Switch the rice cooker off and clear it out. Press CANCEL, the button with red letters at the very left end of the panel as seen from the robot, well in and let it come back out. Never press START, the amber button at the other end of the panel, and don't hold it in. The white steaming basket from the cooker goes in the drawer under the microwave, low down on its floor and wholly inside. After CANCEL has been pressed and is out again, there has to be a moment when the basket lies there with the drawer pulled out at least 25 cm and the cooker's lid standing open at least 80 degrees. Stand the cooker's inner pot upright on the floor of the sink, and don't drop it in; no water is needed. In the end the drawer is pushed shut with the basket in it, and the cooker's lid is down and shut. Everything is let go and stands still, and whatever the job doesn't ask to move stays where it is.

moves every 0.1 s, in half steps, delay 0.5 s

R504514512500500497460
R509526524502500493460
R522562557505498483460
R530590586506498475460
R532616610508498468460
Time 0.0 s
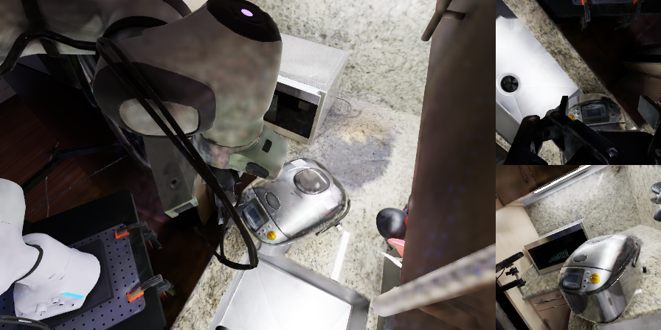C553 R482609305481598501459491591084e376537288

R531630621508498465460
R529630620509500467460
R529624613509500467467
R528604593509500473476
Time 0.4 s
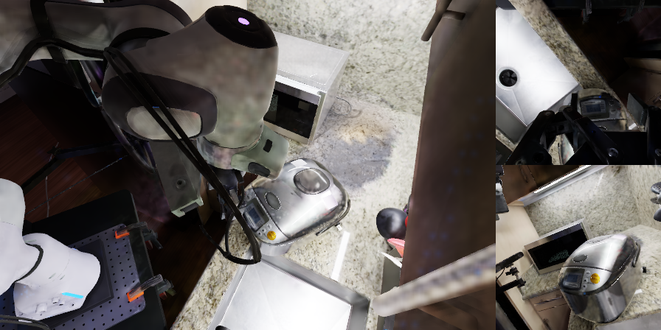C553 R486616311488599502457493590052e376537289

R526586577510502477486
R520560553507502484495
R516542539506502488500
R509520524504502492500
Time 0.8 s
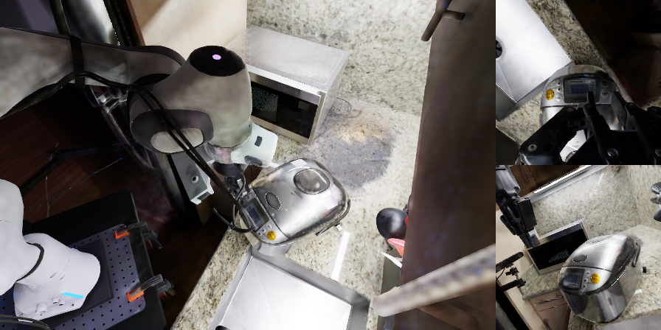C553 R492635329506600505454498589015e377537291

R507508515503504495500
R502500509
R502498506
R499498506
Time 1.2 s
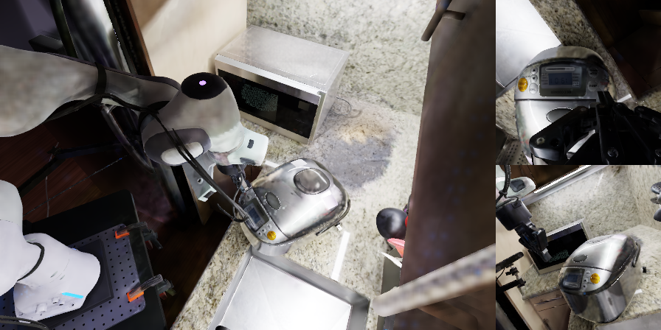C553 R495647338516598508453500588000e381537294

R499498506
R498500504
hold
hold
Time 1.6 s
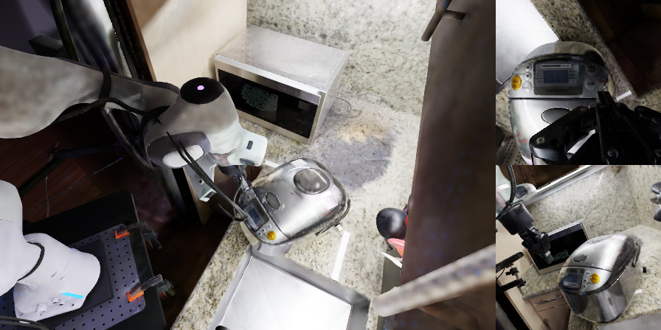C553 R495648340518598509453501588000e382538295

hold
hold
hold
R495510504497498505500
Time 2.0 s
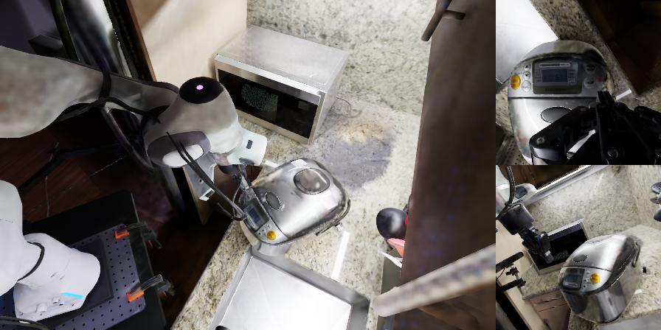C553 R496648340518598509454500589000e382538295

R493522508496498511500
R487548516489496522500
R483570521484494531500
R492570525484494531500
R503564526484494528500
R514544517488496520500
R519528511492498512500
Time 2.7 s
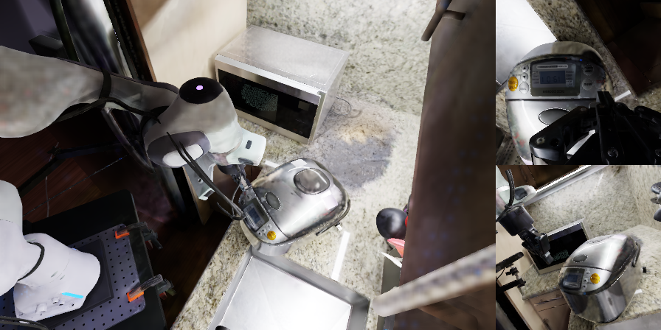C553 R494650341516598508454500589000e384538296

R521516504493500508500
R518508501497500505500
R517506499497500505500
R519506498497500505500
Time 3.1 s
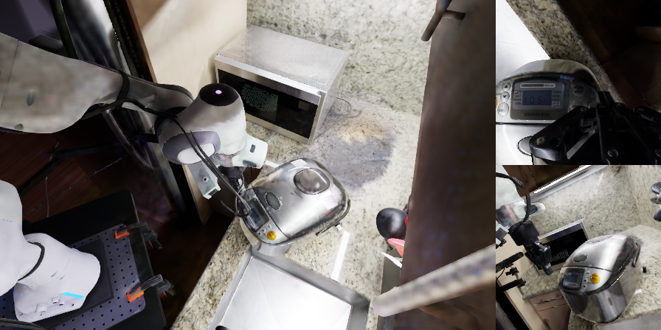C553 R490660344503600502451500587000e390540300

R522510498
R523514497
R526520494
R531522493
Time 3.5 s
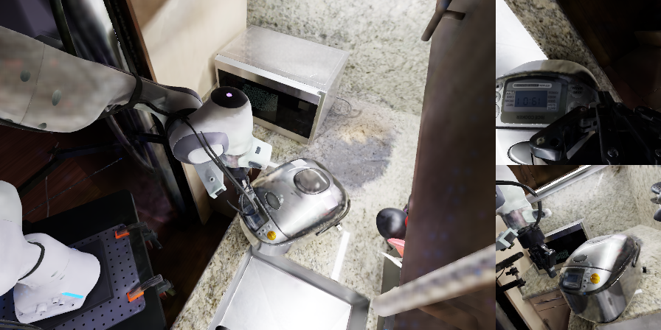C553 R492662344502600501451500587000e394541302

R528518493
R528514493
R527514492
R527514492
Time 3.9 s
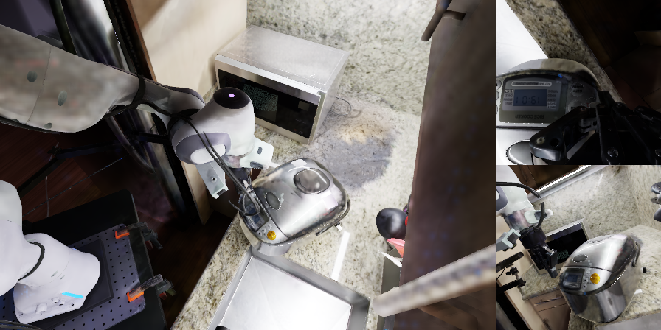C553 R493664345501600501451500587000e395541303

R527514492
R527514492
R527514492
R527514492
R522498492
R517482492
R508438491
R497396490498500501500
R541398468504500492500
R587418446509500483500
R613454430509498480500
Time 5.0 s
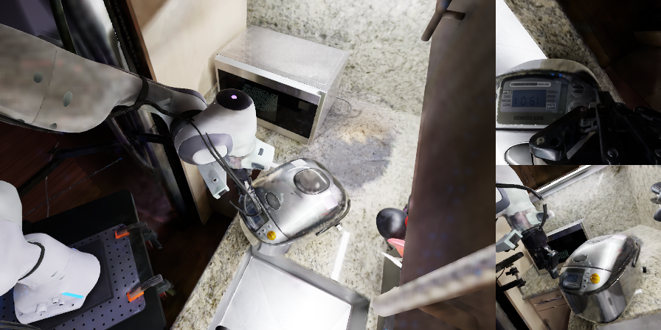C553 R493664345501600501451500587000e395541303

R626488427509496480500
R606516443507496487500
R584536461504496492500
R559540481
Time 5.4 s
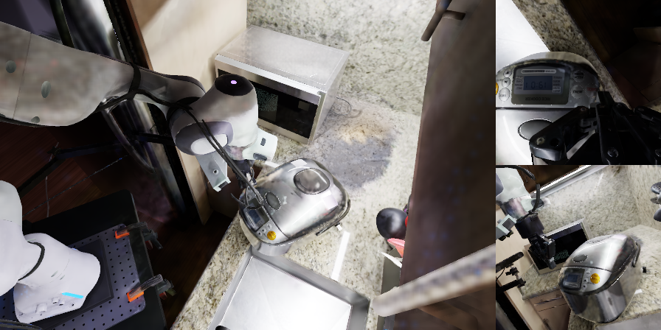C553 R497652344506600503452500588000e393540301

R542536495
R534530501
R530524502
R527524502
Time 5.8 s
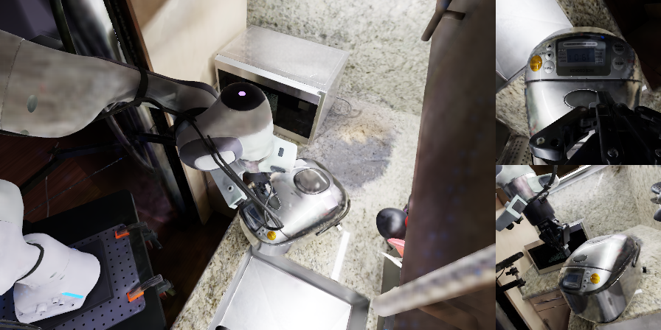C553 R510649334514599508453499588000e394541299

R528532503
R527532502
R527532502
R527534502
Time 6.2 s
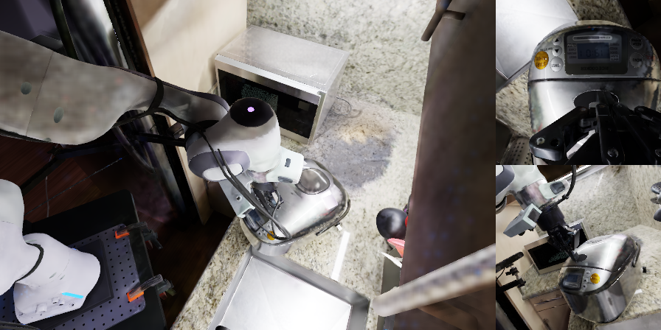C553 R514654333515598509453500588000e398542300

R527534502
R527534502
R527534502
R527534502
R527534502
R523518500
R520502497
R513472494
R507442489
R468424467497494502540
R427414443497494502540
R391462454498496507540
R365514475502496509532
R366576515504494512523
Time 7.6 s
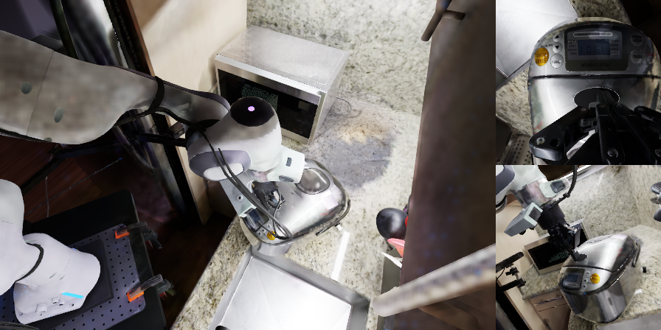C553 R515653334516598509453499588000e397542300

R379614551507496512514
R399632578509496511506
R412638588509498511500
R422640588509498511500
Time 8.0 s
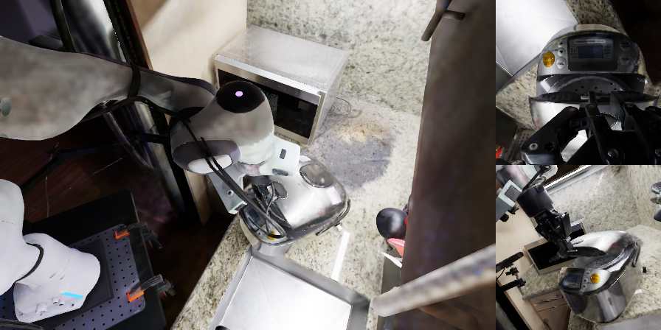C553 R505644330515598511453497588030e389539296

R429640587509498511500
R428638586512494511500
R424634584513488513500
R406620578515474516500
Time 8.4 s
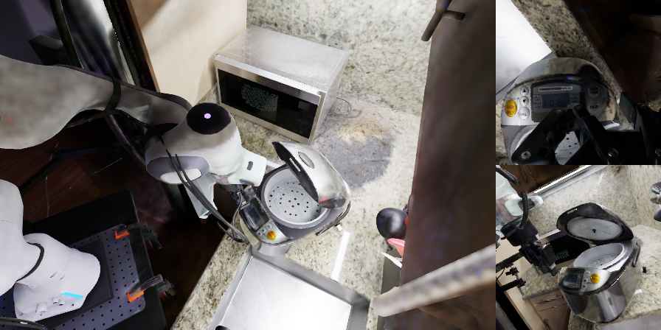C553 R488661339509598516452490587044e386538296

R391606572519460518500
R383578558523448520500
R380554545526440520500
R379532535530436522500
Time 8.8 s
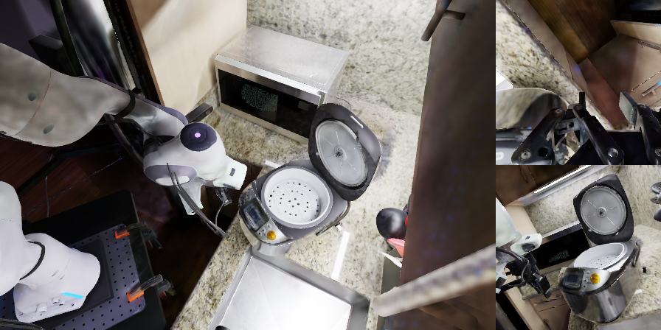C553 R474680353502597522453481586044e392541303

R380518532534436524500
R399524550546458525500
R417534569551480528500
R460548578550510527500
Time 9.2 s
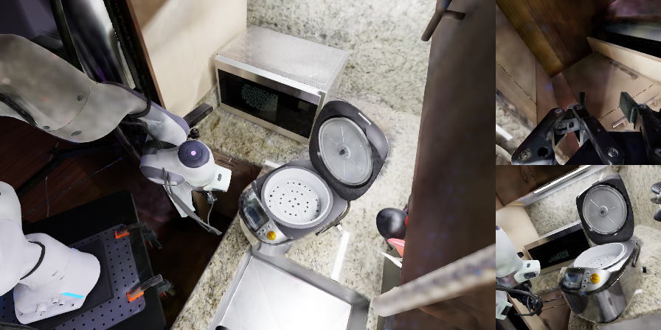C553 R458693363489595530441469575044e398544309

R498556581547532527500
R533556583540548524500
R552554581536556522500
R564552580535560521500
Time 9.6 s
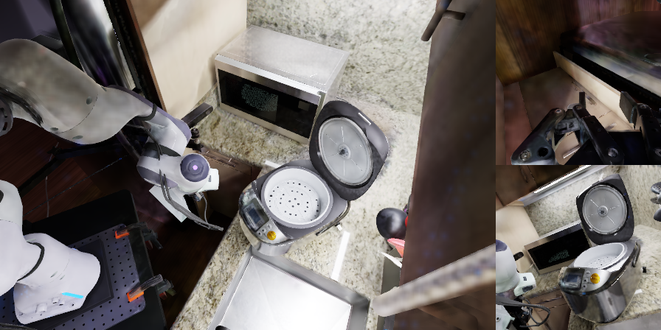C553 R437697370467584543431448549044e403546311

R565550578532562521500
R567548577531562519500
R567550574529564517500
R569550573528564516500
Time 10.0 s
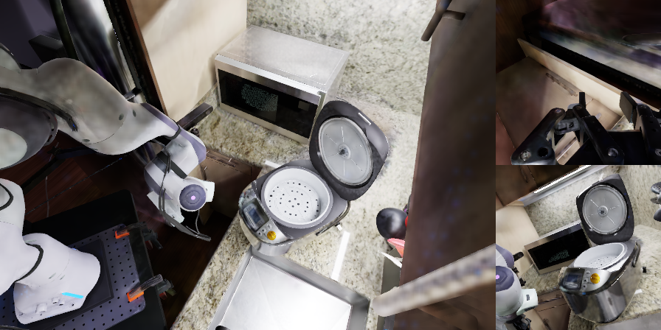C553 R436704380469570564450431551044e413553313

R567552572528564516500
R570554572528564516500
R573556575527566514500
R574556579526562510500
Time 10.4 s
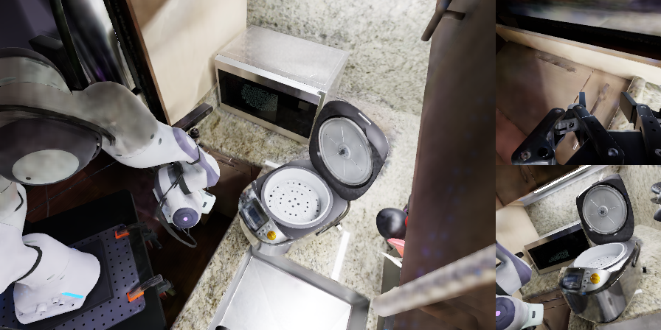C553 R442710389485559579473421555044e422560315

R573556585526558507500
R566548588524546498500
R558544589522536490500
R546536573514524486500
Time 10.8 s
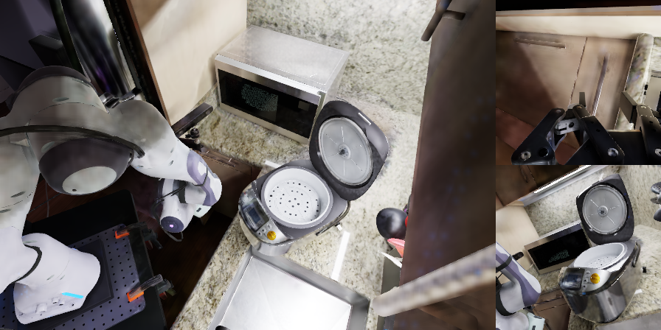C553 R451716400512547587503412547044e431572317

R536530558510516487500
R527522537504508489500e519552505
R522516521502504490500e517538496
R520510509501504492500
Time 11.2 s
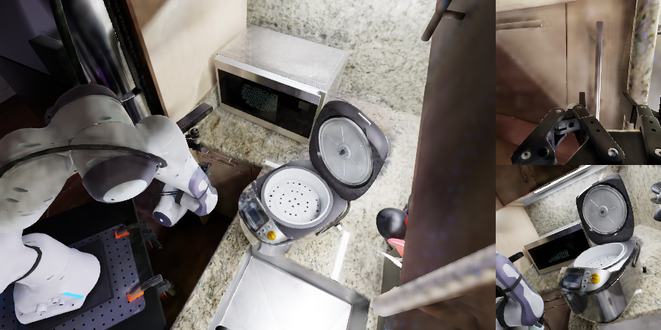C553 R459721411534537586517407533044e437582321

R520510502501504494500
R518508501501504494500
R517508502501502494500
R512508503
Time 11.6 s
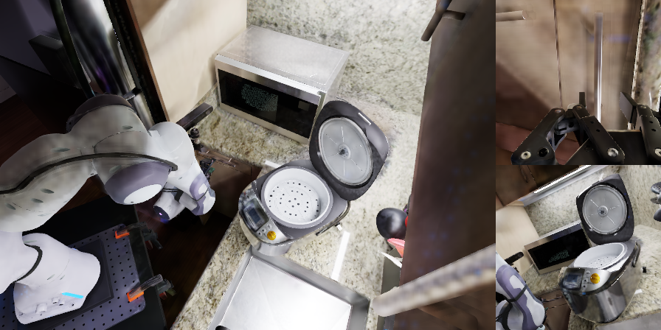C553 R461723418540533586516406528044e439589324

R508506504
R502504503
hold
hold
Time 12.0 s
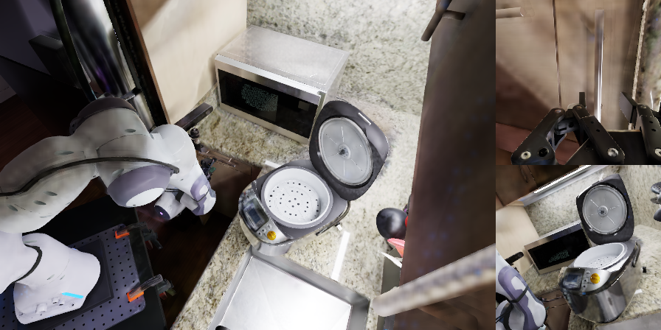C553 R462724418541532585515405528044e440591323

hold
hold
hold
hold
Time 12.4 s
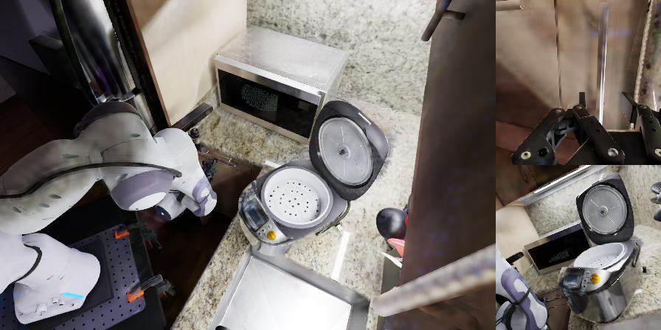C553 R463725419542531585514405528044e441593323

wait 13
R502504506
R506510513
R512514524
R516520536e510534502
R518522542e512540503
R518526547
R517526540
R516526533
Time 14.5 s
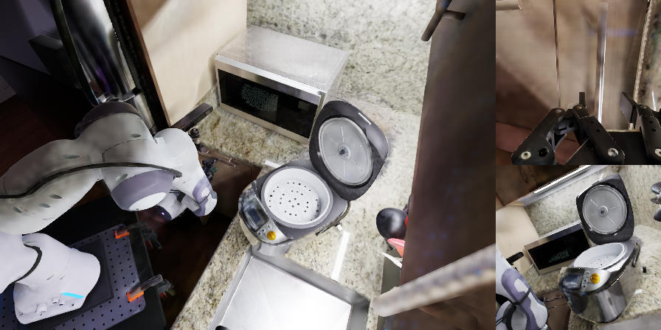C553 R464724419542531585513405528044e441593323

R512526524e515540493
R508526519e514536492
R506524513498502501460
R507524509498502501460
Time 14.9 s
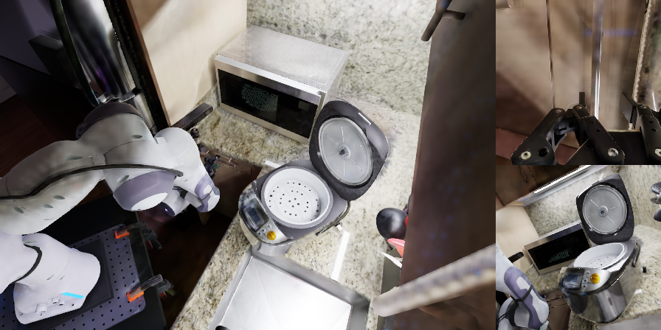C553 R466724424542530586514405527044e441594323

R506522508497502500460
R506522508497502500468
R507516509500502500478
R507506512502502499487
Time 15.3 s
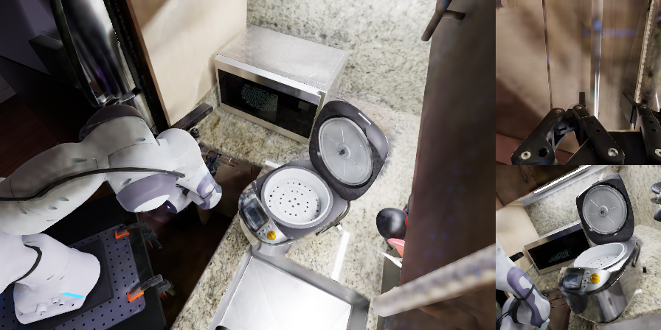C553 R466724426542530586514405527042e441596323

R507504512502502499489
R507504512502502499489
R507504512502502499489
R507504512
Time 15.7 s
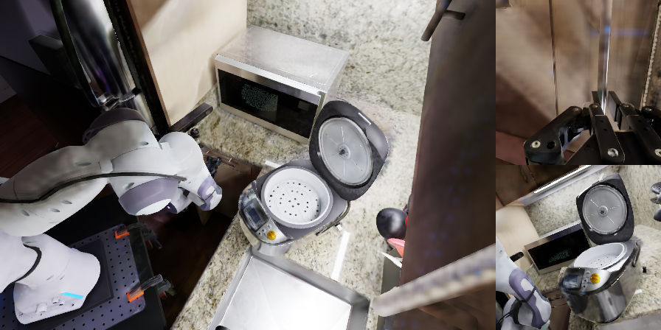C553 R466727425542532585514405529012e442597323

R507504512
R507504512
R507504512
R500504497
R493504482
R478504451495500504490e510488464
R461504419489498509490e510468451
R443506384475492520490
R429508357460486530490
R420508339449482538490
R412510327445482544490
R410510324449482546490
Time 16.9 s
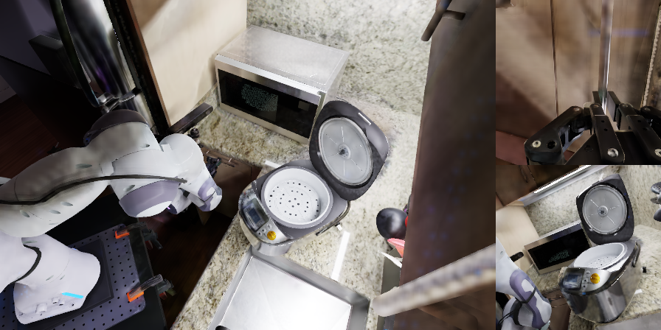C553 R465727424541532585514405529012e443596320

R407512323454484545490
R408512325458486544490e468428464
R408512328461486541490e475442459
R408514328468488536490
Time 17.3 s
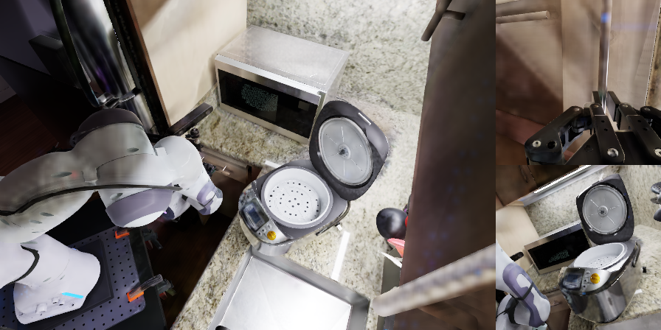C553 R459726411531548582520412543012e442589313

R407514329473490534490
R407514329481494528490
R405514327486494524490e483466431
R410514339489496522490e481470441
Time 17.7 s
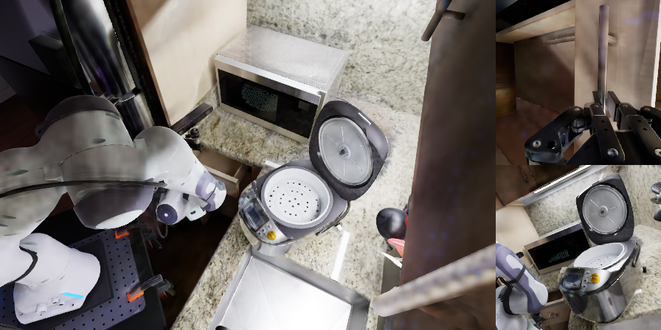C553 R448726389509569572530429564012e438577306

R415514353489498519490
R431514381490500516490
R442514408490500513490
R456514435492502512490
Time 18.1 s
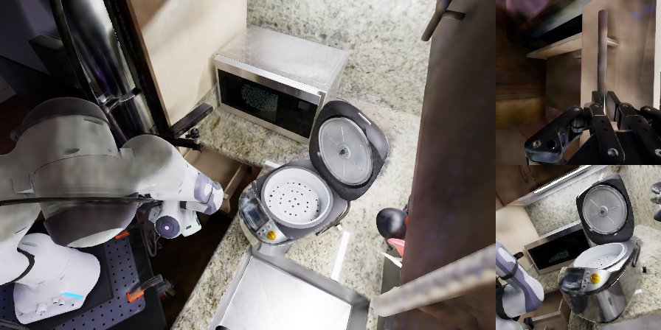C553 R440726371496573568532437570012e437572297

R465514453490502510490
R470514463492504509490
R471514467492504509490
R471514467492504509490
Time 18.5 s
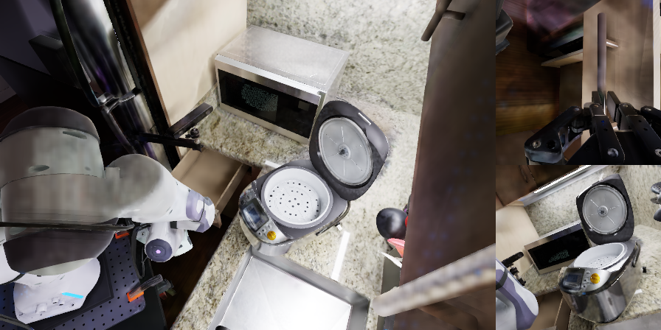C553 R433726357491573567533438572012e435570290

R471514467492504509490
R471514467492504509490
R471514467492504509490
R481504477495502507490
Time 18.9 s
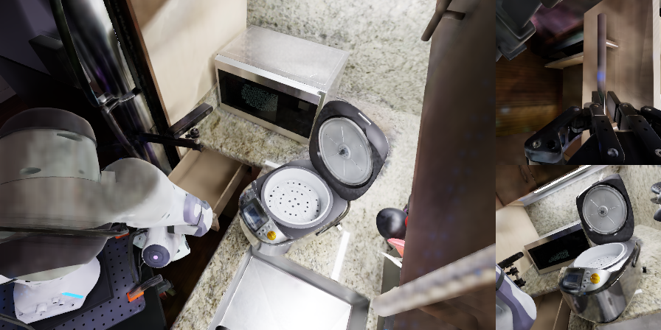C553 R432726355490573567533439572012e434569289

R491496489497502502490
R498490497498500501490
R504486505
R504486505500500500515
R504486505500500500515
R504486505500502500515
R502486503500502500508
R500488503
R500488503
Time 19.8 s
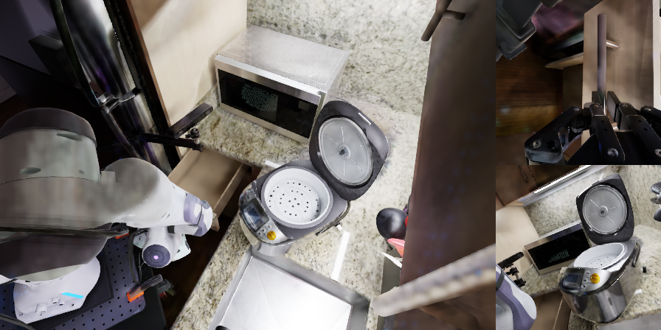C553 R432726355490573567533439572012e434569289

R497488502
R496490501
R493494498
R495496497
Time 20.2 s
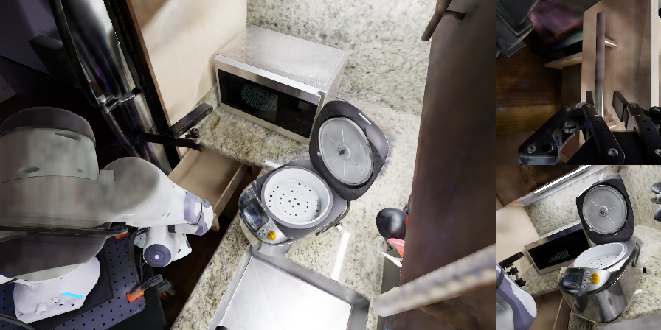C553 R432726355490573567532438572027e434568289

R498498497
R502488486
R504478473
R516446459499496498494
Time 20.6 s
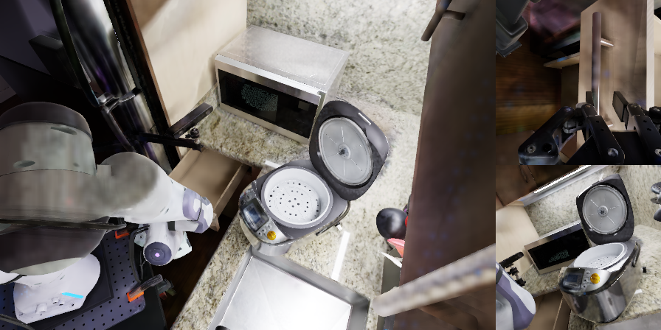C553 R432724356490574567532439572028e433567290

R527418445501492494494
R562386458499476483500
R587364477499460473500
R602352493496454470500
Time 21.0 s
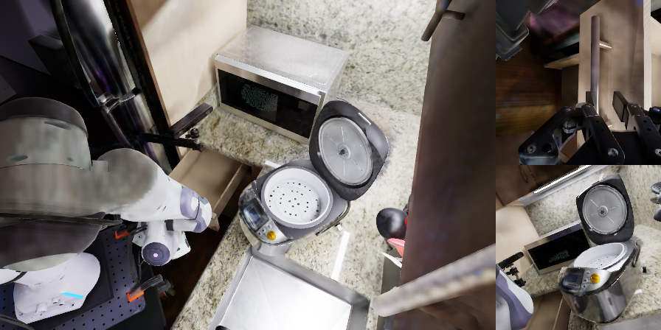C553 R432723355490574567533439572028e430564290

R607346502493454472500
R607346493489464480500
R610348484487474487500
R611350470486488496500
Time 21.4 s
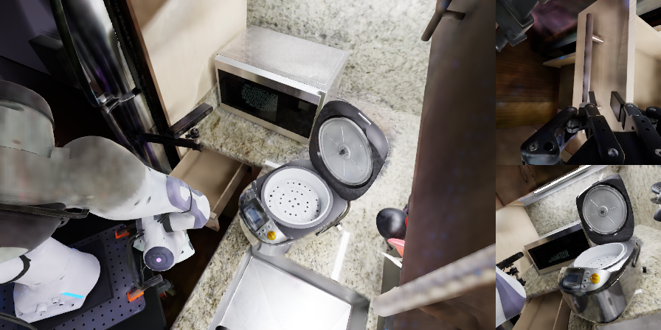C553 R438714350488573567526437573022e422556290

R613352458486496501500
R615354449485502507500
R617356445485506510500
R626364443481508508500
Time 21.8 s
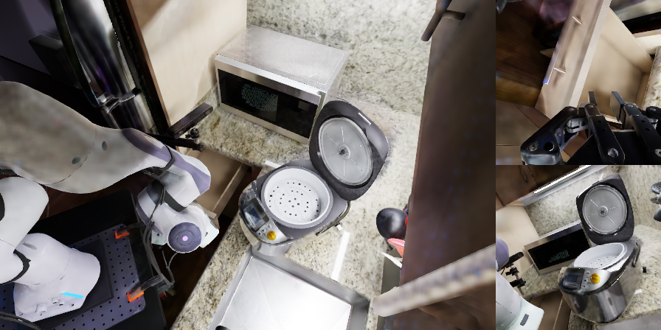C553 R453691350482576562502437578022e402544294

R633372439478510508500
R648392432470514504500
R662410427464518500500
R680440420458520495500
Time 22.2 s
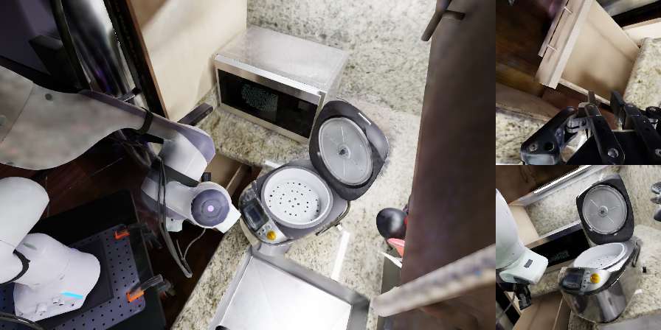C553 R467668346480581555500444583022e389539296

R691466419454522491500
R701490416452524488500
R707506419450524486500
R693542443456522487500
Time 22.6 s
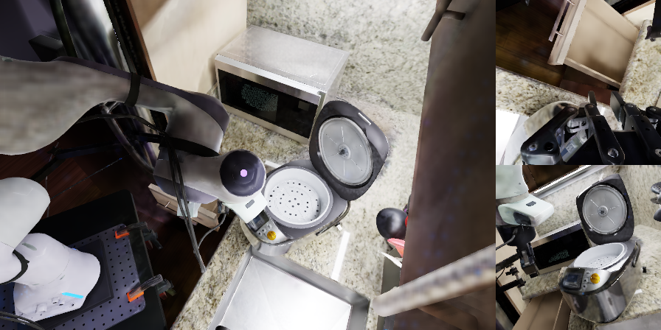C553 R483648338482588544507456590022e387539296

R677574466463520486500e650576498
R633600496477512490500e627570506
R594614515489506493500
R565596517
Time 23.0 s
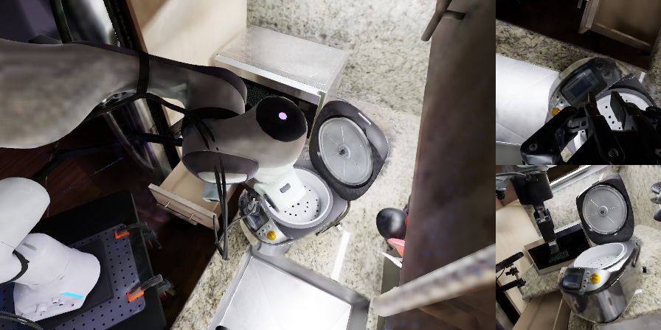C553 R507638323493598516518485597022e397542293

R550572511
R544544501
R543526496
R542518495
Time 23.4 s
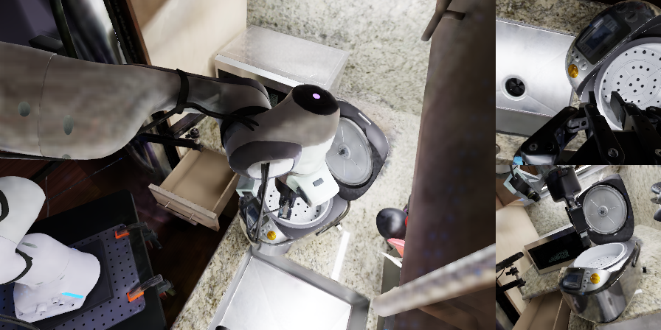C553 R523647320498600500526500597022e410547293

R539518494
R537520496
R537522496
R533522497
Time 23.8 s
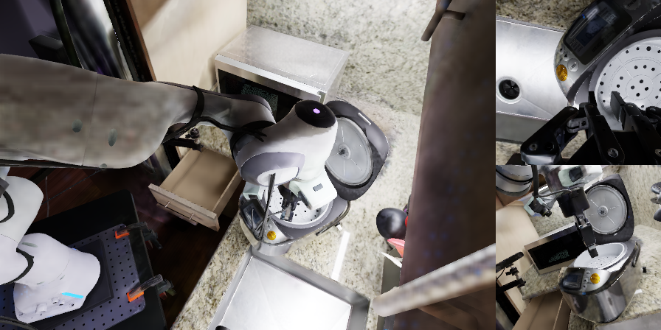C553 R524654322498600500527501596022e415550294

R524520498
R514512499
R507504499
hold
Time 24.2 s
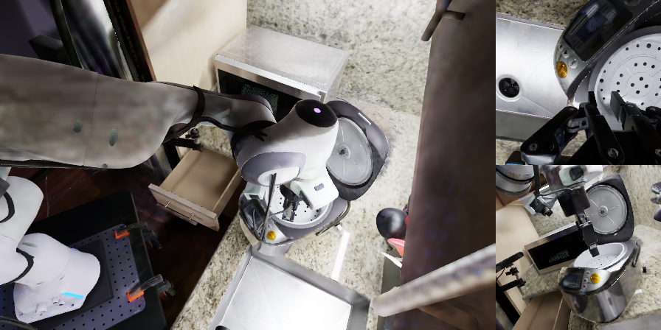C553 R526654322500600500527501596022e416551294

R497492500
R494494499
R492496499
R492496499
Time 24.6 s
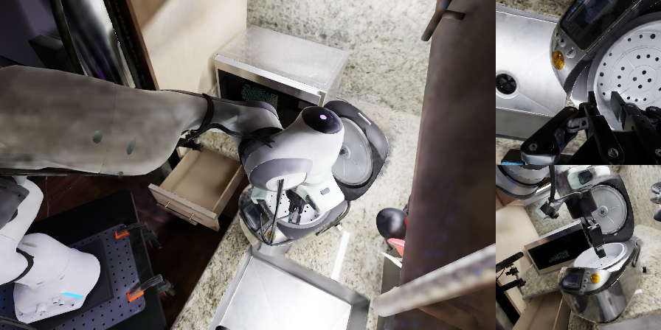C553 R530657322500600500527500596022e419553293

R492496499
R492496499
R492496499
R492496499
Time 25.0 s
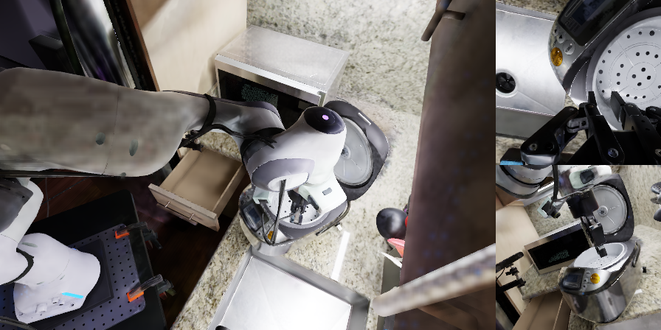C553 R530657322500600500527500596022e419554293

R492498499
R489500499
R490502498
R492502499
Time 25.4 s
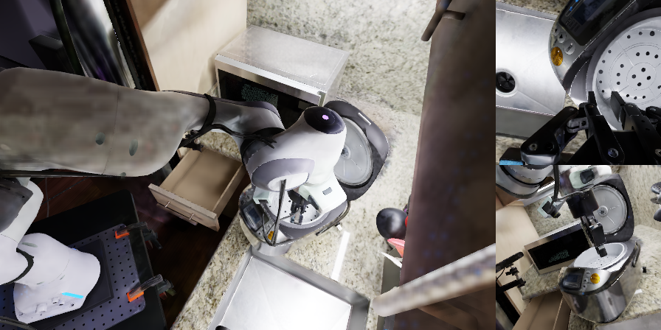C553 R530657322501600500526500597022e419554293

R494502499
hold
hold
hold
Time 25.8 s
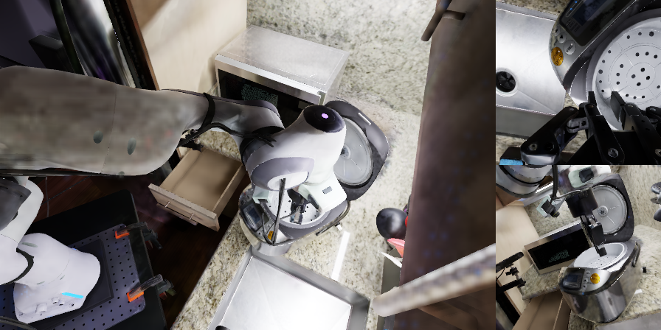C553 R530656322501600500526500597022e419553293

hold
hold
R500508500
R499518498
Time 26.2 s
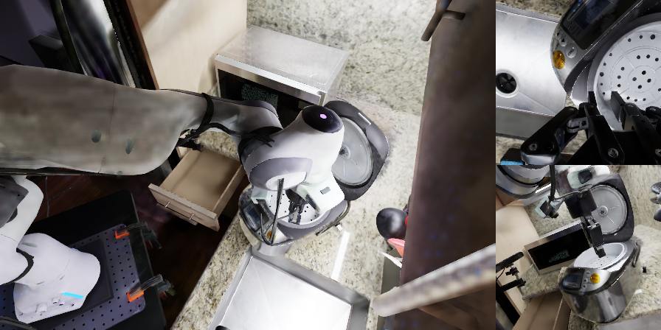C553 R529656322500600500526500597022e418553293

R500528497
R502534499
R507536499
R511538501
R514534502
R517532502
R518530501
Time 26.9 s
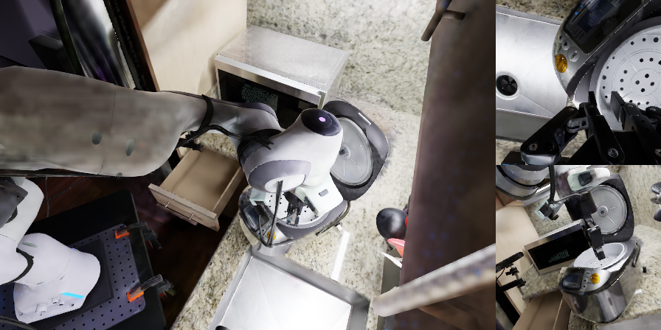C553 R527659321499600499526501597022e418553293

R518528501
R518526501
R518526501
R520522499
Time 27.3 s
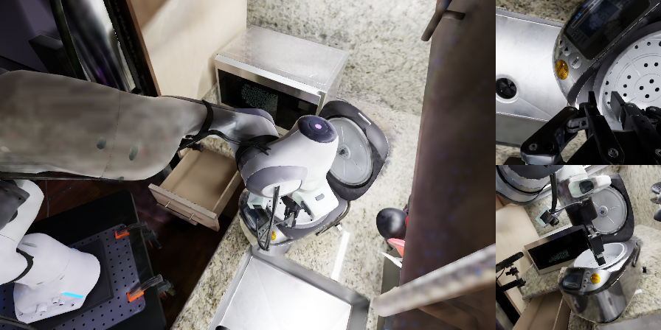C553 R526662321498600500526501597022e419553293

R520518499
R520516499
R520514499
R520514499
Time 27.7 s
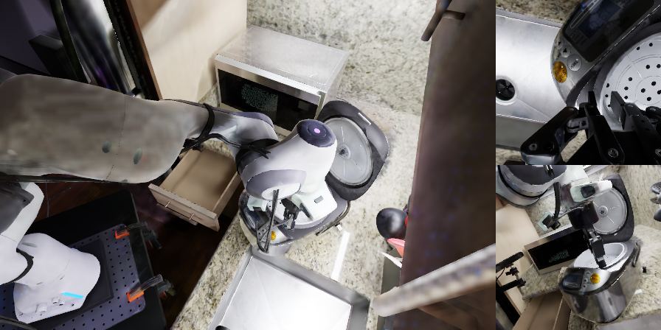C553 R526664321498600500526500597022e419554293

R517512499
R514512499
R510512500
R507512502
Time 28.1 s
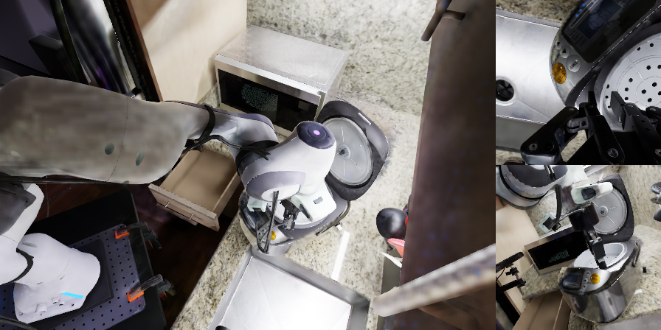C553 R527665321499600500526500597022e420554293

R507512502
R507512502500500503479
R507512502500500503479
R505512503500500503481
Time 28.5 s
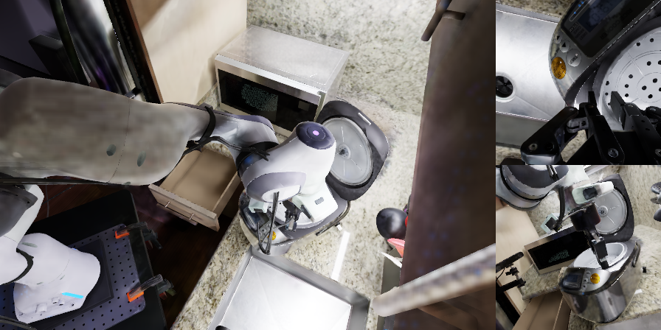C553 R528665321500600500525500597022e420554293

R502512506500500503490
R499512506500500503490
R499512506500500503490
R499512506
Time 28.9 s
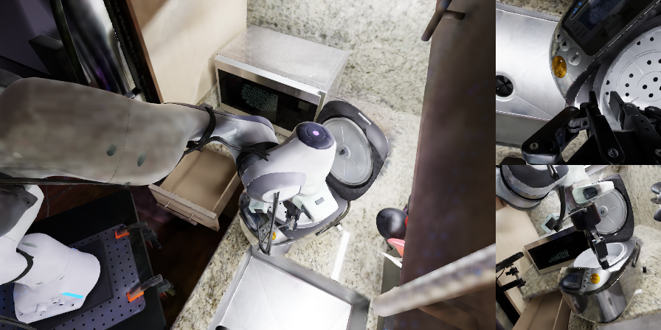C553 R528665320501600500525500597015e420554293

R499512506
R499512506
R499512506
R498500504
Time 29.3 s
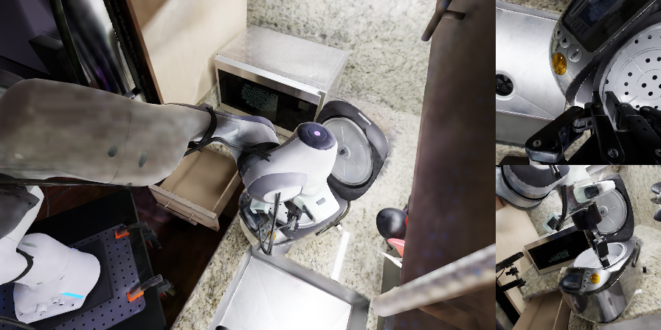C553 R529665320501600500525500597010e420554292

R497490505
R495470504
R495452504
R491420502
R488390502
R483364501
R478348502
R471354503
R470368504
R470398504504498505490
R474424506505498503490
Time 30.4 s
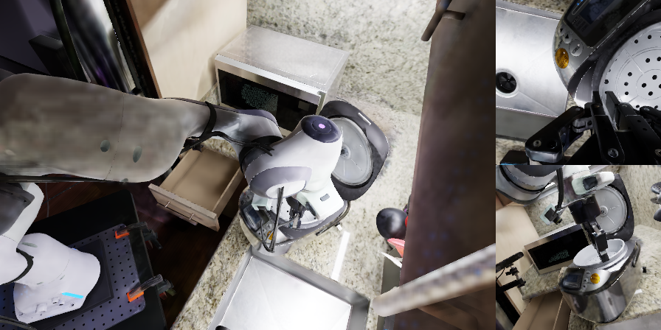C553 R530657319501600499526501597010e418553293

R478450508505496503490
R479466509507496505490
R481472508505496506490
R481474508505496506490
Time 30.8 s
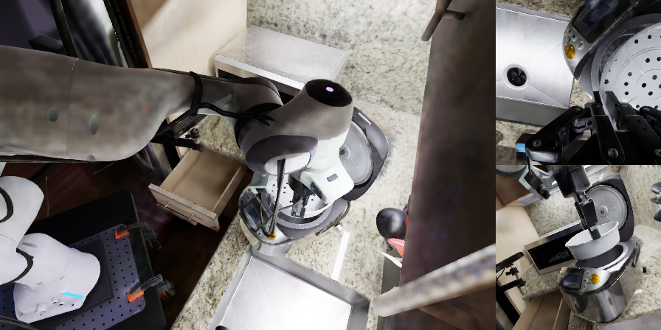C553 R529639318502600497527502596010e413549293

R483472508505496503490
R485472510505496503490
R488474507
R488480504
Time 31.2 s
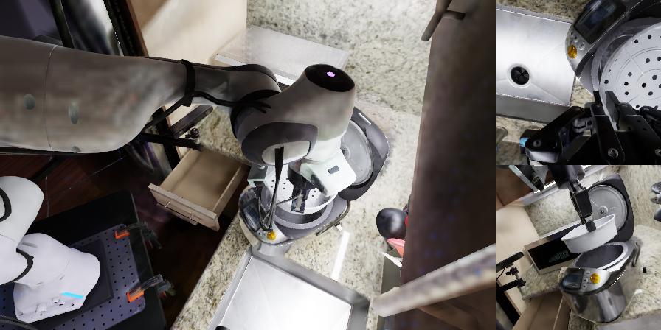C553 R528636318501600498527502596010e411548293

R493488503
R496498501
hold
R499506498
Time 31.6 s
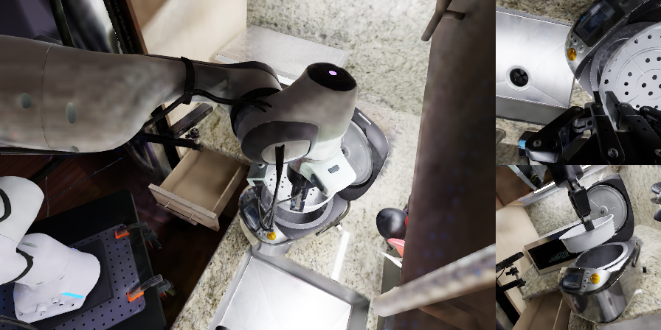C553 R527634319500600499526501597010e411548293

R499506498
R500506500
R500506500
R500506500
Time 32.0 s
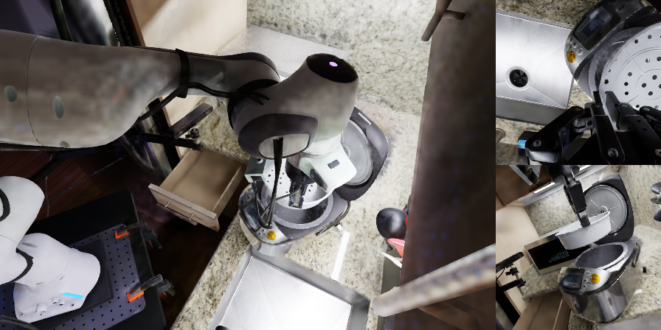C553 R526632319500600500525500597010e410547293

R500506500
R503504500
hold
hold
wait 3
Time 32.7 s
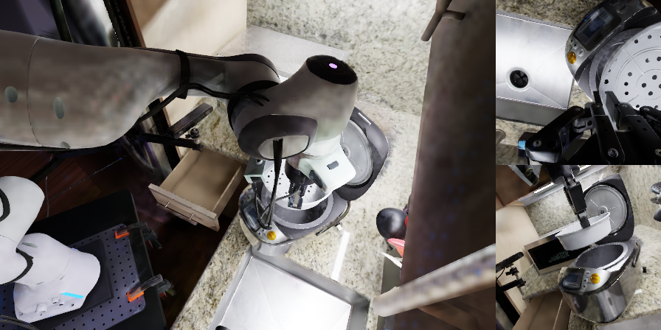C553 R525633319499600500525500597010e410547293

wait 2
R487498500500494500490
R470494501500488500490
R426488500500472500490
R383480501503460500490
R342470498502448499490
R317464493500442500490
R305470490498438497490
R300478491498438497490
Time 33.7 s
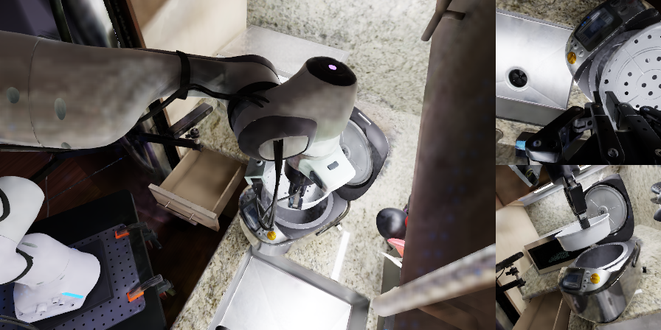C553 R525633320499600500521500598010e408547293

R307510496495444497490
R316538504492448493490
R343580518488460492490
R368612527487472490490
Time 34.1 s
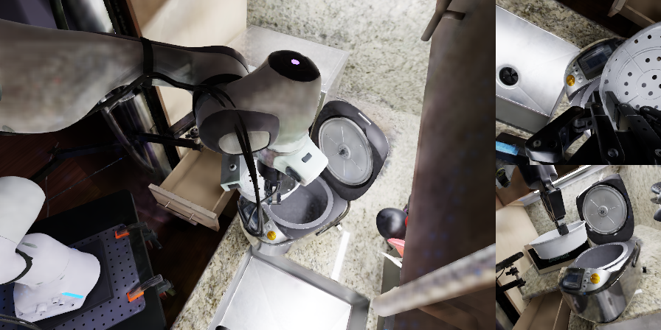C553 R505630322496600503491497600010e391540295

R400634532484484490490
R421646533484492490490
R439650533483500491490
R449650533483502491490
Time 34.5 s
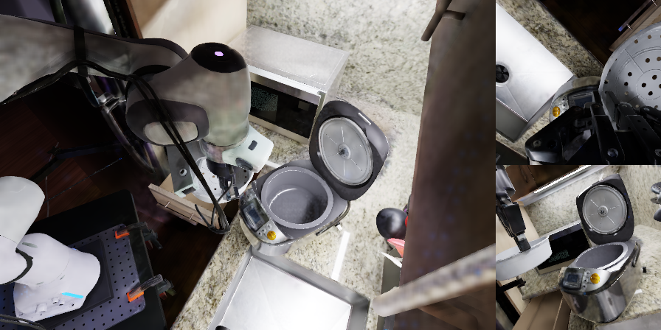C553 R483631323496600500467499594010e372537299

R460648542485504491490
R464648552491504492490
R473636568502504496490
R481626582513504500490
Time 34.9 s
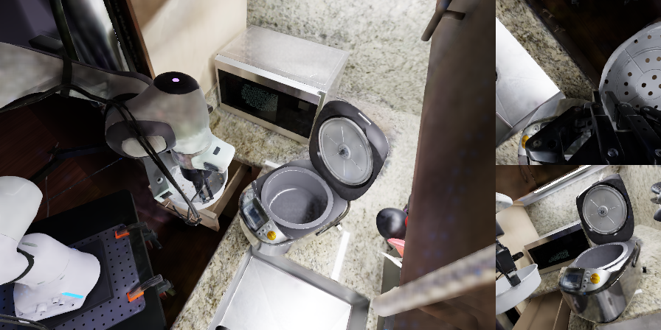C553 R467654330501600492457508590010e365537301

R491608597527506504490
R498594607533506507490
R503584613540504509490
R507576620542504507490
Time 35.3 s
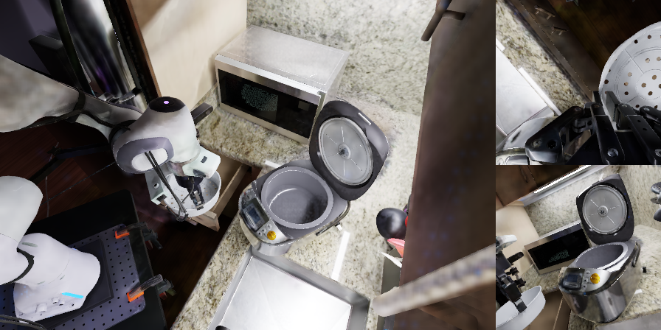C553 R461672337506599486458515590010e373538303

R506574623543504509490e638560497
R505574624543504509490
R503586606532502511490
R502598588522502511490
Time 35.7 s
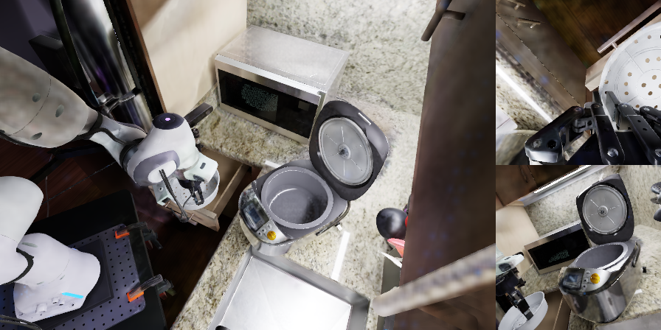C553 R458689353505600501459501591010e393541302

R501608556505500509490
R501610530491500507490
R500608513481500505490
R502602506476500502490
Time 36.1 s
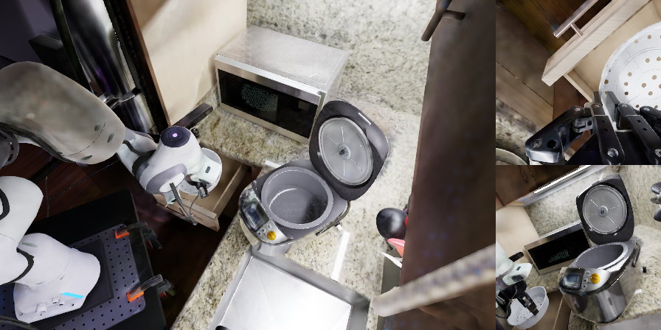C553 R459697368503598520461483590010e408547302

R502588503477500500490
R504578502477500500490
R507558499482500499490
R507544497484500500490
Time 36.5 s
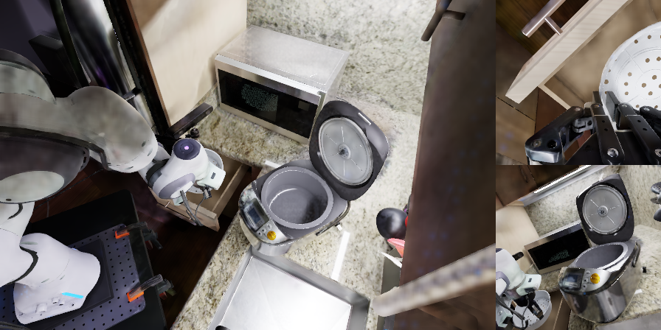C553 R458713375498598522463479590010e422558309

R509532495487500500490
R508526494487500500490
R508518494490500500490
R505512493492500499490
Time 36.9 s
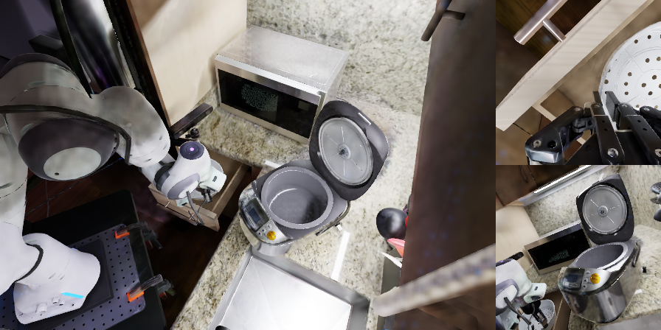C553 R457725375497599513463487592010e424565320

R502510493492500499490
R501510494492500499490
R501510494493500501490
R501510492493500501490
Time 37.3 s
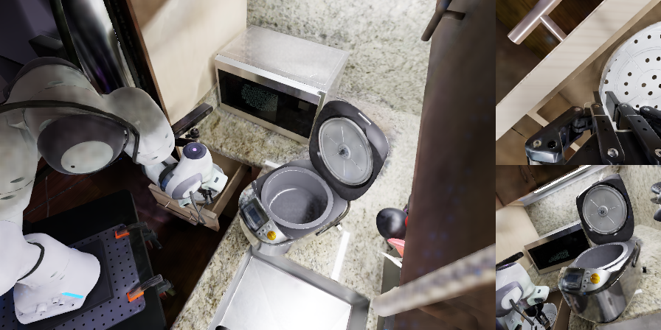C553 R458728375497599510463490592010e425568324

R501510492493500501490
R501510492493500501490
R501510492
R500510490
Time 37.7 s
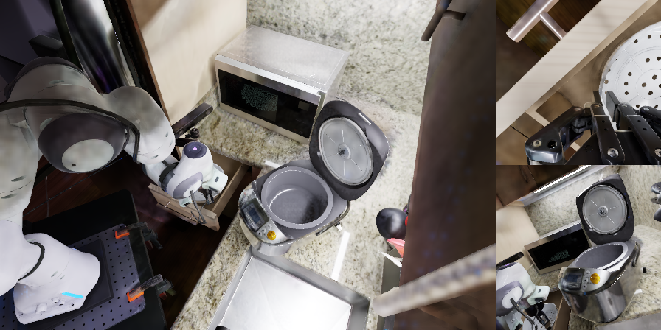C553 R458728376498599510463490592010e425568325

R500510490
R500510490
R500510490
R500510490497500500514
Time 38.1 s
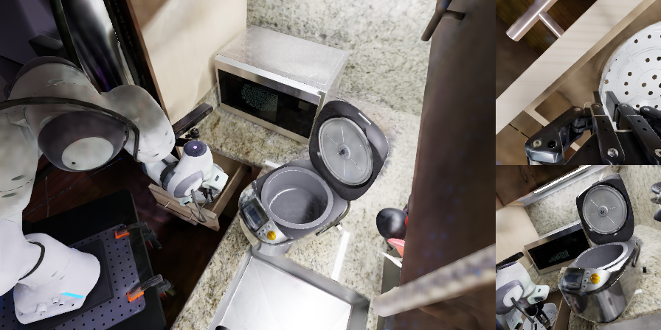C553 R458728376498600508463491592010e424568326

R500510490497500500511
R500510490497500500511
R501506494
hold
R501496504
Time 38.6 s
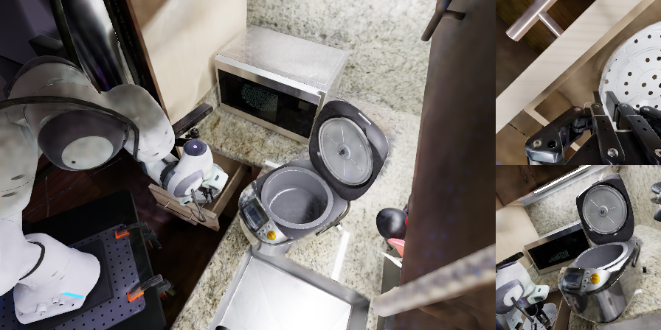C553 R458728376498600508463492593010e424568326

R501496504
R501496502
hold
hold
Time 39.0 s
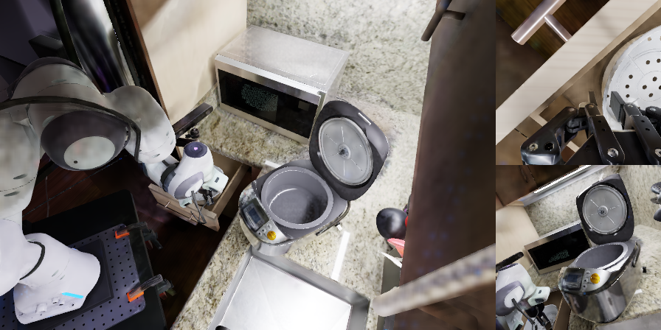C553 R458730374497600507463493593021e425569326

hold
R499480498
R500462497
R501426494503500500500
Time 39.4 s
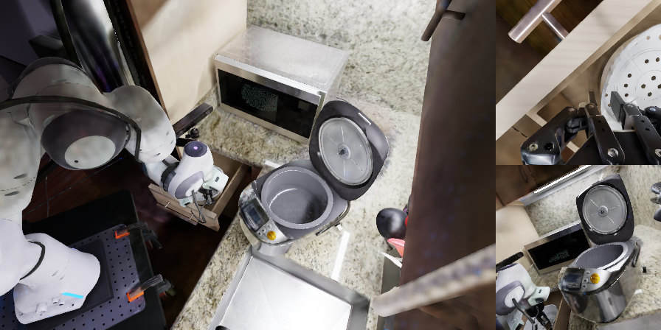C553 R458730375498600507463493593021e424568326

R498394488
R488370450504498502507
R479358409503496500507
R471360364500492500506
R462366338499490498500
R458370326498490497500
R456374323496488495500
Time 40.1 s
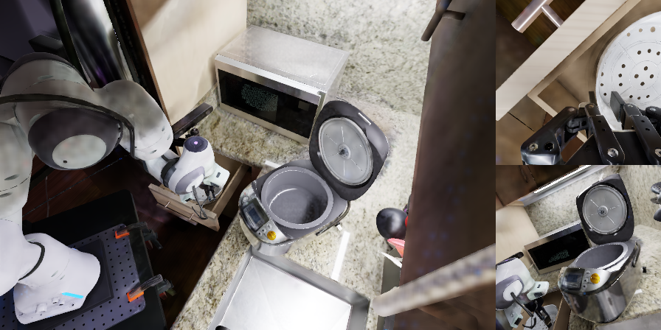C553 R461720376499600508463492593023e421562321

R447378325496488498500
R441382327497490500500
R412436394508500517500
R391490459519510533500
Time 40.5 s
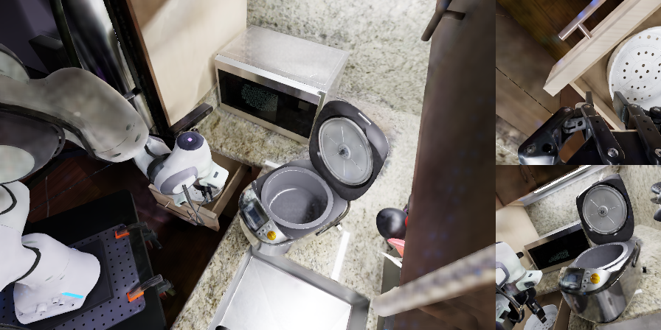C553 R461704362499599511462490592028e411550308

R378546523528518547500
R378584565534522555500
R381604585536524558500
R387612596539526561500
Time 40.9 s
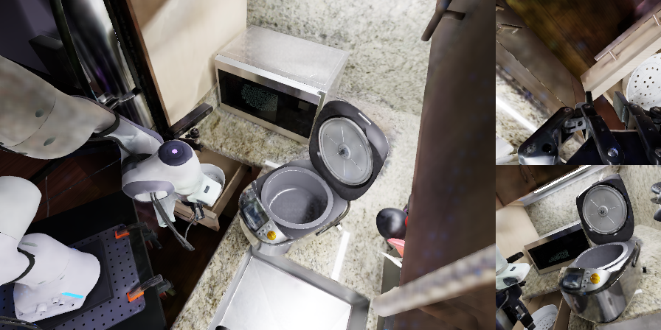C553 R455687338495599512460487591028e388539301

R407614592541534557500
R424612587542540553500
R469598545536554532500e667592472
R512584506530564515500e630580455
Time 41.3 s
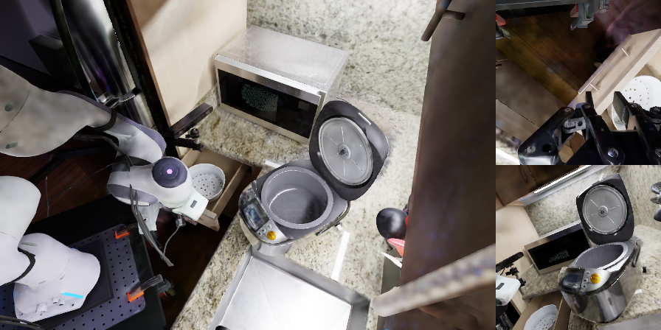C553 R436693343475593526476468591028e388540301

R548564467520568497500
R565550443512566486500
R558546454506554485500
R546550471502542486500
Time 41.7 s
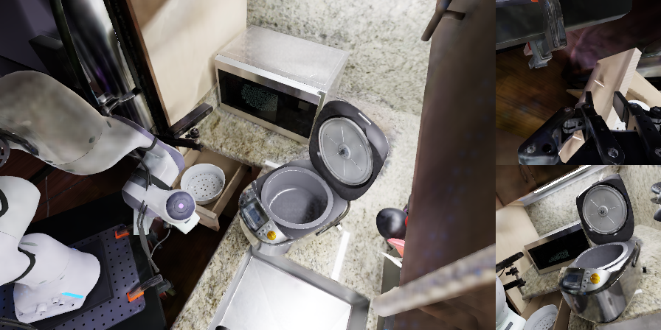C553 R422707354458577548504449586028e409548300

R523546494500524490500
R507544509498512494500
R499534508
R497526502
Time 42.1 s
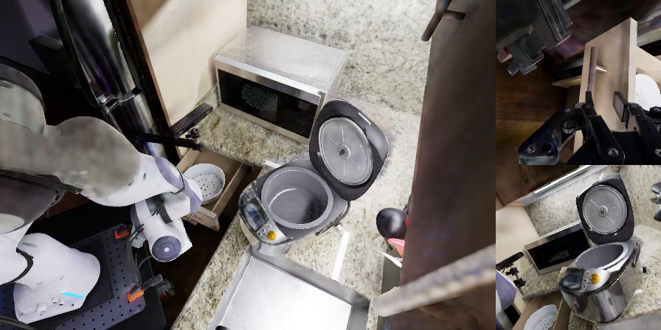C553 R429715350479573565531441575028e422556294

R496518498
R496512495
R495510494
R495510494
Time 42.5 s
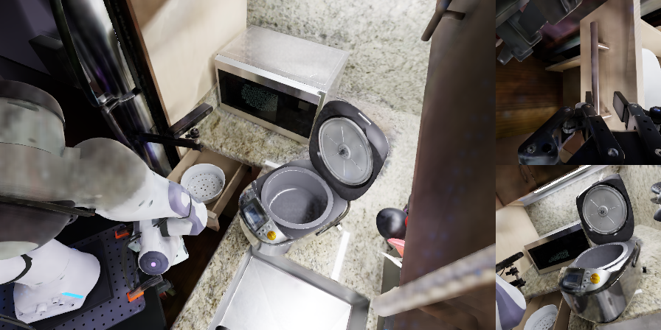C553 R432720350488572568536439570028e427560291

R493508495
R493506498
R496502501
hold
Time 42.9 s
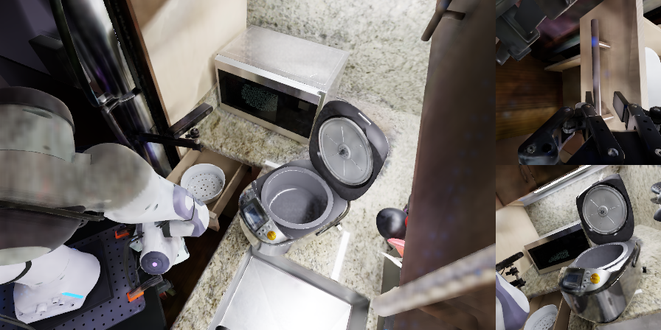C553 R432721350489572568536439570028e428562291

hold
hold
hold
hold
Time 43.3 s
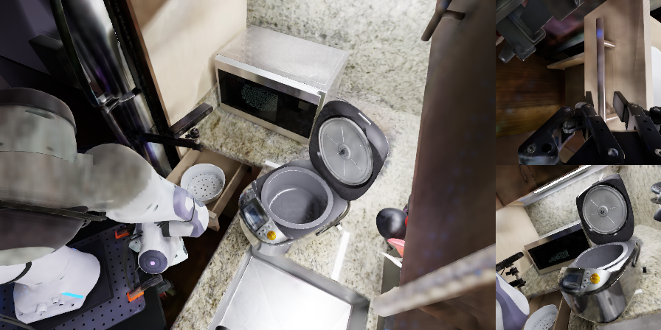C553 R431722350489574567536440572028e429562291

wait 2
R501504502
R499508506
R499512511
R498518517
R496522521
R496524521
R495526522
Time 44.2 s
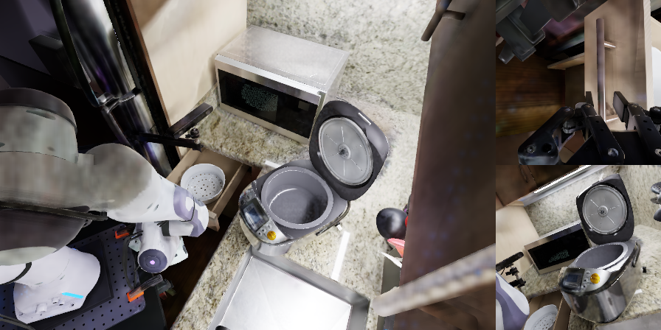C553 R431722350490574567536440572028e429563291

R496526524
R495526522
R495524519
R496518514
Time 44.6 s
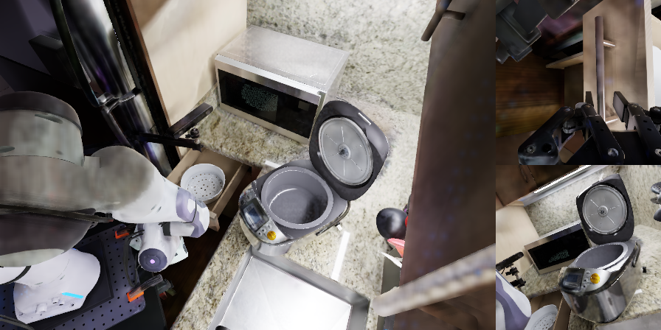C553 R432724352490573567536440571028e431565291

R498514507
R500510503498498501472
R500508500500498500472
R499506498500498500475
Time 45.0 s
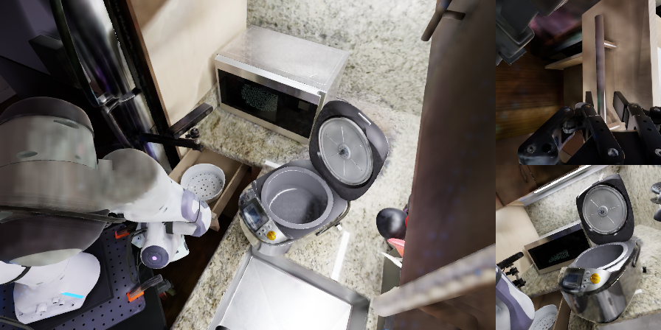C553 R431726355490573567536440571028e433567292

R497506500500498500484
R497506500498498501488
R497506500498498501488
R497506500498498501488
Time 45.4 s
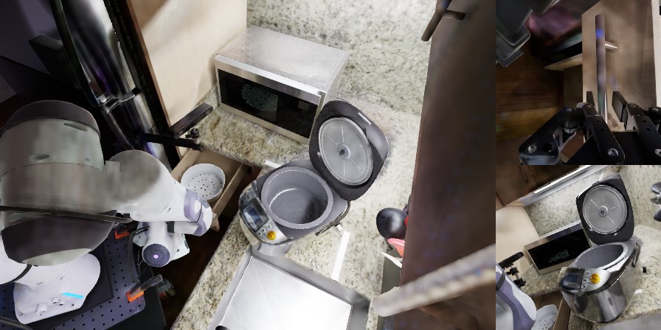C553 R431727356490573567537440571016e434569293

R497506500
R497506500
R497506500
R497506500
R504506512
R511504527
R528504557499502496490
R543504586501506492490
R558504617503510485490
R569504634507514479490
R575504645513516474490
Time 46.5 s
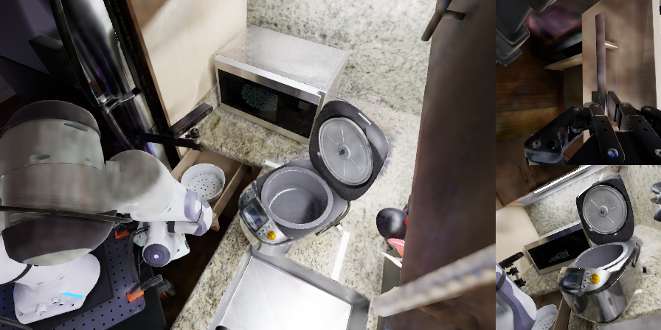C553 R431727356490573567536440571013e435569294

R576504646517518471490e507534582
R575502645523518468490e507538579
R575502642528520468490
R574502638531520468490
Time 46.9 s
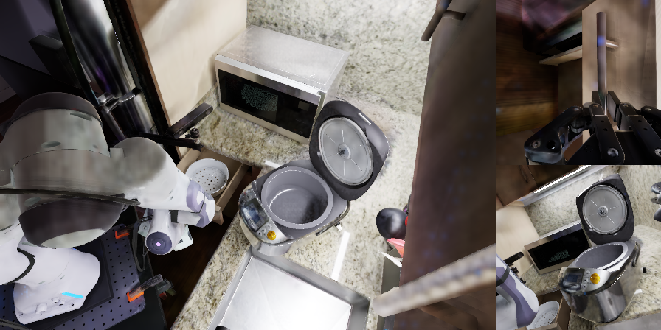C553 R437727368497574567535438570012e435570301

R573500636533520468490
R572500632536520468490
R570500629540518470490
R568500623542518472490
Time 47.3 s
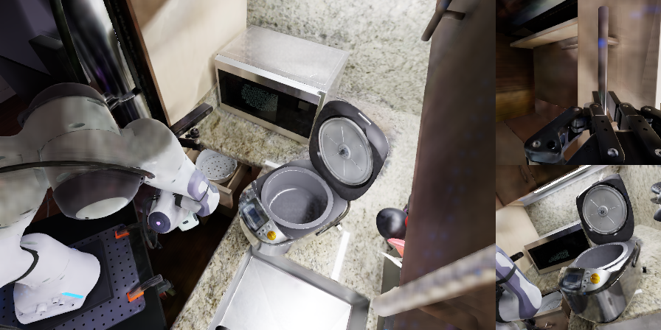C553 R447727387514568572531428562012e435575311

R565498617542516472490
R557500600532514479490
R549500584524510486490
R541500567514506492490
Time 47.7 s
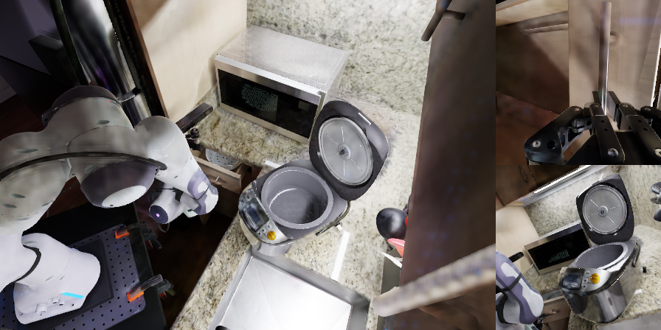C553 R455727405530553580523415548012e438582318

R534500552509506495490
R529500543506504498490e512534496
R526500538e514532489
R525500534
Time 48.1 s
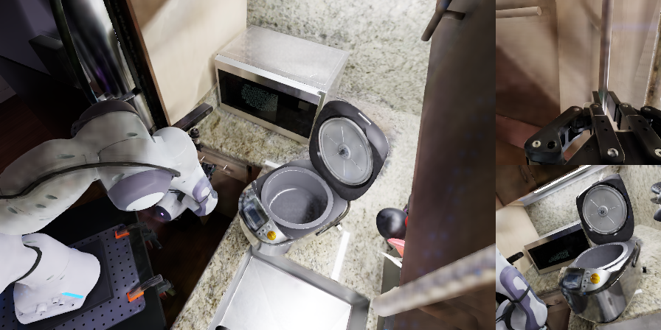C553 R462727418540535585515406532012e441592322

R522500531
R522502528
R521502527
R521502527e515528483
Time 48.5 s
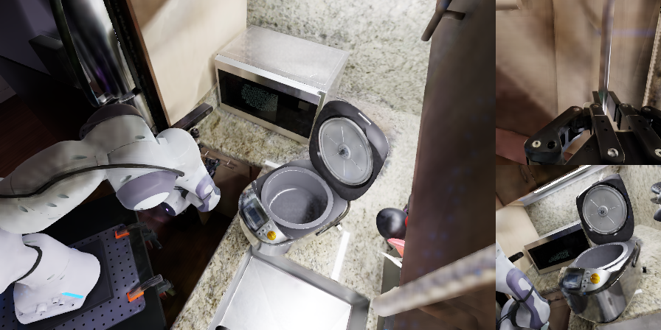C553 R465727424541532585513405529012e441596324

R521502527e515528483
R521502527
R521502527
R521502527
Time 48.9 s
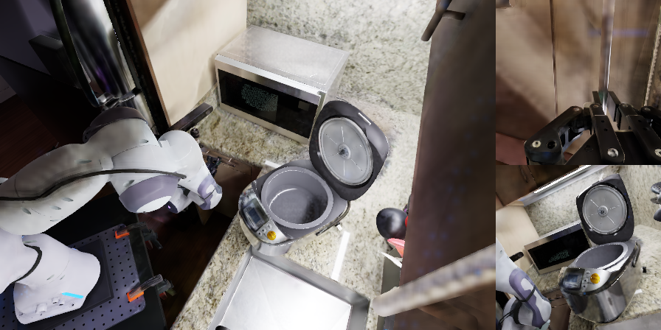C553 R466727426541532585513405529012e442598324

R521500527
R521500527
R521500527
R515496519
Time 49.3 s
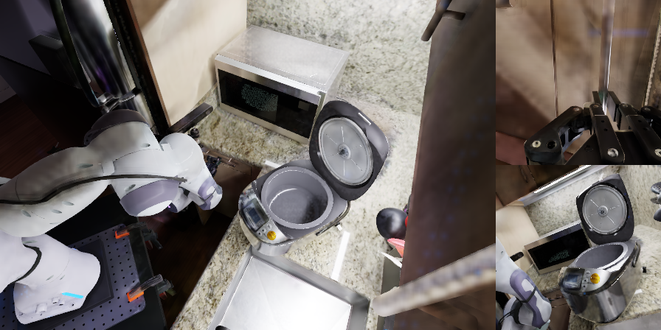C553 R466727426541532585514405529012e442598322

R510492512501500502490
R505490509
R501488504
R501488504500500500524e512506473
R501488504500500500524e512506473
R501488504500500500524
R505488503503500500514
R507488502503500500506
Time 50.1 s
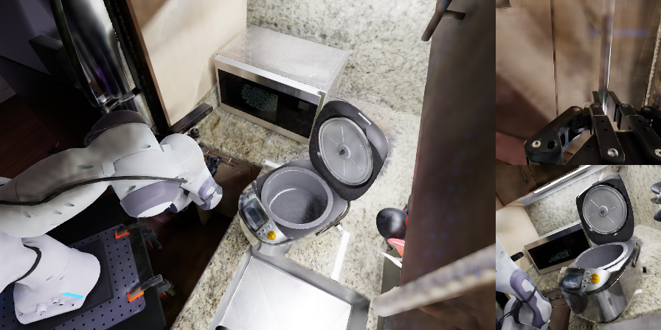C553 R466727426541533585514405530012e443598322

R505488503
R505488503
R502492503
R501496502
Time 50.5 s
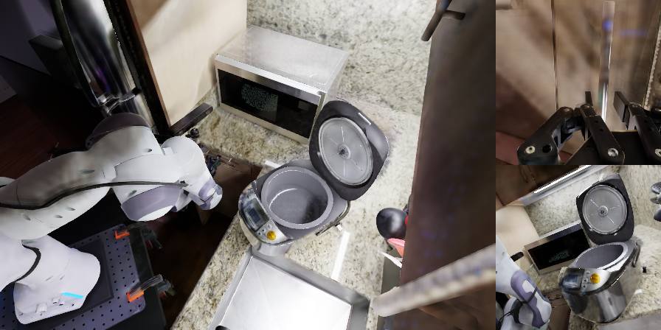C553 R466727426541534585514406531036e444599320

hold
hold
hold
hold
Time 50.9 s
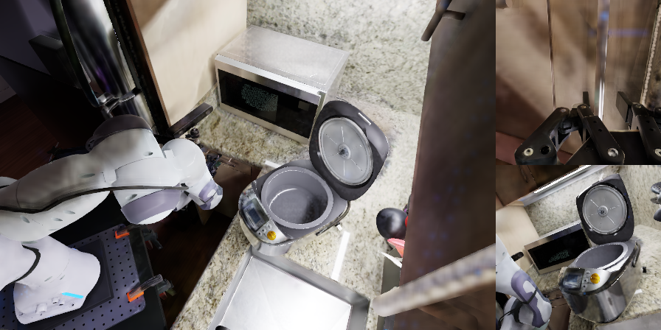C553 R467725427542533585514406530036e444599319

R492494486
R486488473
R468476441499498498493
R453462412497494500493
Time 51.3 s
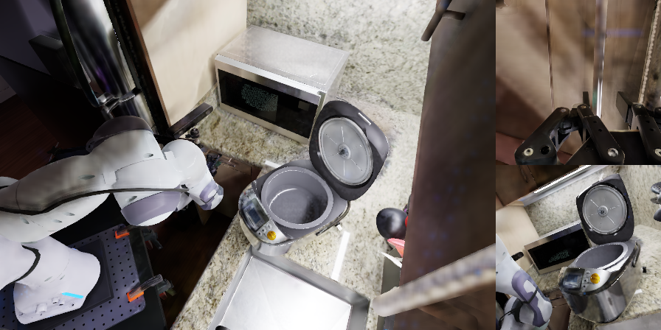C553 R467725427541533585514405529036e444599318

R432442393493476498495
R419424383488458497500
R415414384480444498500
R412410386474438500500
R412408394473434501500
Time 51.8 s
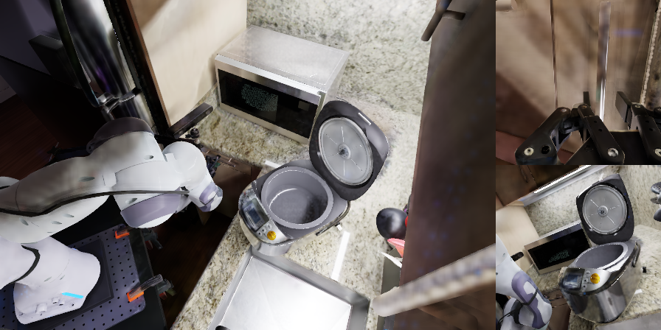C553 R464726424540533585514406530032e445598316

R408408397472434500500
R412410396470434498500
R415414391468436498500
R438410381464440490500
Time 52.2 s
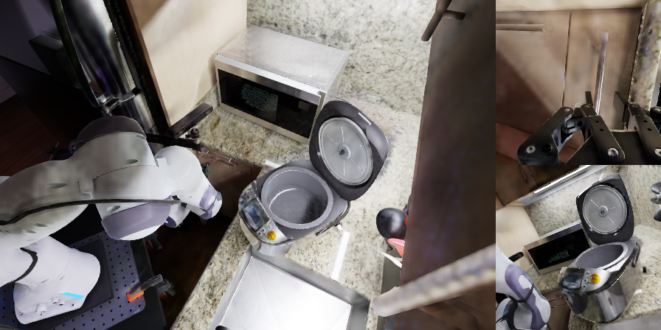C553 R453720408518539590503408539029e442586307

R457406373462444484500
R503392372460460478500
R540380373459476474500
R565364386464494480500
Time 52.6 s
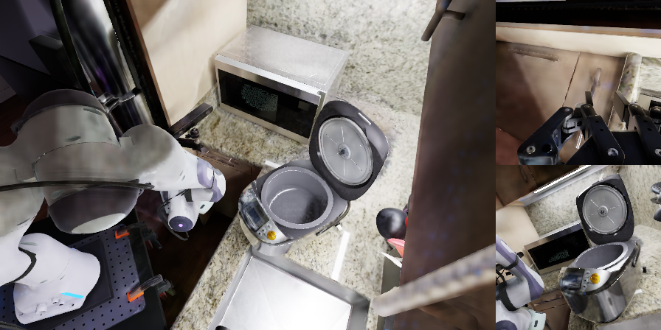C553 R442710396486550585484414548029e433569304

R575354399467506491500
R575346414473518504500
R574346426476524512500
R575346437480528516500
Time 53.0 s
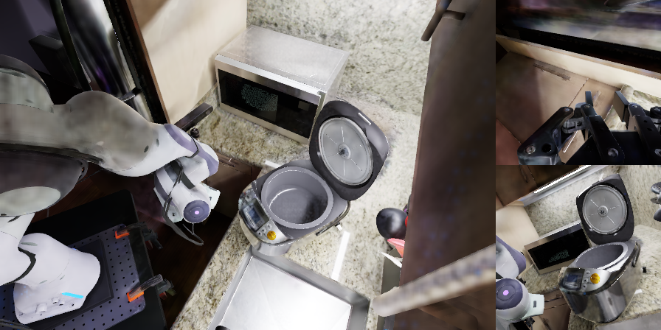C553 R442700382471564571463424554029e419555302

R580346446482530519500
R582348449482530522500
R585350452482530522500
R594366445478534520500
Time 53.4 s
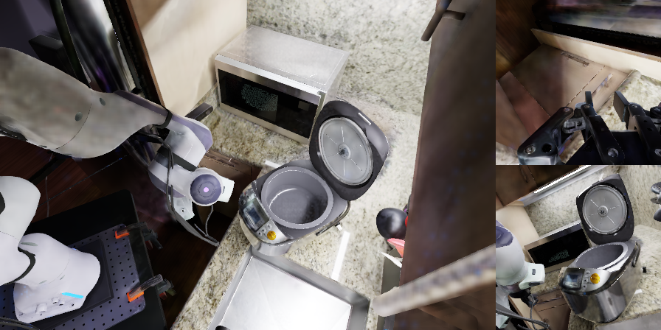C553 R460679368479579558458439567029e399543300

R603378440474536518500
R613408430467540516500
R622434422463542514500
R630472416460544511500
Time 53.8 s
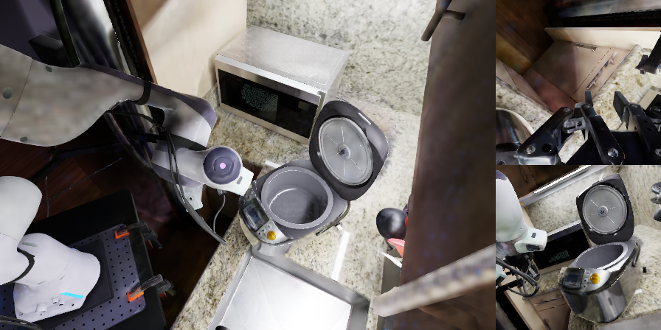C553 R475657360483583552471445578029e390539298

R635500410456546509500
R637520408455546508500
R641530408453546505500
R629542415457544504500
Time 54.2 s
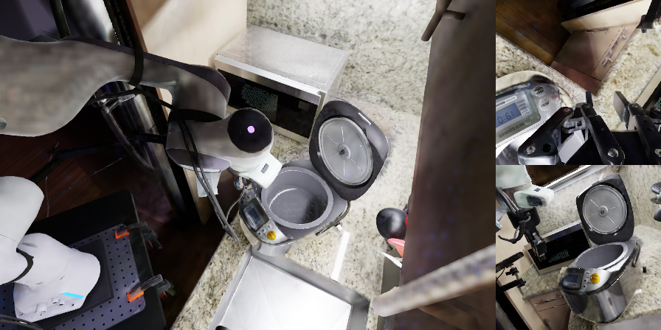C553 R494641348491591540487459590029e392540296

R615550423460540504500
R567562443473530504500
R527570460482520507500
R500556477491514507500
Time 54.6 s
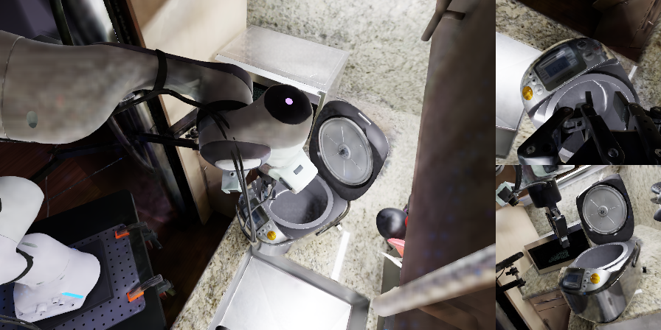C553 R516642332499598518507482598029e403544295

R487538487494510505500
R485514494495508504500
R483502498497506502500
R481496502497506502500
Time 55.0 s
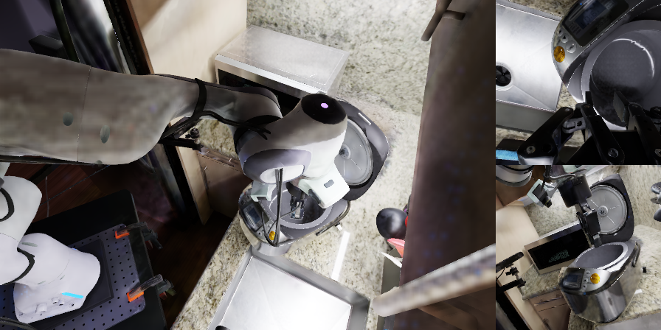C553 R530652321502600502521497598029e416551294

R480494501497506502500
R480496501497506502500
R479496499495506504500
R479494499498506504500
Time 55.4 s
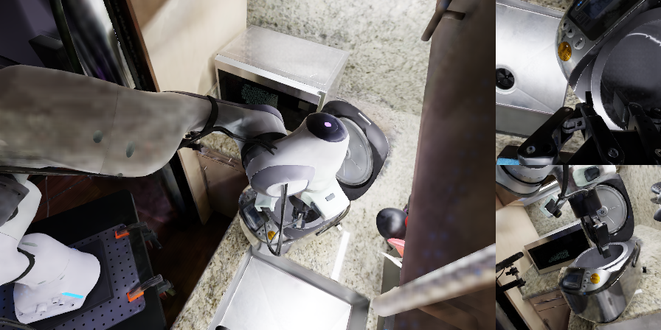C553 R531657319501600501523498597029e419553294

R479494499
R482492497
R485492497
R490494500
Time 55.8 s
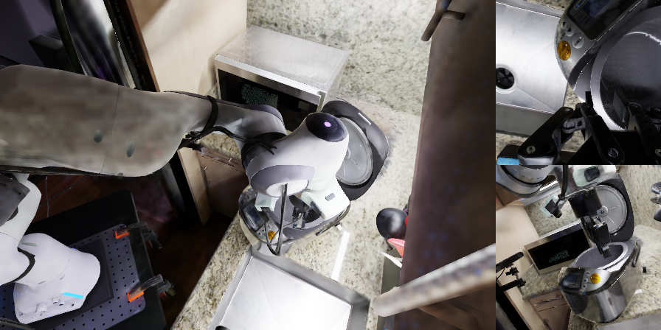C553 R531657319501600501523499597029e419553294

R494498502
R498502504
R501504504
R502502503
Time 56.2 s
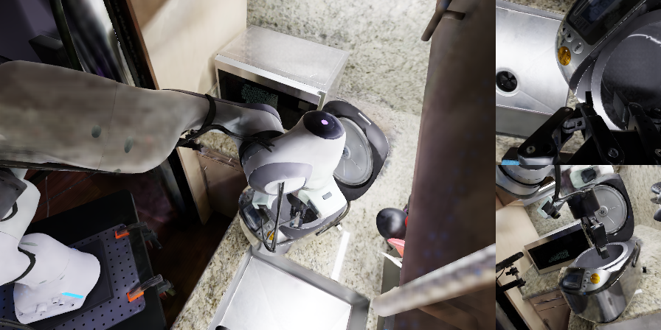C553 R529657319500600500525500597029e418553295

R504502502
R504502502
R504502502
R504502502
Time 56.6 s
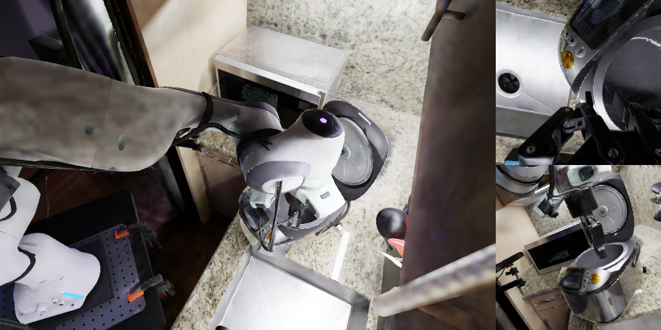C553 R528656319500600500526500597029e417552295

R506502501
R506502501
R506502501
R506502501
R506502501
R506502501
R504512499
R506522498
R506532495
R509540495
R510540497
R509538498
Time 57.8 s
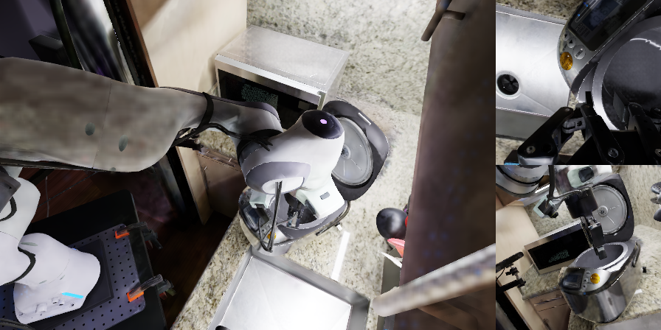C553 R528657319499600500526500597029e417552295

R506532501
R503526500
R503520500
R502518499
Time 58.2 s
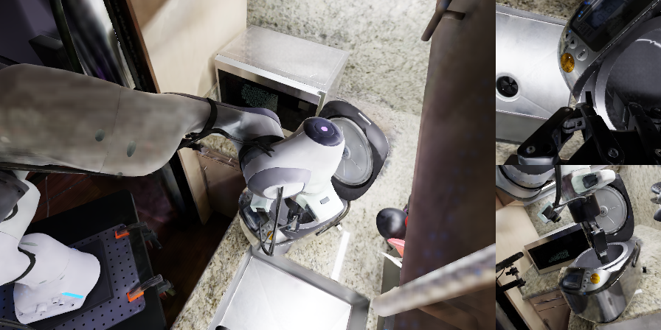C553 R528661318498600500526500597029e419553295

R502516499
R500516497
R499512498
R498510497
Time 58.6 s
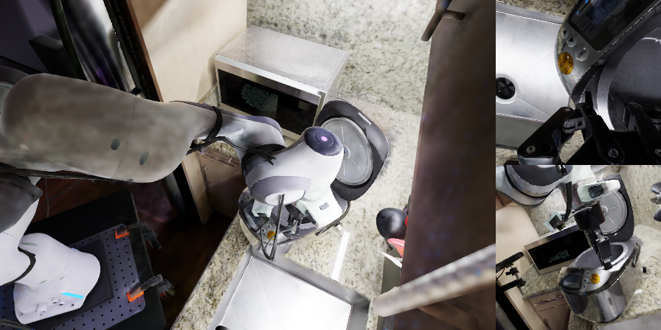C553 R529666319498600501526500597029e421555295

R496508495
R496508495
R496508495
R496506495
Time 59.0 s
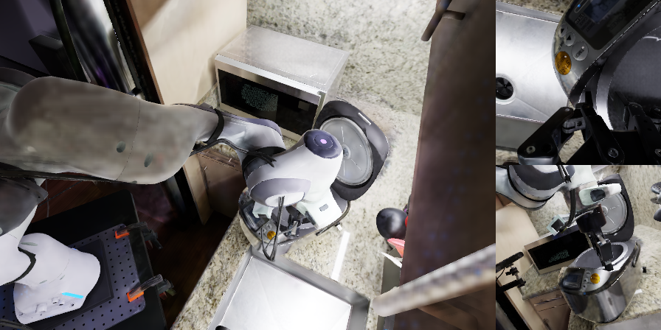C553 R529667319498600501526499597029e422556295

R496508495
R493508495
R493506495497500500471
R493506495497500500471
R492508496497500500473
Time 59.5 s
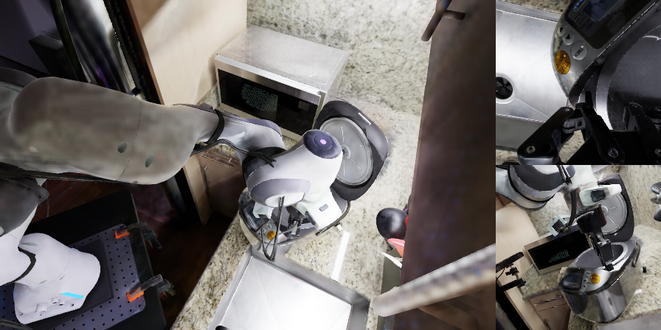C553 R530667319499600501526499597029e422556295

R493506501498498501483
R493506501498500501483
R494506499498500501483
R494506499
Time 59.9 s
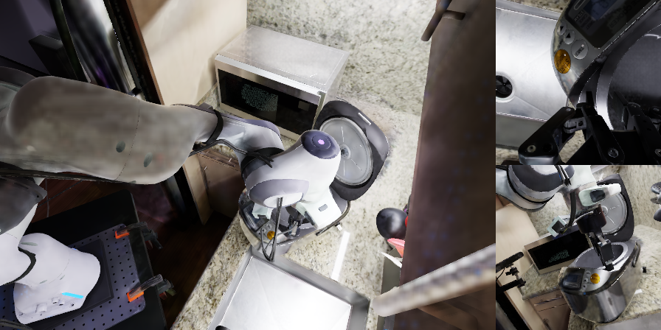C553 R530667318500600501526499597017e421555295

R494506499
R494506499
R494506499
R493496498
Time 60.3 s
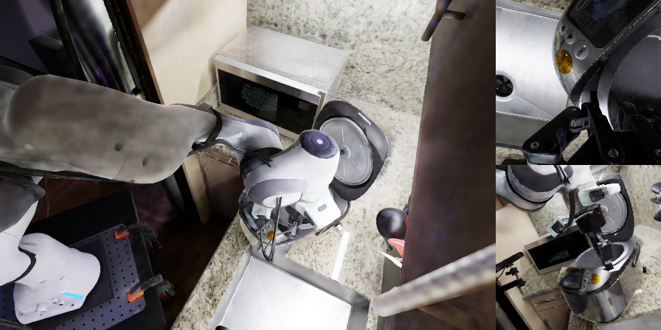C553 R530667319500600501525499597017e421555296

R493486498
R492472496
R490458498
R491434495
R491412495
R492392493
R495376491
R497368490
R497366490
R496366488
R494366489
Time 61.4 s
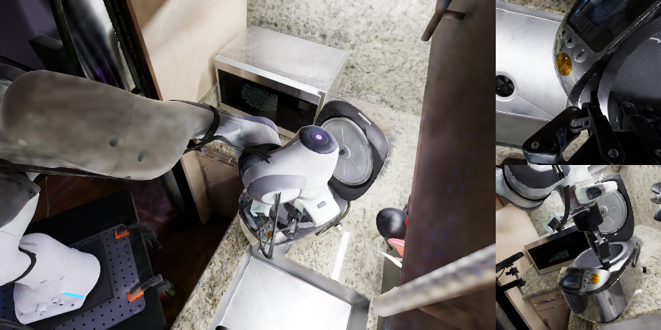C553 R528663319500600500525500597016e419553296

R489362486
R483356483
R484358487
R483364495
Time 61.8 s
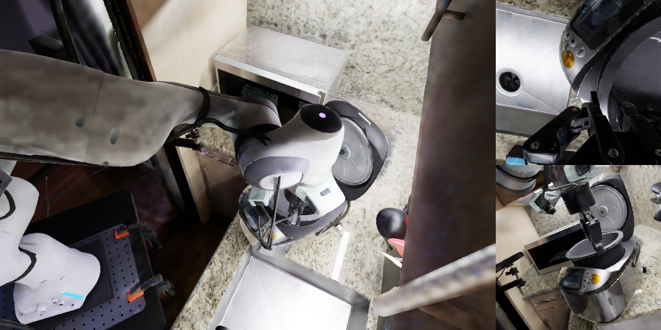C553 R528650319500600500525500597016e414550296

R487388503
R489408506
R495434509
R500448510
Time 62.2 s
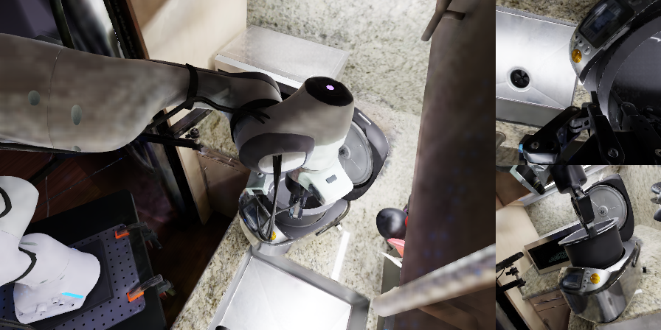C553 R526638316500600498526502597016e410548296

R502456512
R502458512
R502456512
R503456510
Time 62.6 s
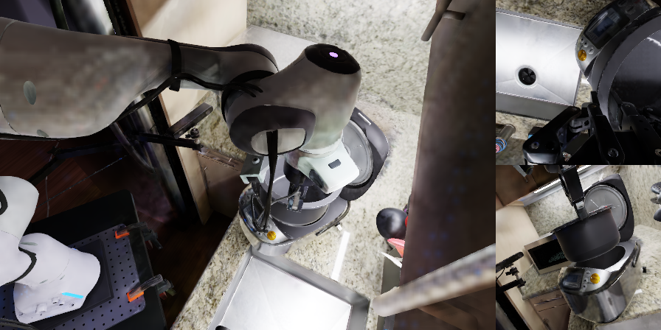C553 R524626314500600498526502597016e406545295

R505460509
R503470507
R502484503
hold
R499504498
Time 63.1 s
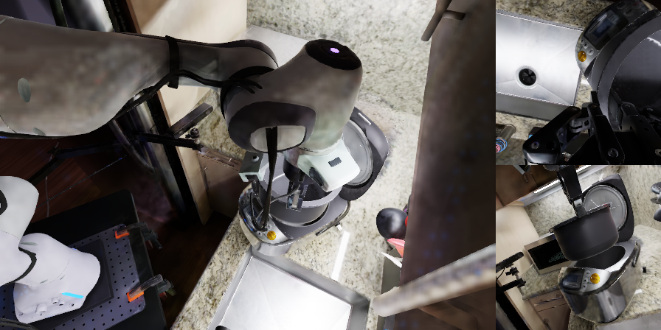C553 R524624315499600499526501597016e406545295

R499506498
R499506498
R500506500
R497500493500506500490
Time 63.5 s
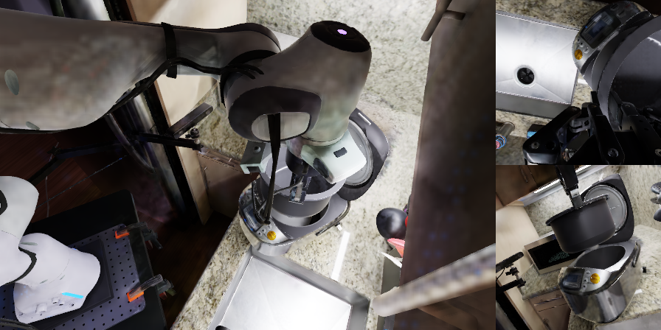C553 R524620316500600500526500597016e406545295

R495494484498512501490
R487476464498530501490
R480458447498548501490
R475438430497562500490
R470424421497570500490
R469426423497574500490
R471432426497576500490
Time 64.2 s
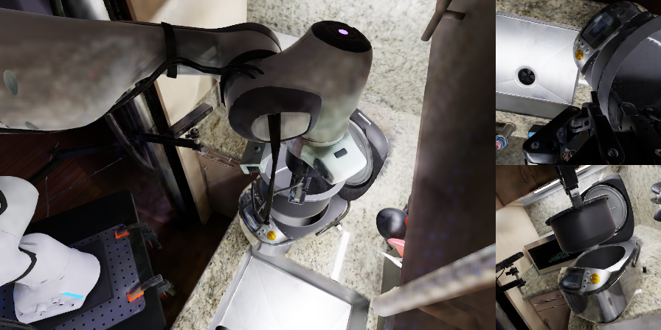C553 R524620314499600500529501596016e405545295

R476454435498578501490
R481472441498578501490
R487498449498578501490
R492516455497578500490
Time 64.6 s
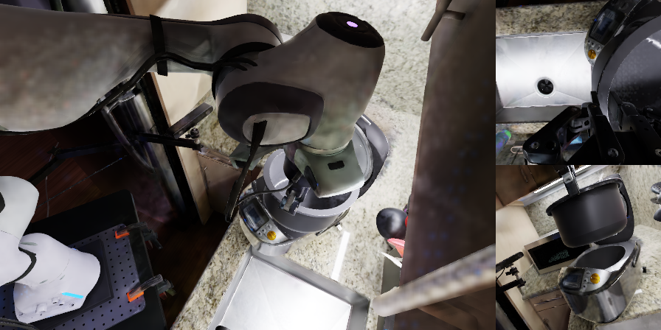C553 R520612303498600498557503582016e402544294

R496540463499578498490
R499560470499578498490
R504580476499578496490
R508594481499578496490
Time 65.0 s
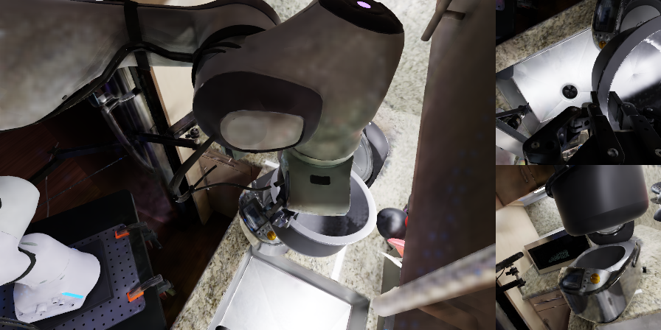C553 R517606293496600498583504556016e400542292

R510602484498578494490
R512606486498576494490
R512608486498576494490
R510610484499578493490
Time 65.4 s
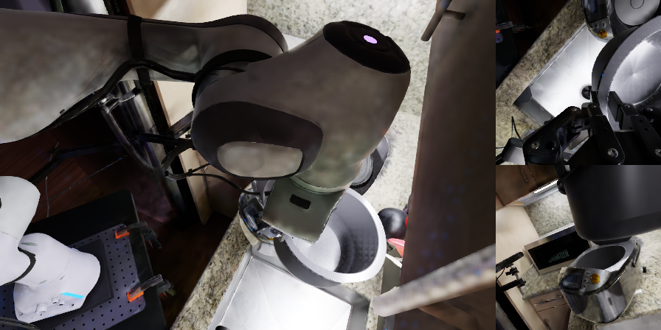C553 R516611289495600499596505526016e400542291

R502626480499576493490
R496642475498572491490
R478656469497554493490
R463664466497536493490
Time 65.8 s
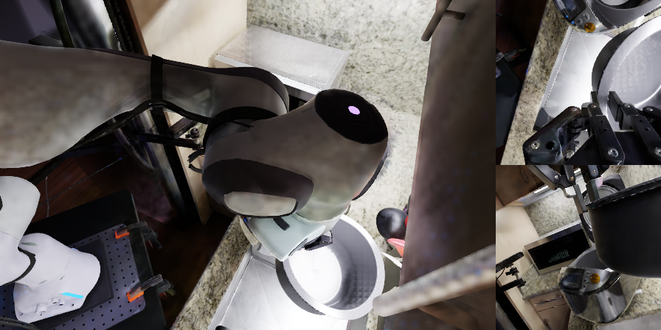C553 R517627287495600500599505484016e401543291

R446662461497512493490
R435658460497494493490
R428652458498480491490
R424648456498472491490
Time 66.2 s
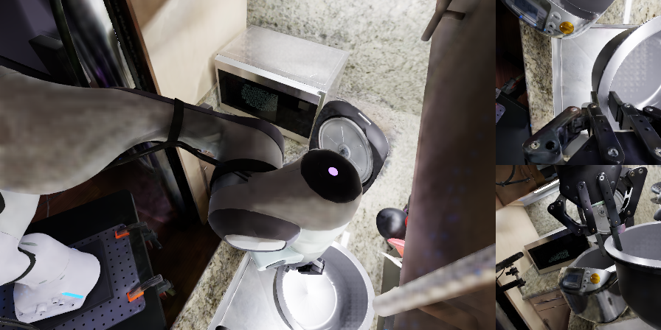C553 R517647284497600501588503452016e405545290

R429646459498472491490
R434644463498474491490
R454634475498482494490
R470628485500488497490
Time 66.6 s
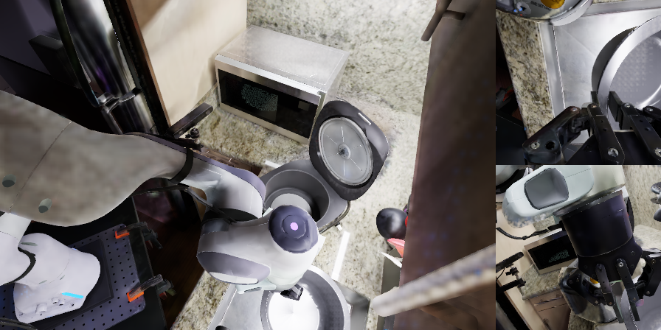C553 R509672278499600500587501451016e408547289

R488608494500492497490
R500592497
R506568498500496497490
R510552500
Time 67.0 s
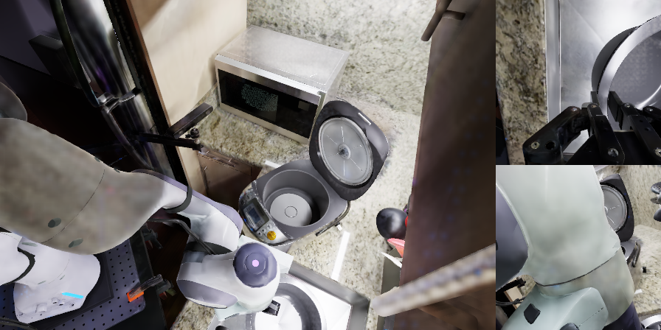C553 R499694272501600499592499462016e414550287

R514542502502498499490
R512538503
R508538504
R501542504
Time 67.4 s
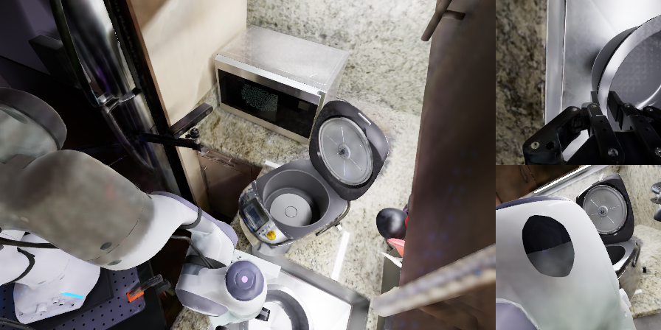C553 R496708271500600500593500464016e422556287

R497538505
R493534508
R493528508
R493524508
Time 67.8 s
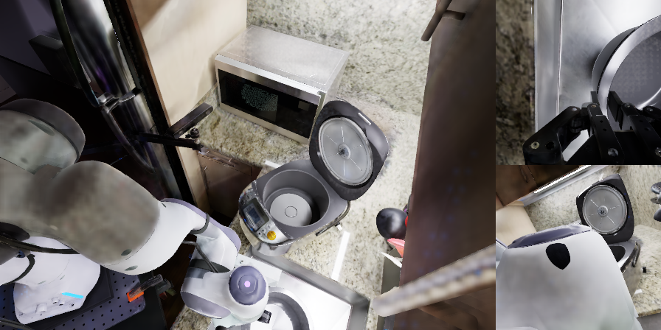C553 R498713271500600500593500464016e426560287

R493520508
R495518507
R494516505
R495512504
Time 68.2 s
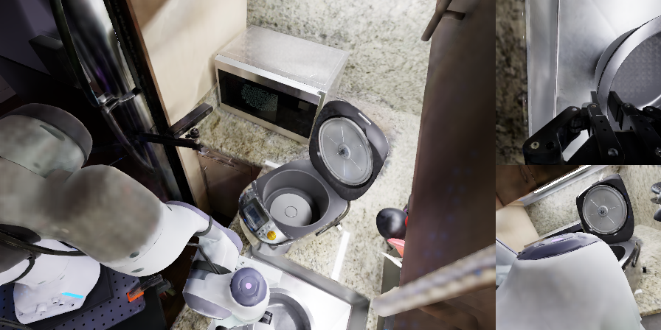C553 R499715271500600500593500464016e428561287

R496508501
R496506501
R494506502
R494506502
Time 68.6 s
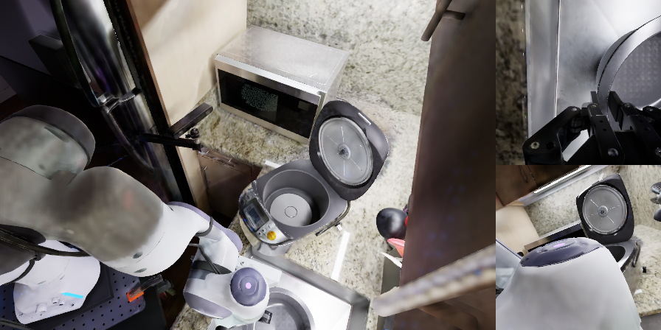C553 R498717271500600500594500465016e428562287

R494506502501500502515
R494506502501500502515
R494506502501500502515
R497504500500500500508
hold
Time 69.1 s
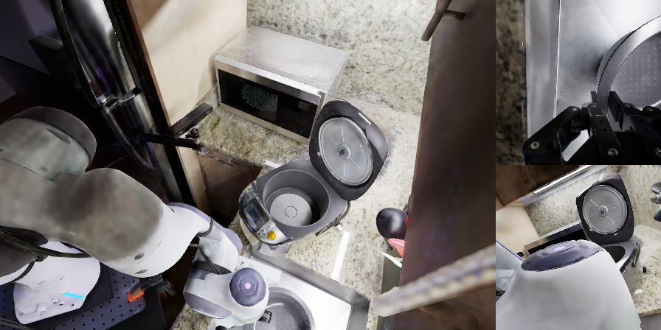C553 R498717271500600500594500465016e429562287

R502494496
R503492498
R502492499
R502492499
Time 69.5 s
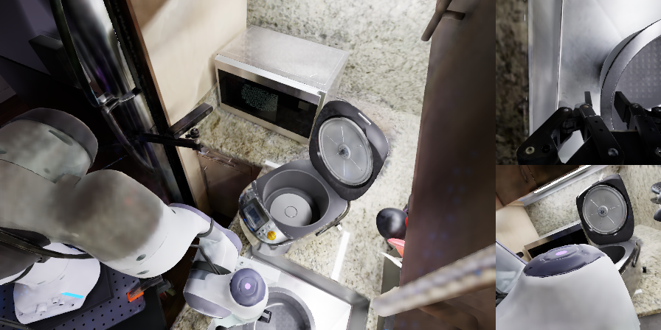C553 R497719272499600501594501465031e429563286

R499494498
R497494500
R499478498
R499462498
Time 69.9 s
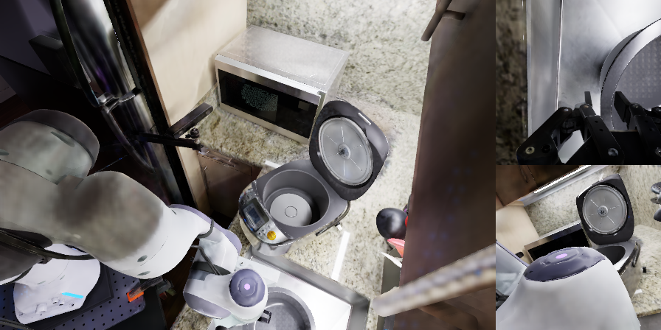C553 R498719272500600500594500465031e429563286

R498428497
R495402497
R498376507497494502500
R503358520495488504500
R521350545493474503500
R535348559487462503500
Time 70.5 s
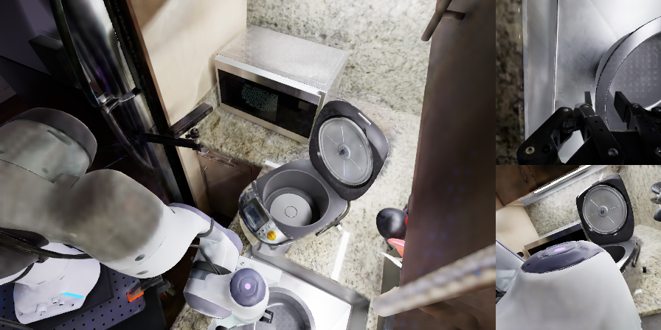C553 R500715271502600500594498465031e427561287

R551348567484454503500
R559352568481450502500
R559356571480448501469
R556360570480446498469
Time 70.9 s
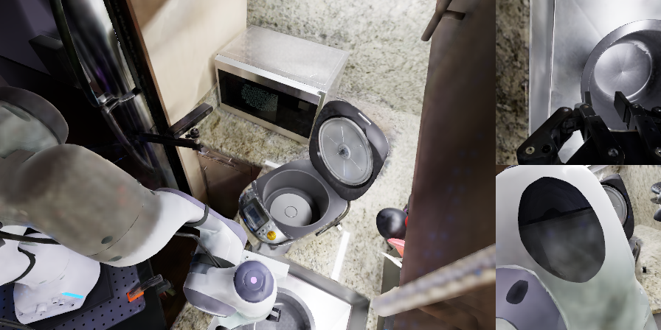C553 R504700271503600500595497468031e420554288

R548364579481444495472
R542366587481442492481
R533370599482438487491
R525372608482436484500
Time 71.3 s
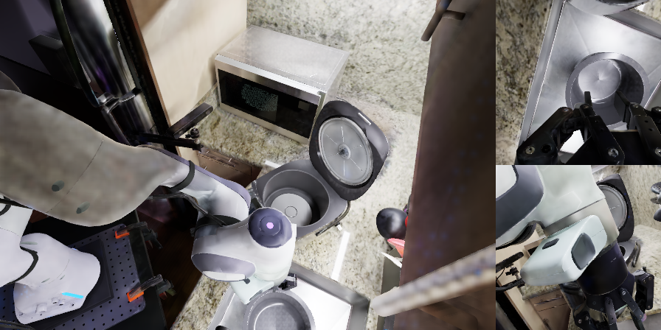C553 R514673284506600494600494495029e409547293

R518374612482436481500
R513374615484436480500
R513374615483434478500
R518376616483434475500
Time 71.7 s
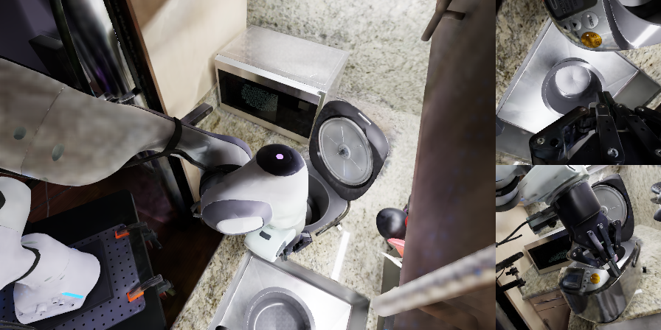C553 R522652298515598490596488525000e402544295

R524378616484434474500
R528382616484434474500
R540394611482432474500
R551406608482432474500
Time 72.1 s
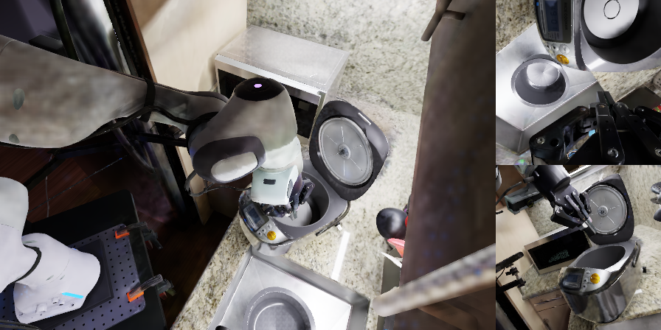C553 R526633317530595492580480556000e394541296

R564422602480432475500
R573436598480434475500
R587450596480434475500
R596462595480434475500
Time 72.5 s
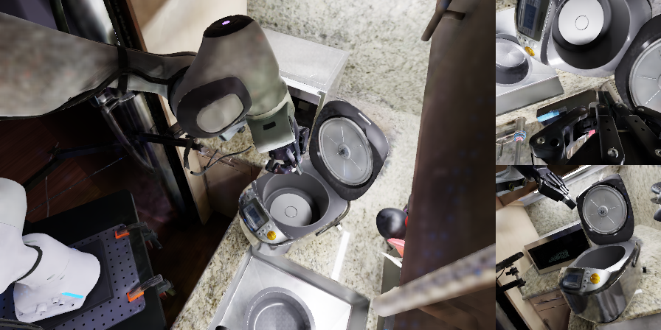C553 R529613335544590499553475581000e389539297

R603472594480432475500
R608478593480432475500
R614480591480432475500
R618480590480434475500
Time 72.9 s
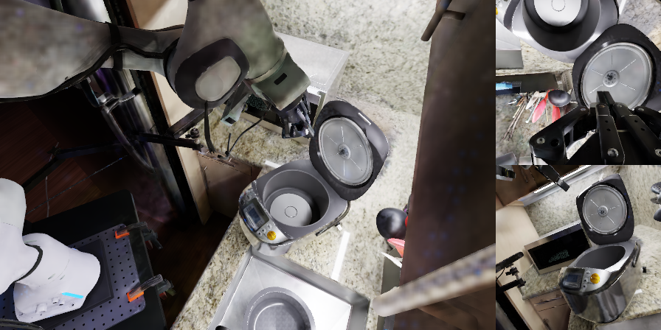C553 R536600349555583508518478596000e391540299

R631494590484444477500
R641508592488452479500
R634526585493468485500
R624540575497482490500
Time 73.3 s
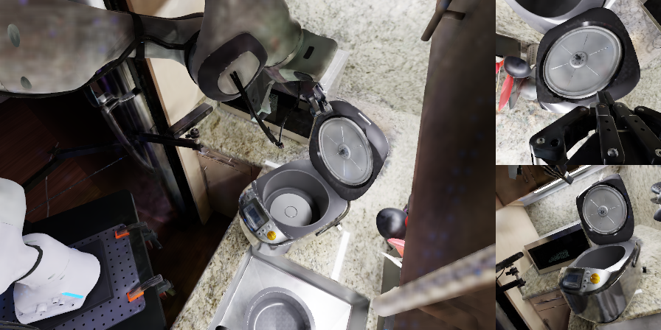C553 R548594361560577521481488597000e400544303

R596540559499492496500
R572532548
R546518538
R527508530
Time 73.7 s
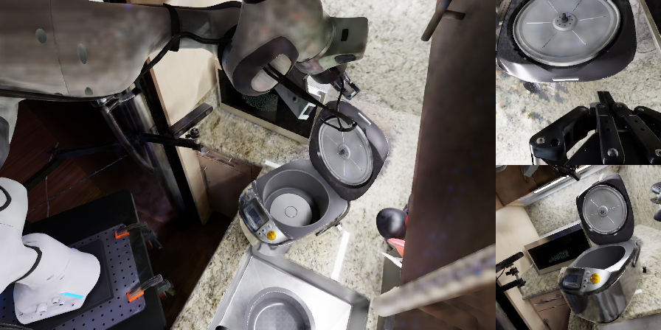C553 R562593371561572531456499590000e413551307

R514504524
R508506522
R506508521
R503512520
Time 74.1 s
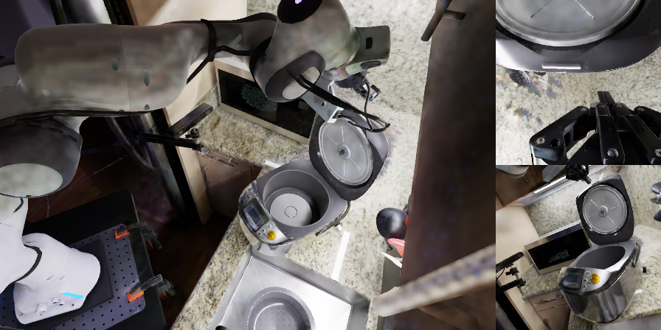C553 R573598376562571533454499589000e423560310

R505512516
R506510511
R506506501
R505500496
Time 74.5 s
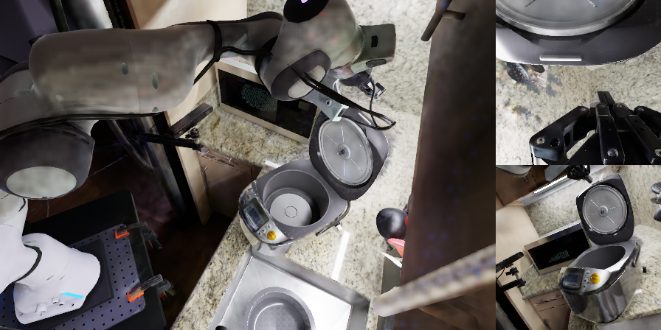C553 R575597377562571534453499588000e426562311

R502498493
R499496496
R498498497
R496500498
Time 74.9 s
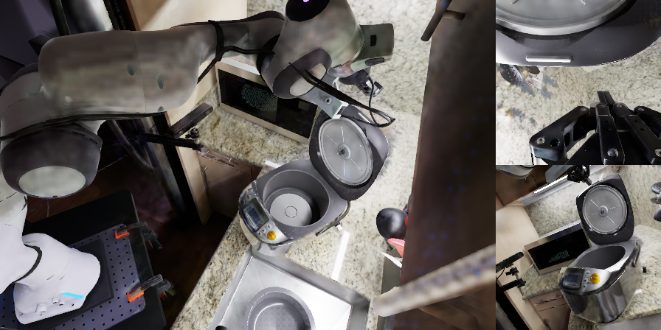C553 R575599380561571534452499588000e427564313

R496500498
R496500498
R496500498
R496500498
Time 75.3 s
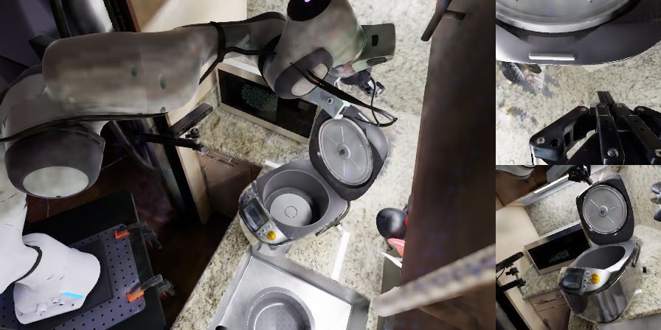C553 R576598379562571533453500588000e427565313

R496500498
R496500498
R496500498
R496500498
R496500498
R496500498
R496500498
R496516498
R493530498
R489552496
R488564494
R469552484500500500500
R450536473500500503500
R430514464497498505500
R413504455496498508500
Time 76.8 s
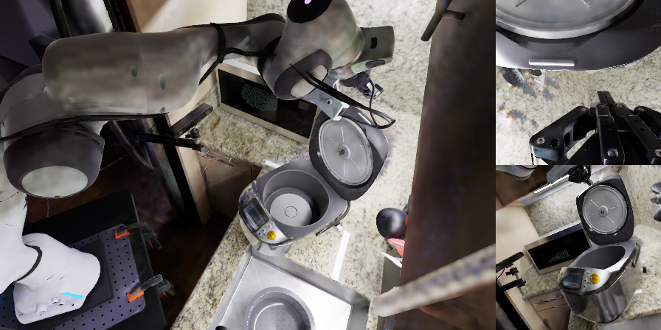C553 R575602379561572533453500588000e427564313

R391518441493498516500
R378528434492498522500
R365544424488498527500
R353552418485496532500
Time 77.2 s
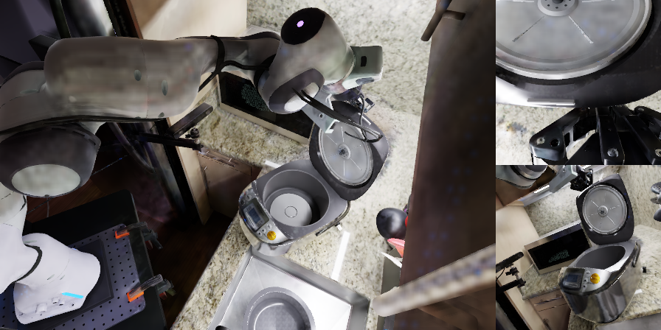C553 R572607377561573532453501588000e424561311

R350568415483496534500
R350578415483496534500
R356594416483496534500
R360610418483496534500
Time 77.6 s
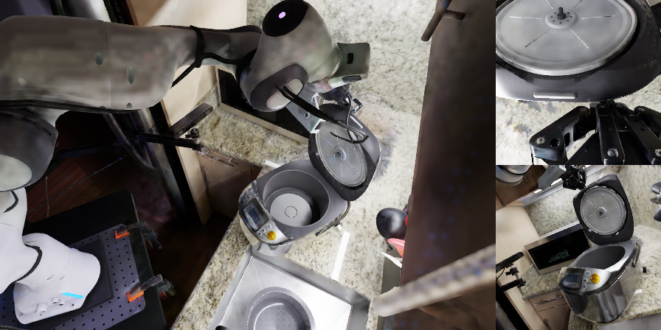C553 R561606371557577529454500589000e415552308

R369626423483496534500
R378634428483494534500
R393644437483494534500
R407650444484494531500
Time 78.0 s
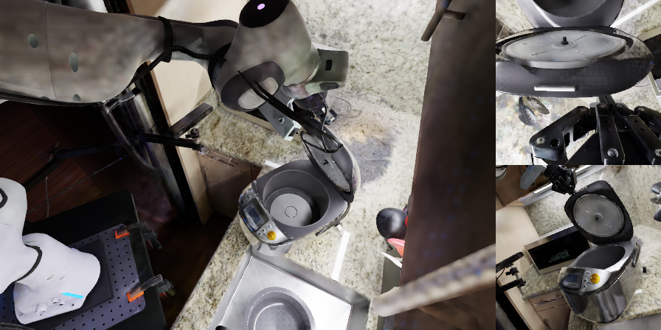C553 R543610362547585524455500589000e403545304

R428646455486494527500
R446638464488494523500
R467622475488494517500
R483608483491494515500
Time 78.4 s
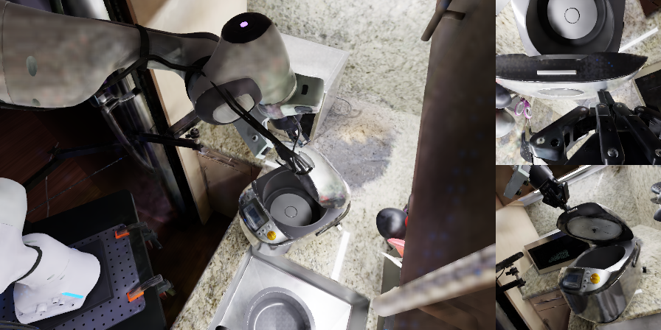C553 R527624353534592517455500589000e396542301

R498584488493494508500
R509566493497496505500
R517548496
R522540498
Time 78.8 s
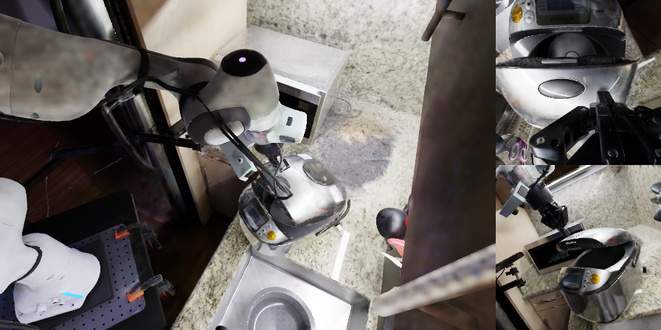C553 R518639348523596512455499589000e395541300

R526538500
R528540500499496496500
R530544502501496494500
R531546503501496494500
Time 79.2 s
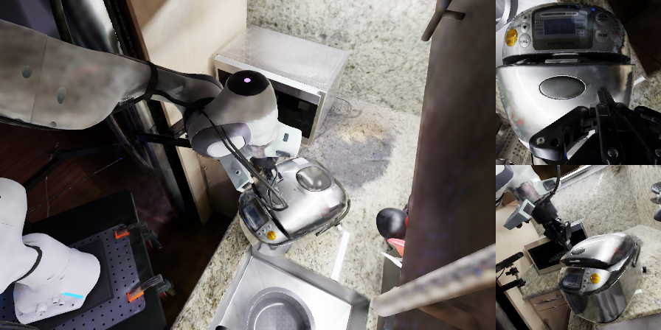C553 R514649346517598509454499589000e398542301

R528540503502496496500
R527532504502494496500
R527530504502494496500
R527530504502494496500
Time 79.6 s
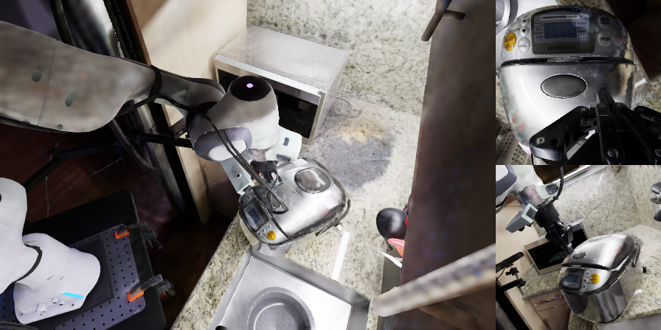C553 R514651345516598509455500589000e400543302

R527530504502494496500
R527530504502494496500
R527530504502496496500
R527530504502496496500
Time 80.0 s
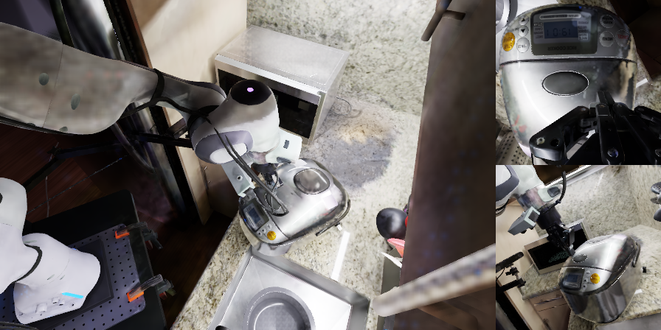C553 R515653345517598509455500589000e400543302

R524516504
R520502502
R514474502500498497500
R509446498
R491412489498498501540
R475386479500498503540
R457378463498496504540
R444382450498492504540
R444402450497490502540
R447424453497490502540
R461452467498490501540
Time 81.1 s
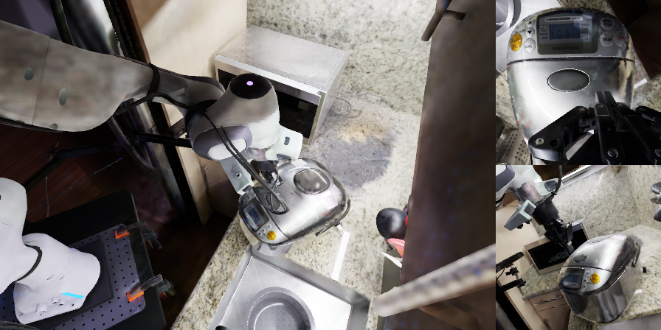C553 R513647343516598508455500589007e397542301

R473470478498492501536
R488486489500492500527
R498496497499492498518
R506500501500492497509
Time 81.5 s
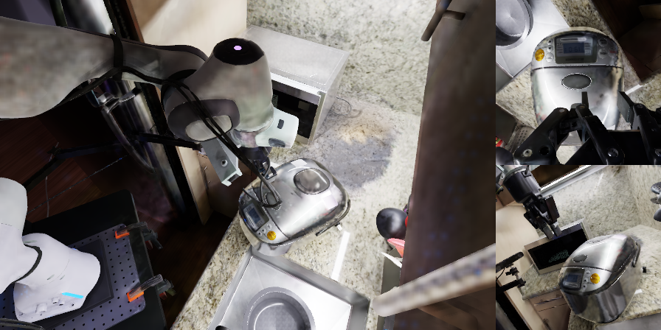C553 R505629335512599507455500589047e385538296

R507500502500492497500
R510498502500492497500
R510498502500494497500
R510496502
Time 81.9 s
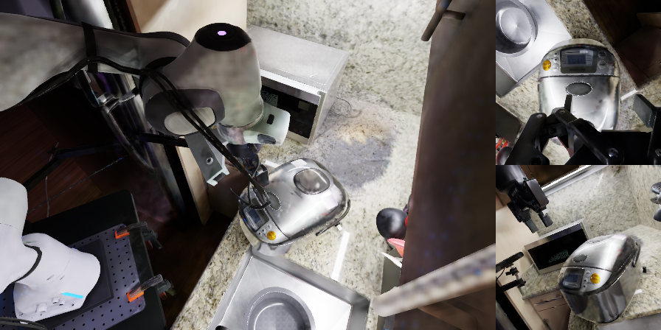C553 R500625332511599506454500589083e380537294

R509496505
R509496508
R508498507
R507498505
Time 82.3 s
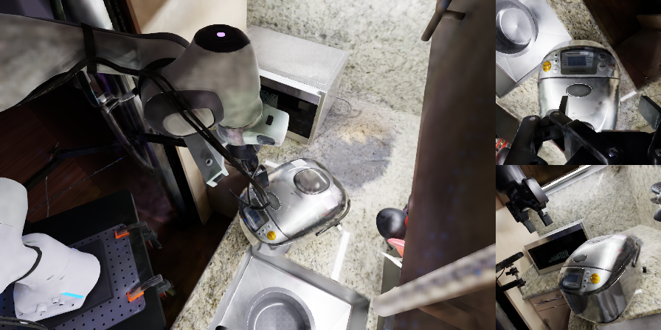C553 R500625332511599506453500588084e380537294

R505498503
R504500502
R502500503
R502500503
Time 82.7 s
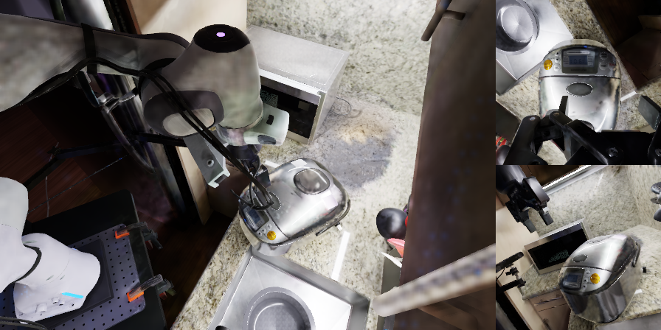C553 R501625332512599506451501587084e380537294

R502500503
R502502503
R502502503
hold
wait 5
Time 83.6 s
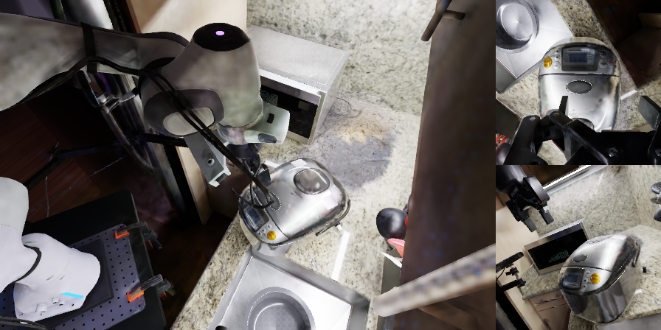C553 R501625332512599506451500587084e380537294

hold
hold
hold
hold
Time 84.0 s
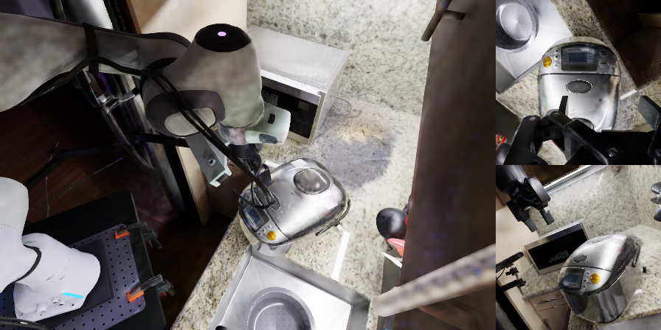C553 R501625333512599506452500587084e380537294

hold
hold
hold
hold
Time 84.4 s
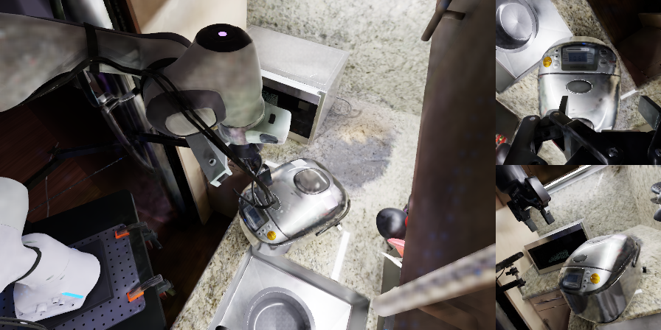C553 R501625333512599507452500587084e380537294

done
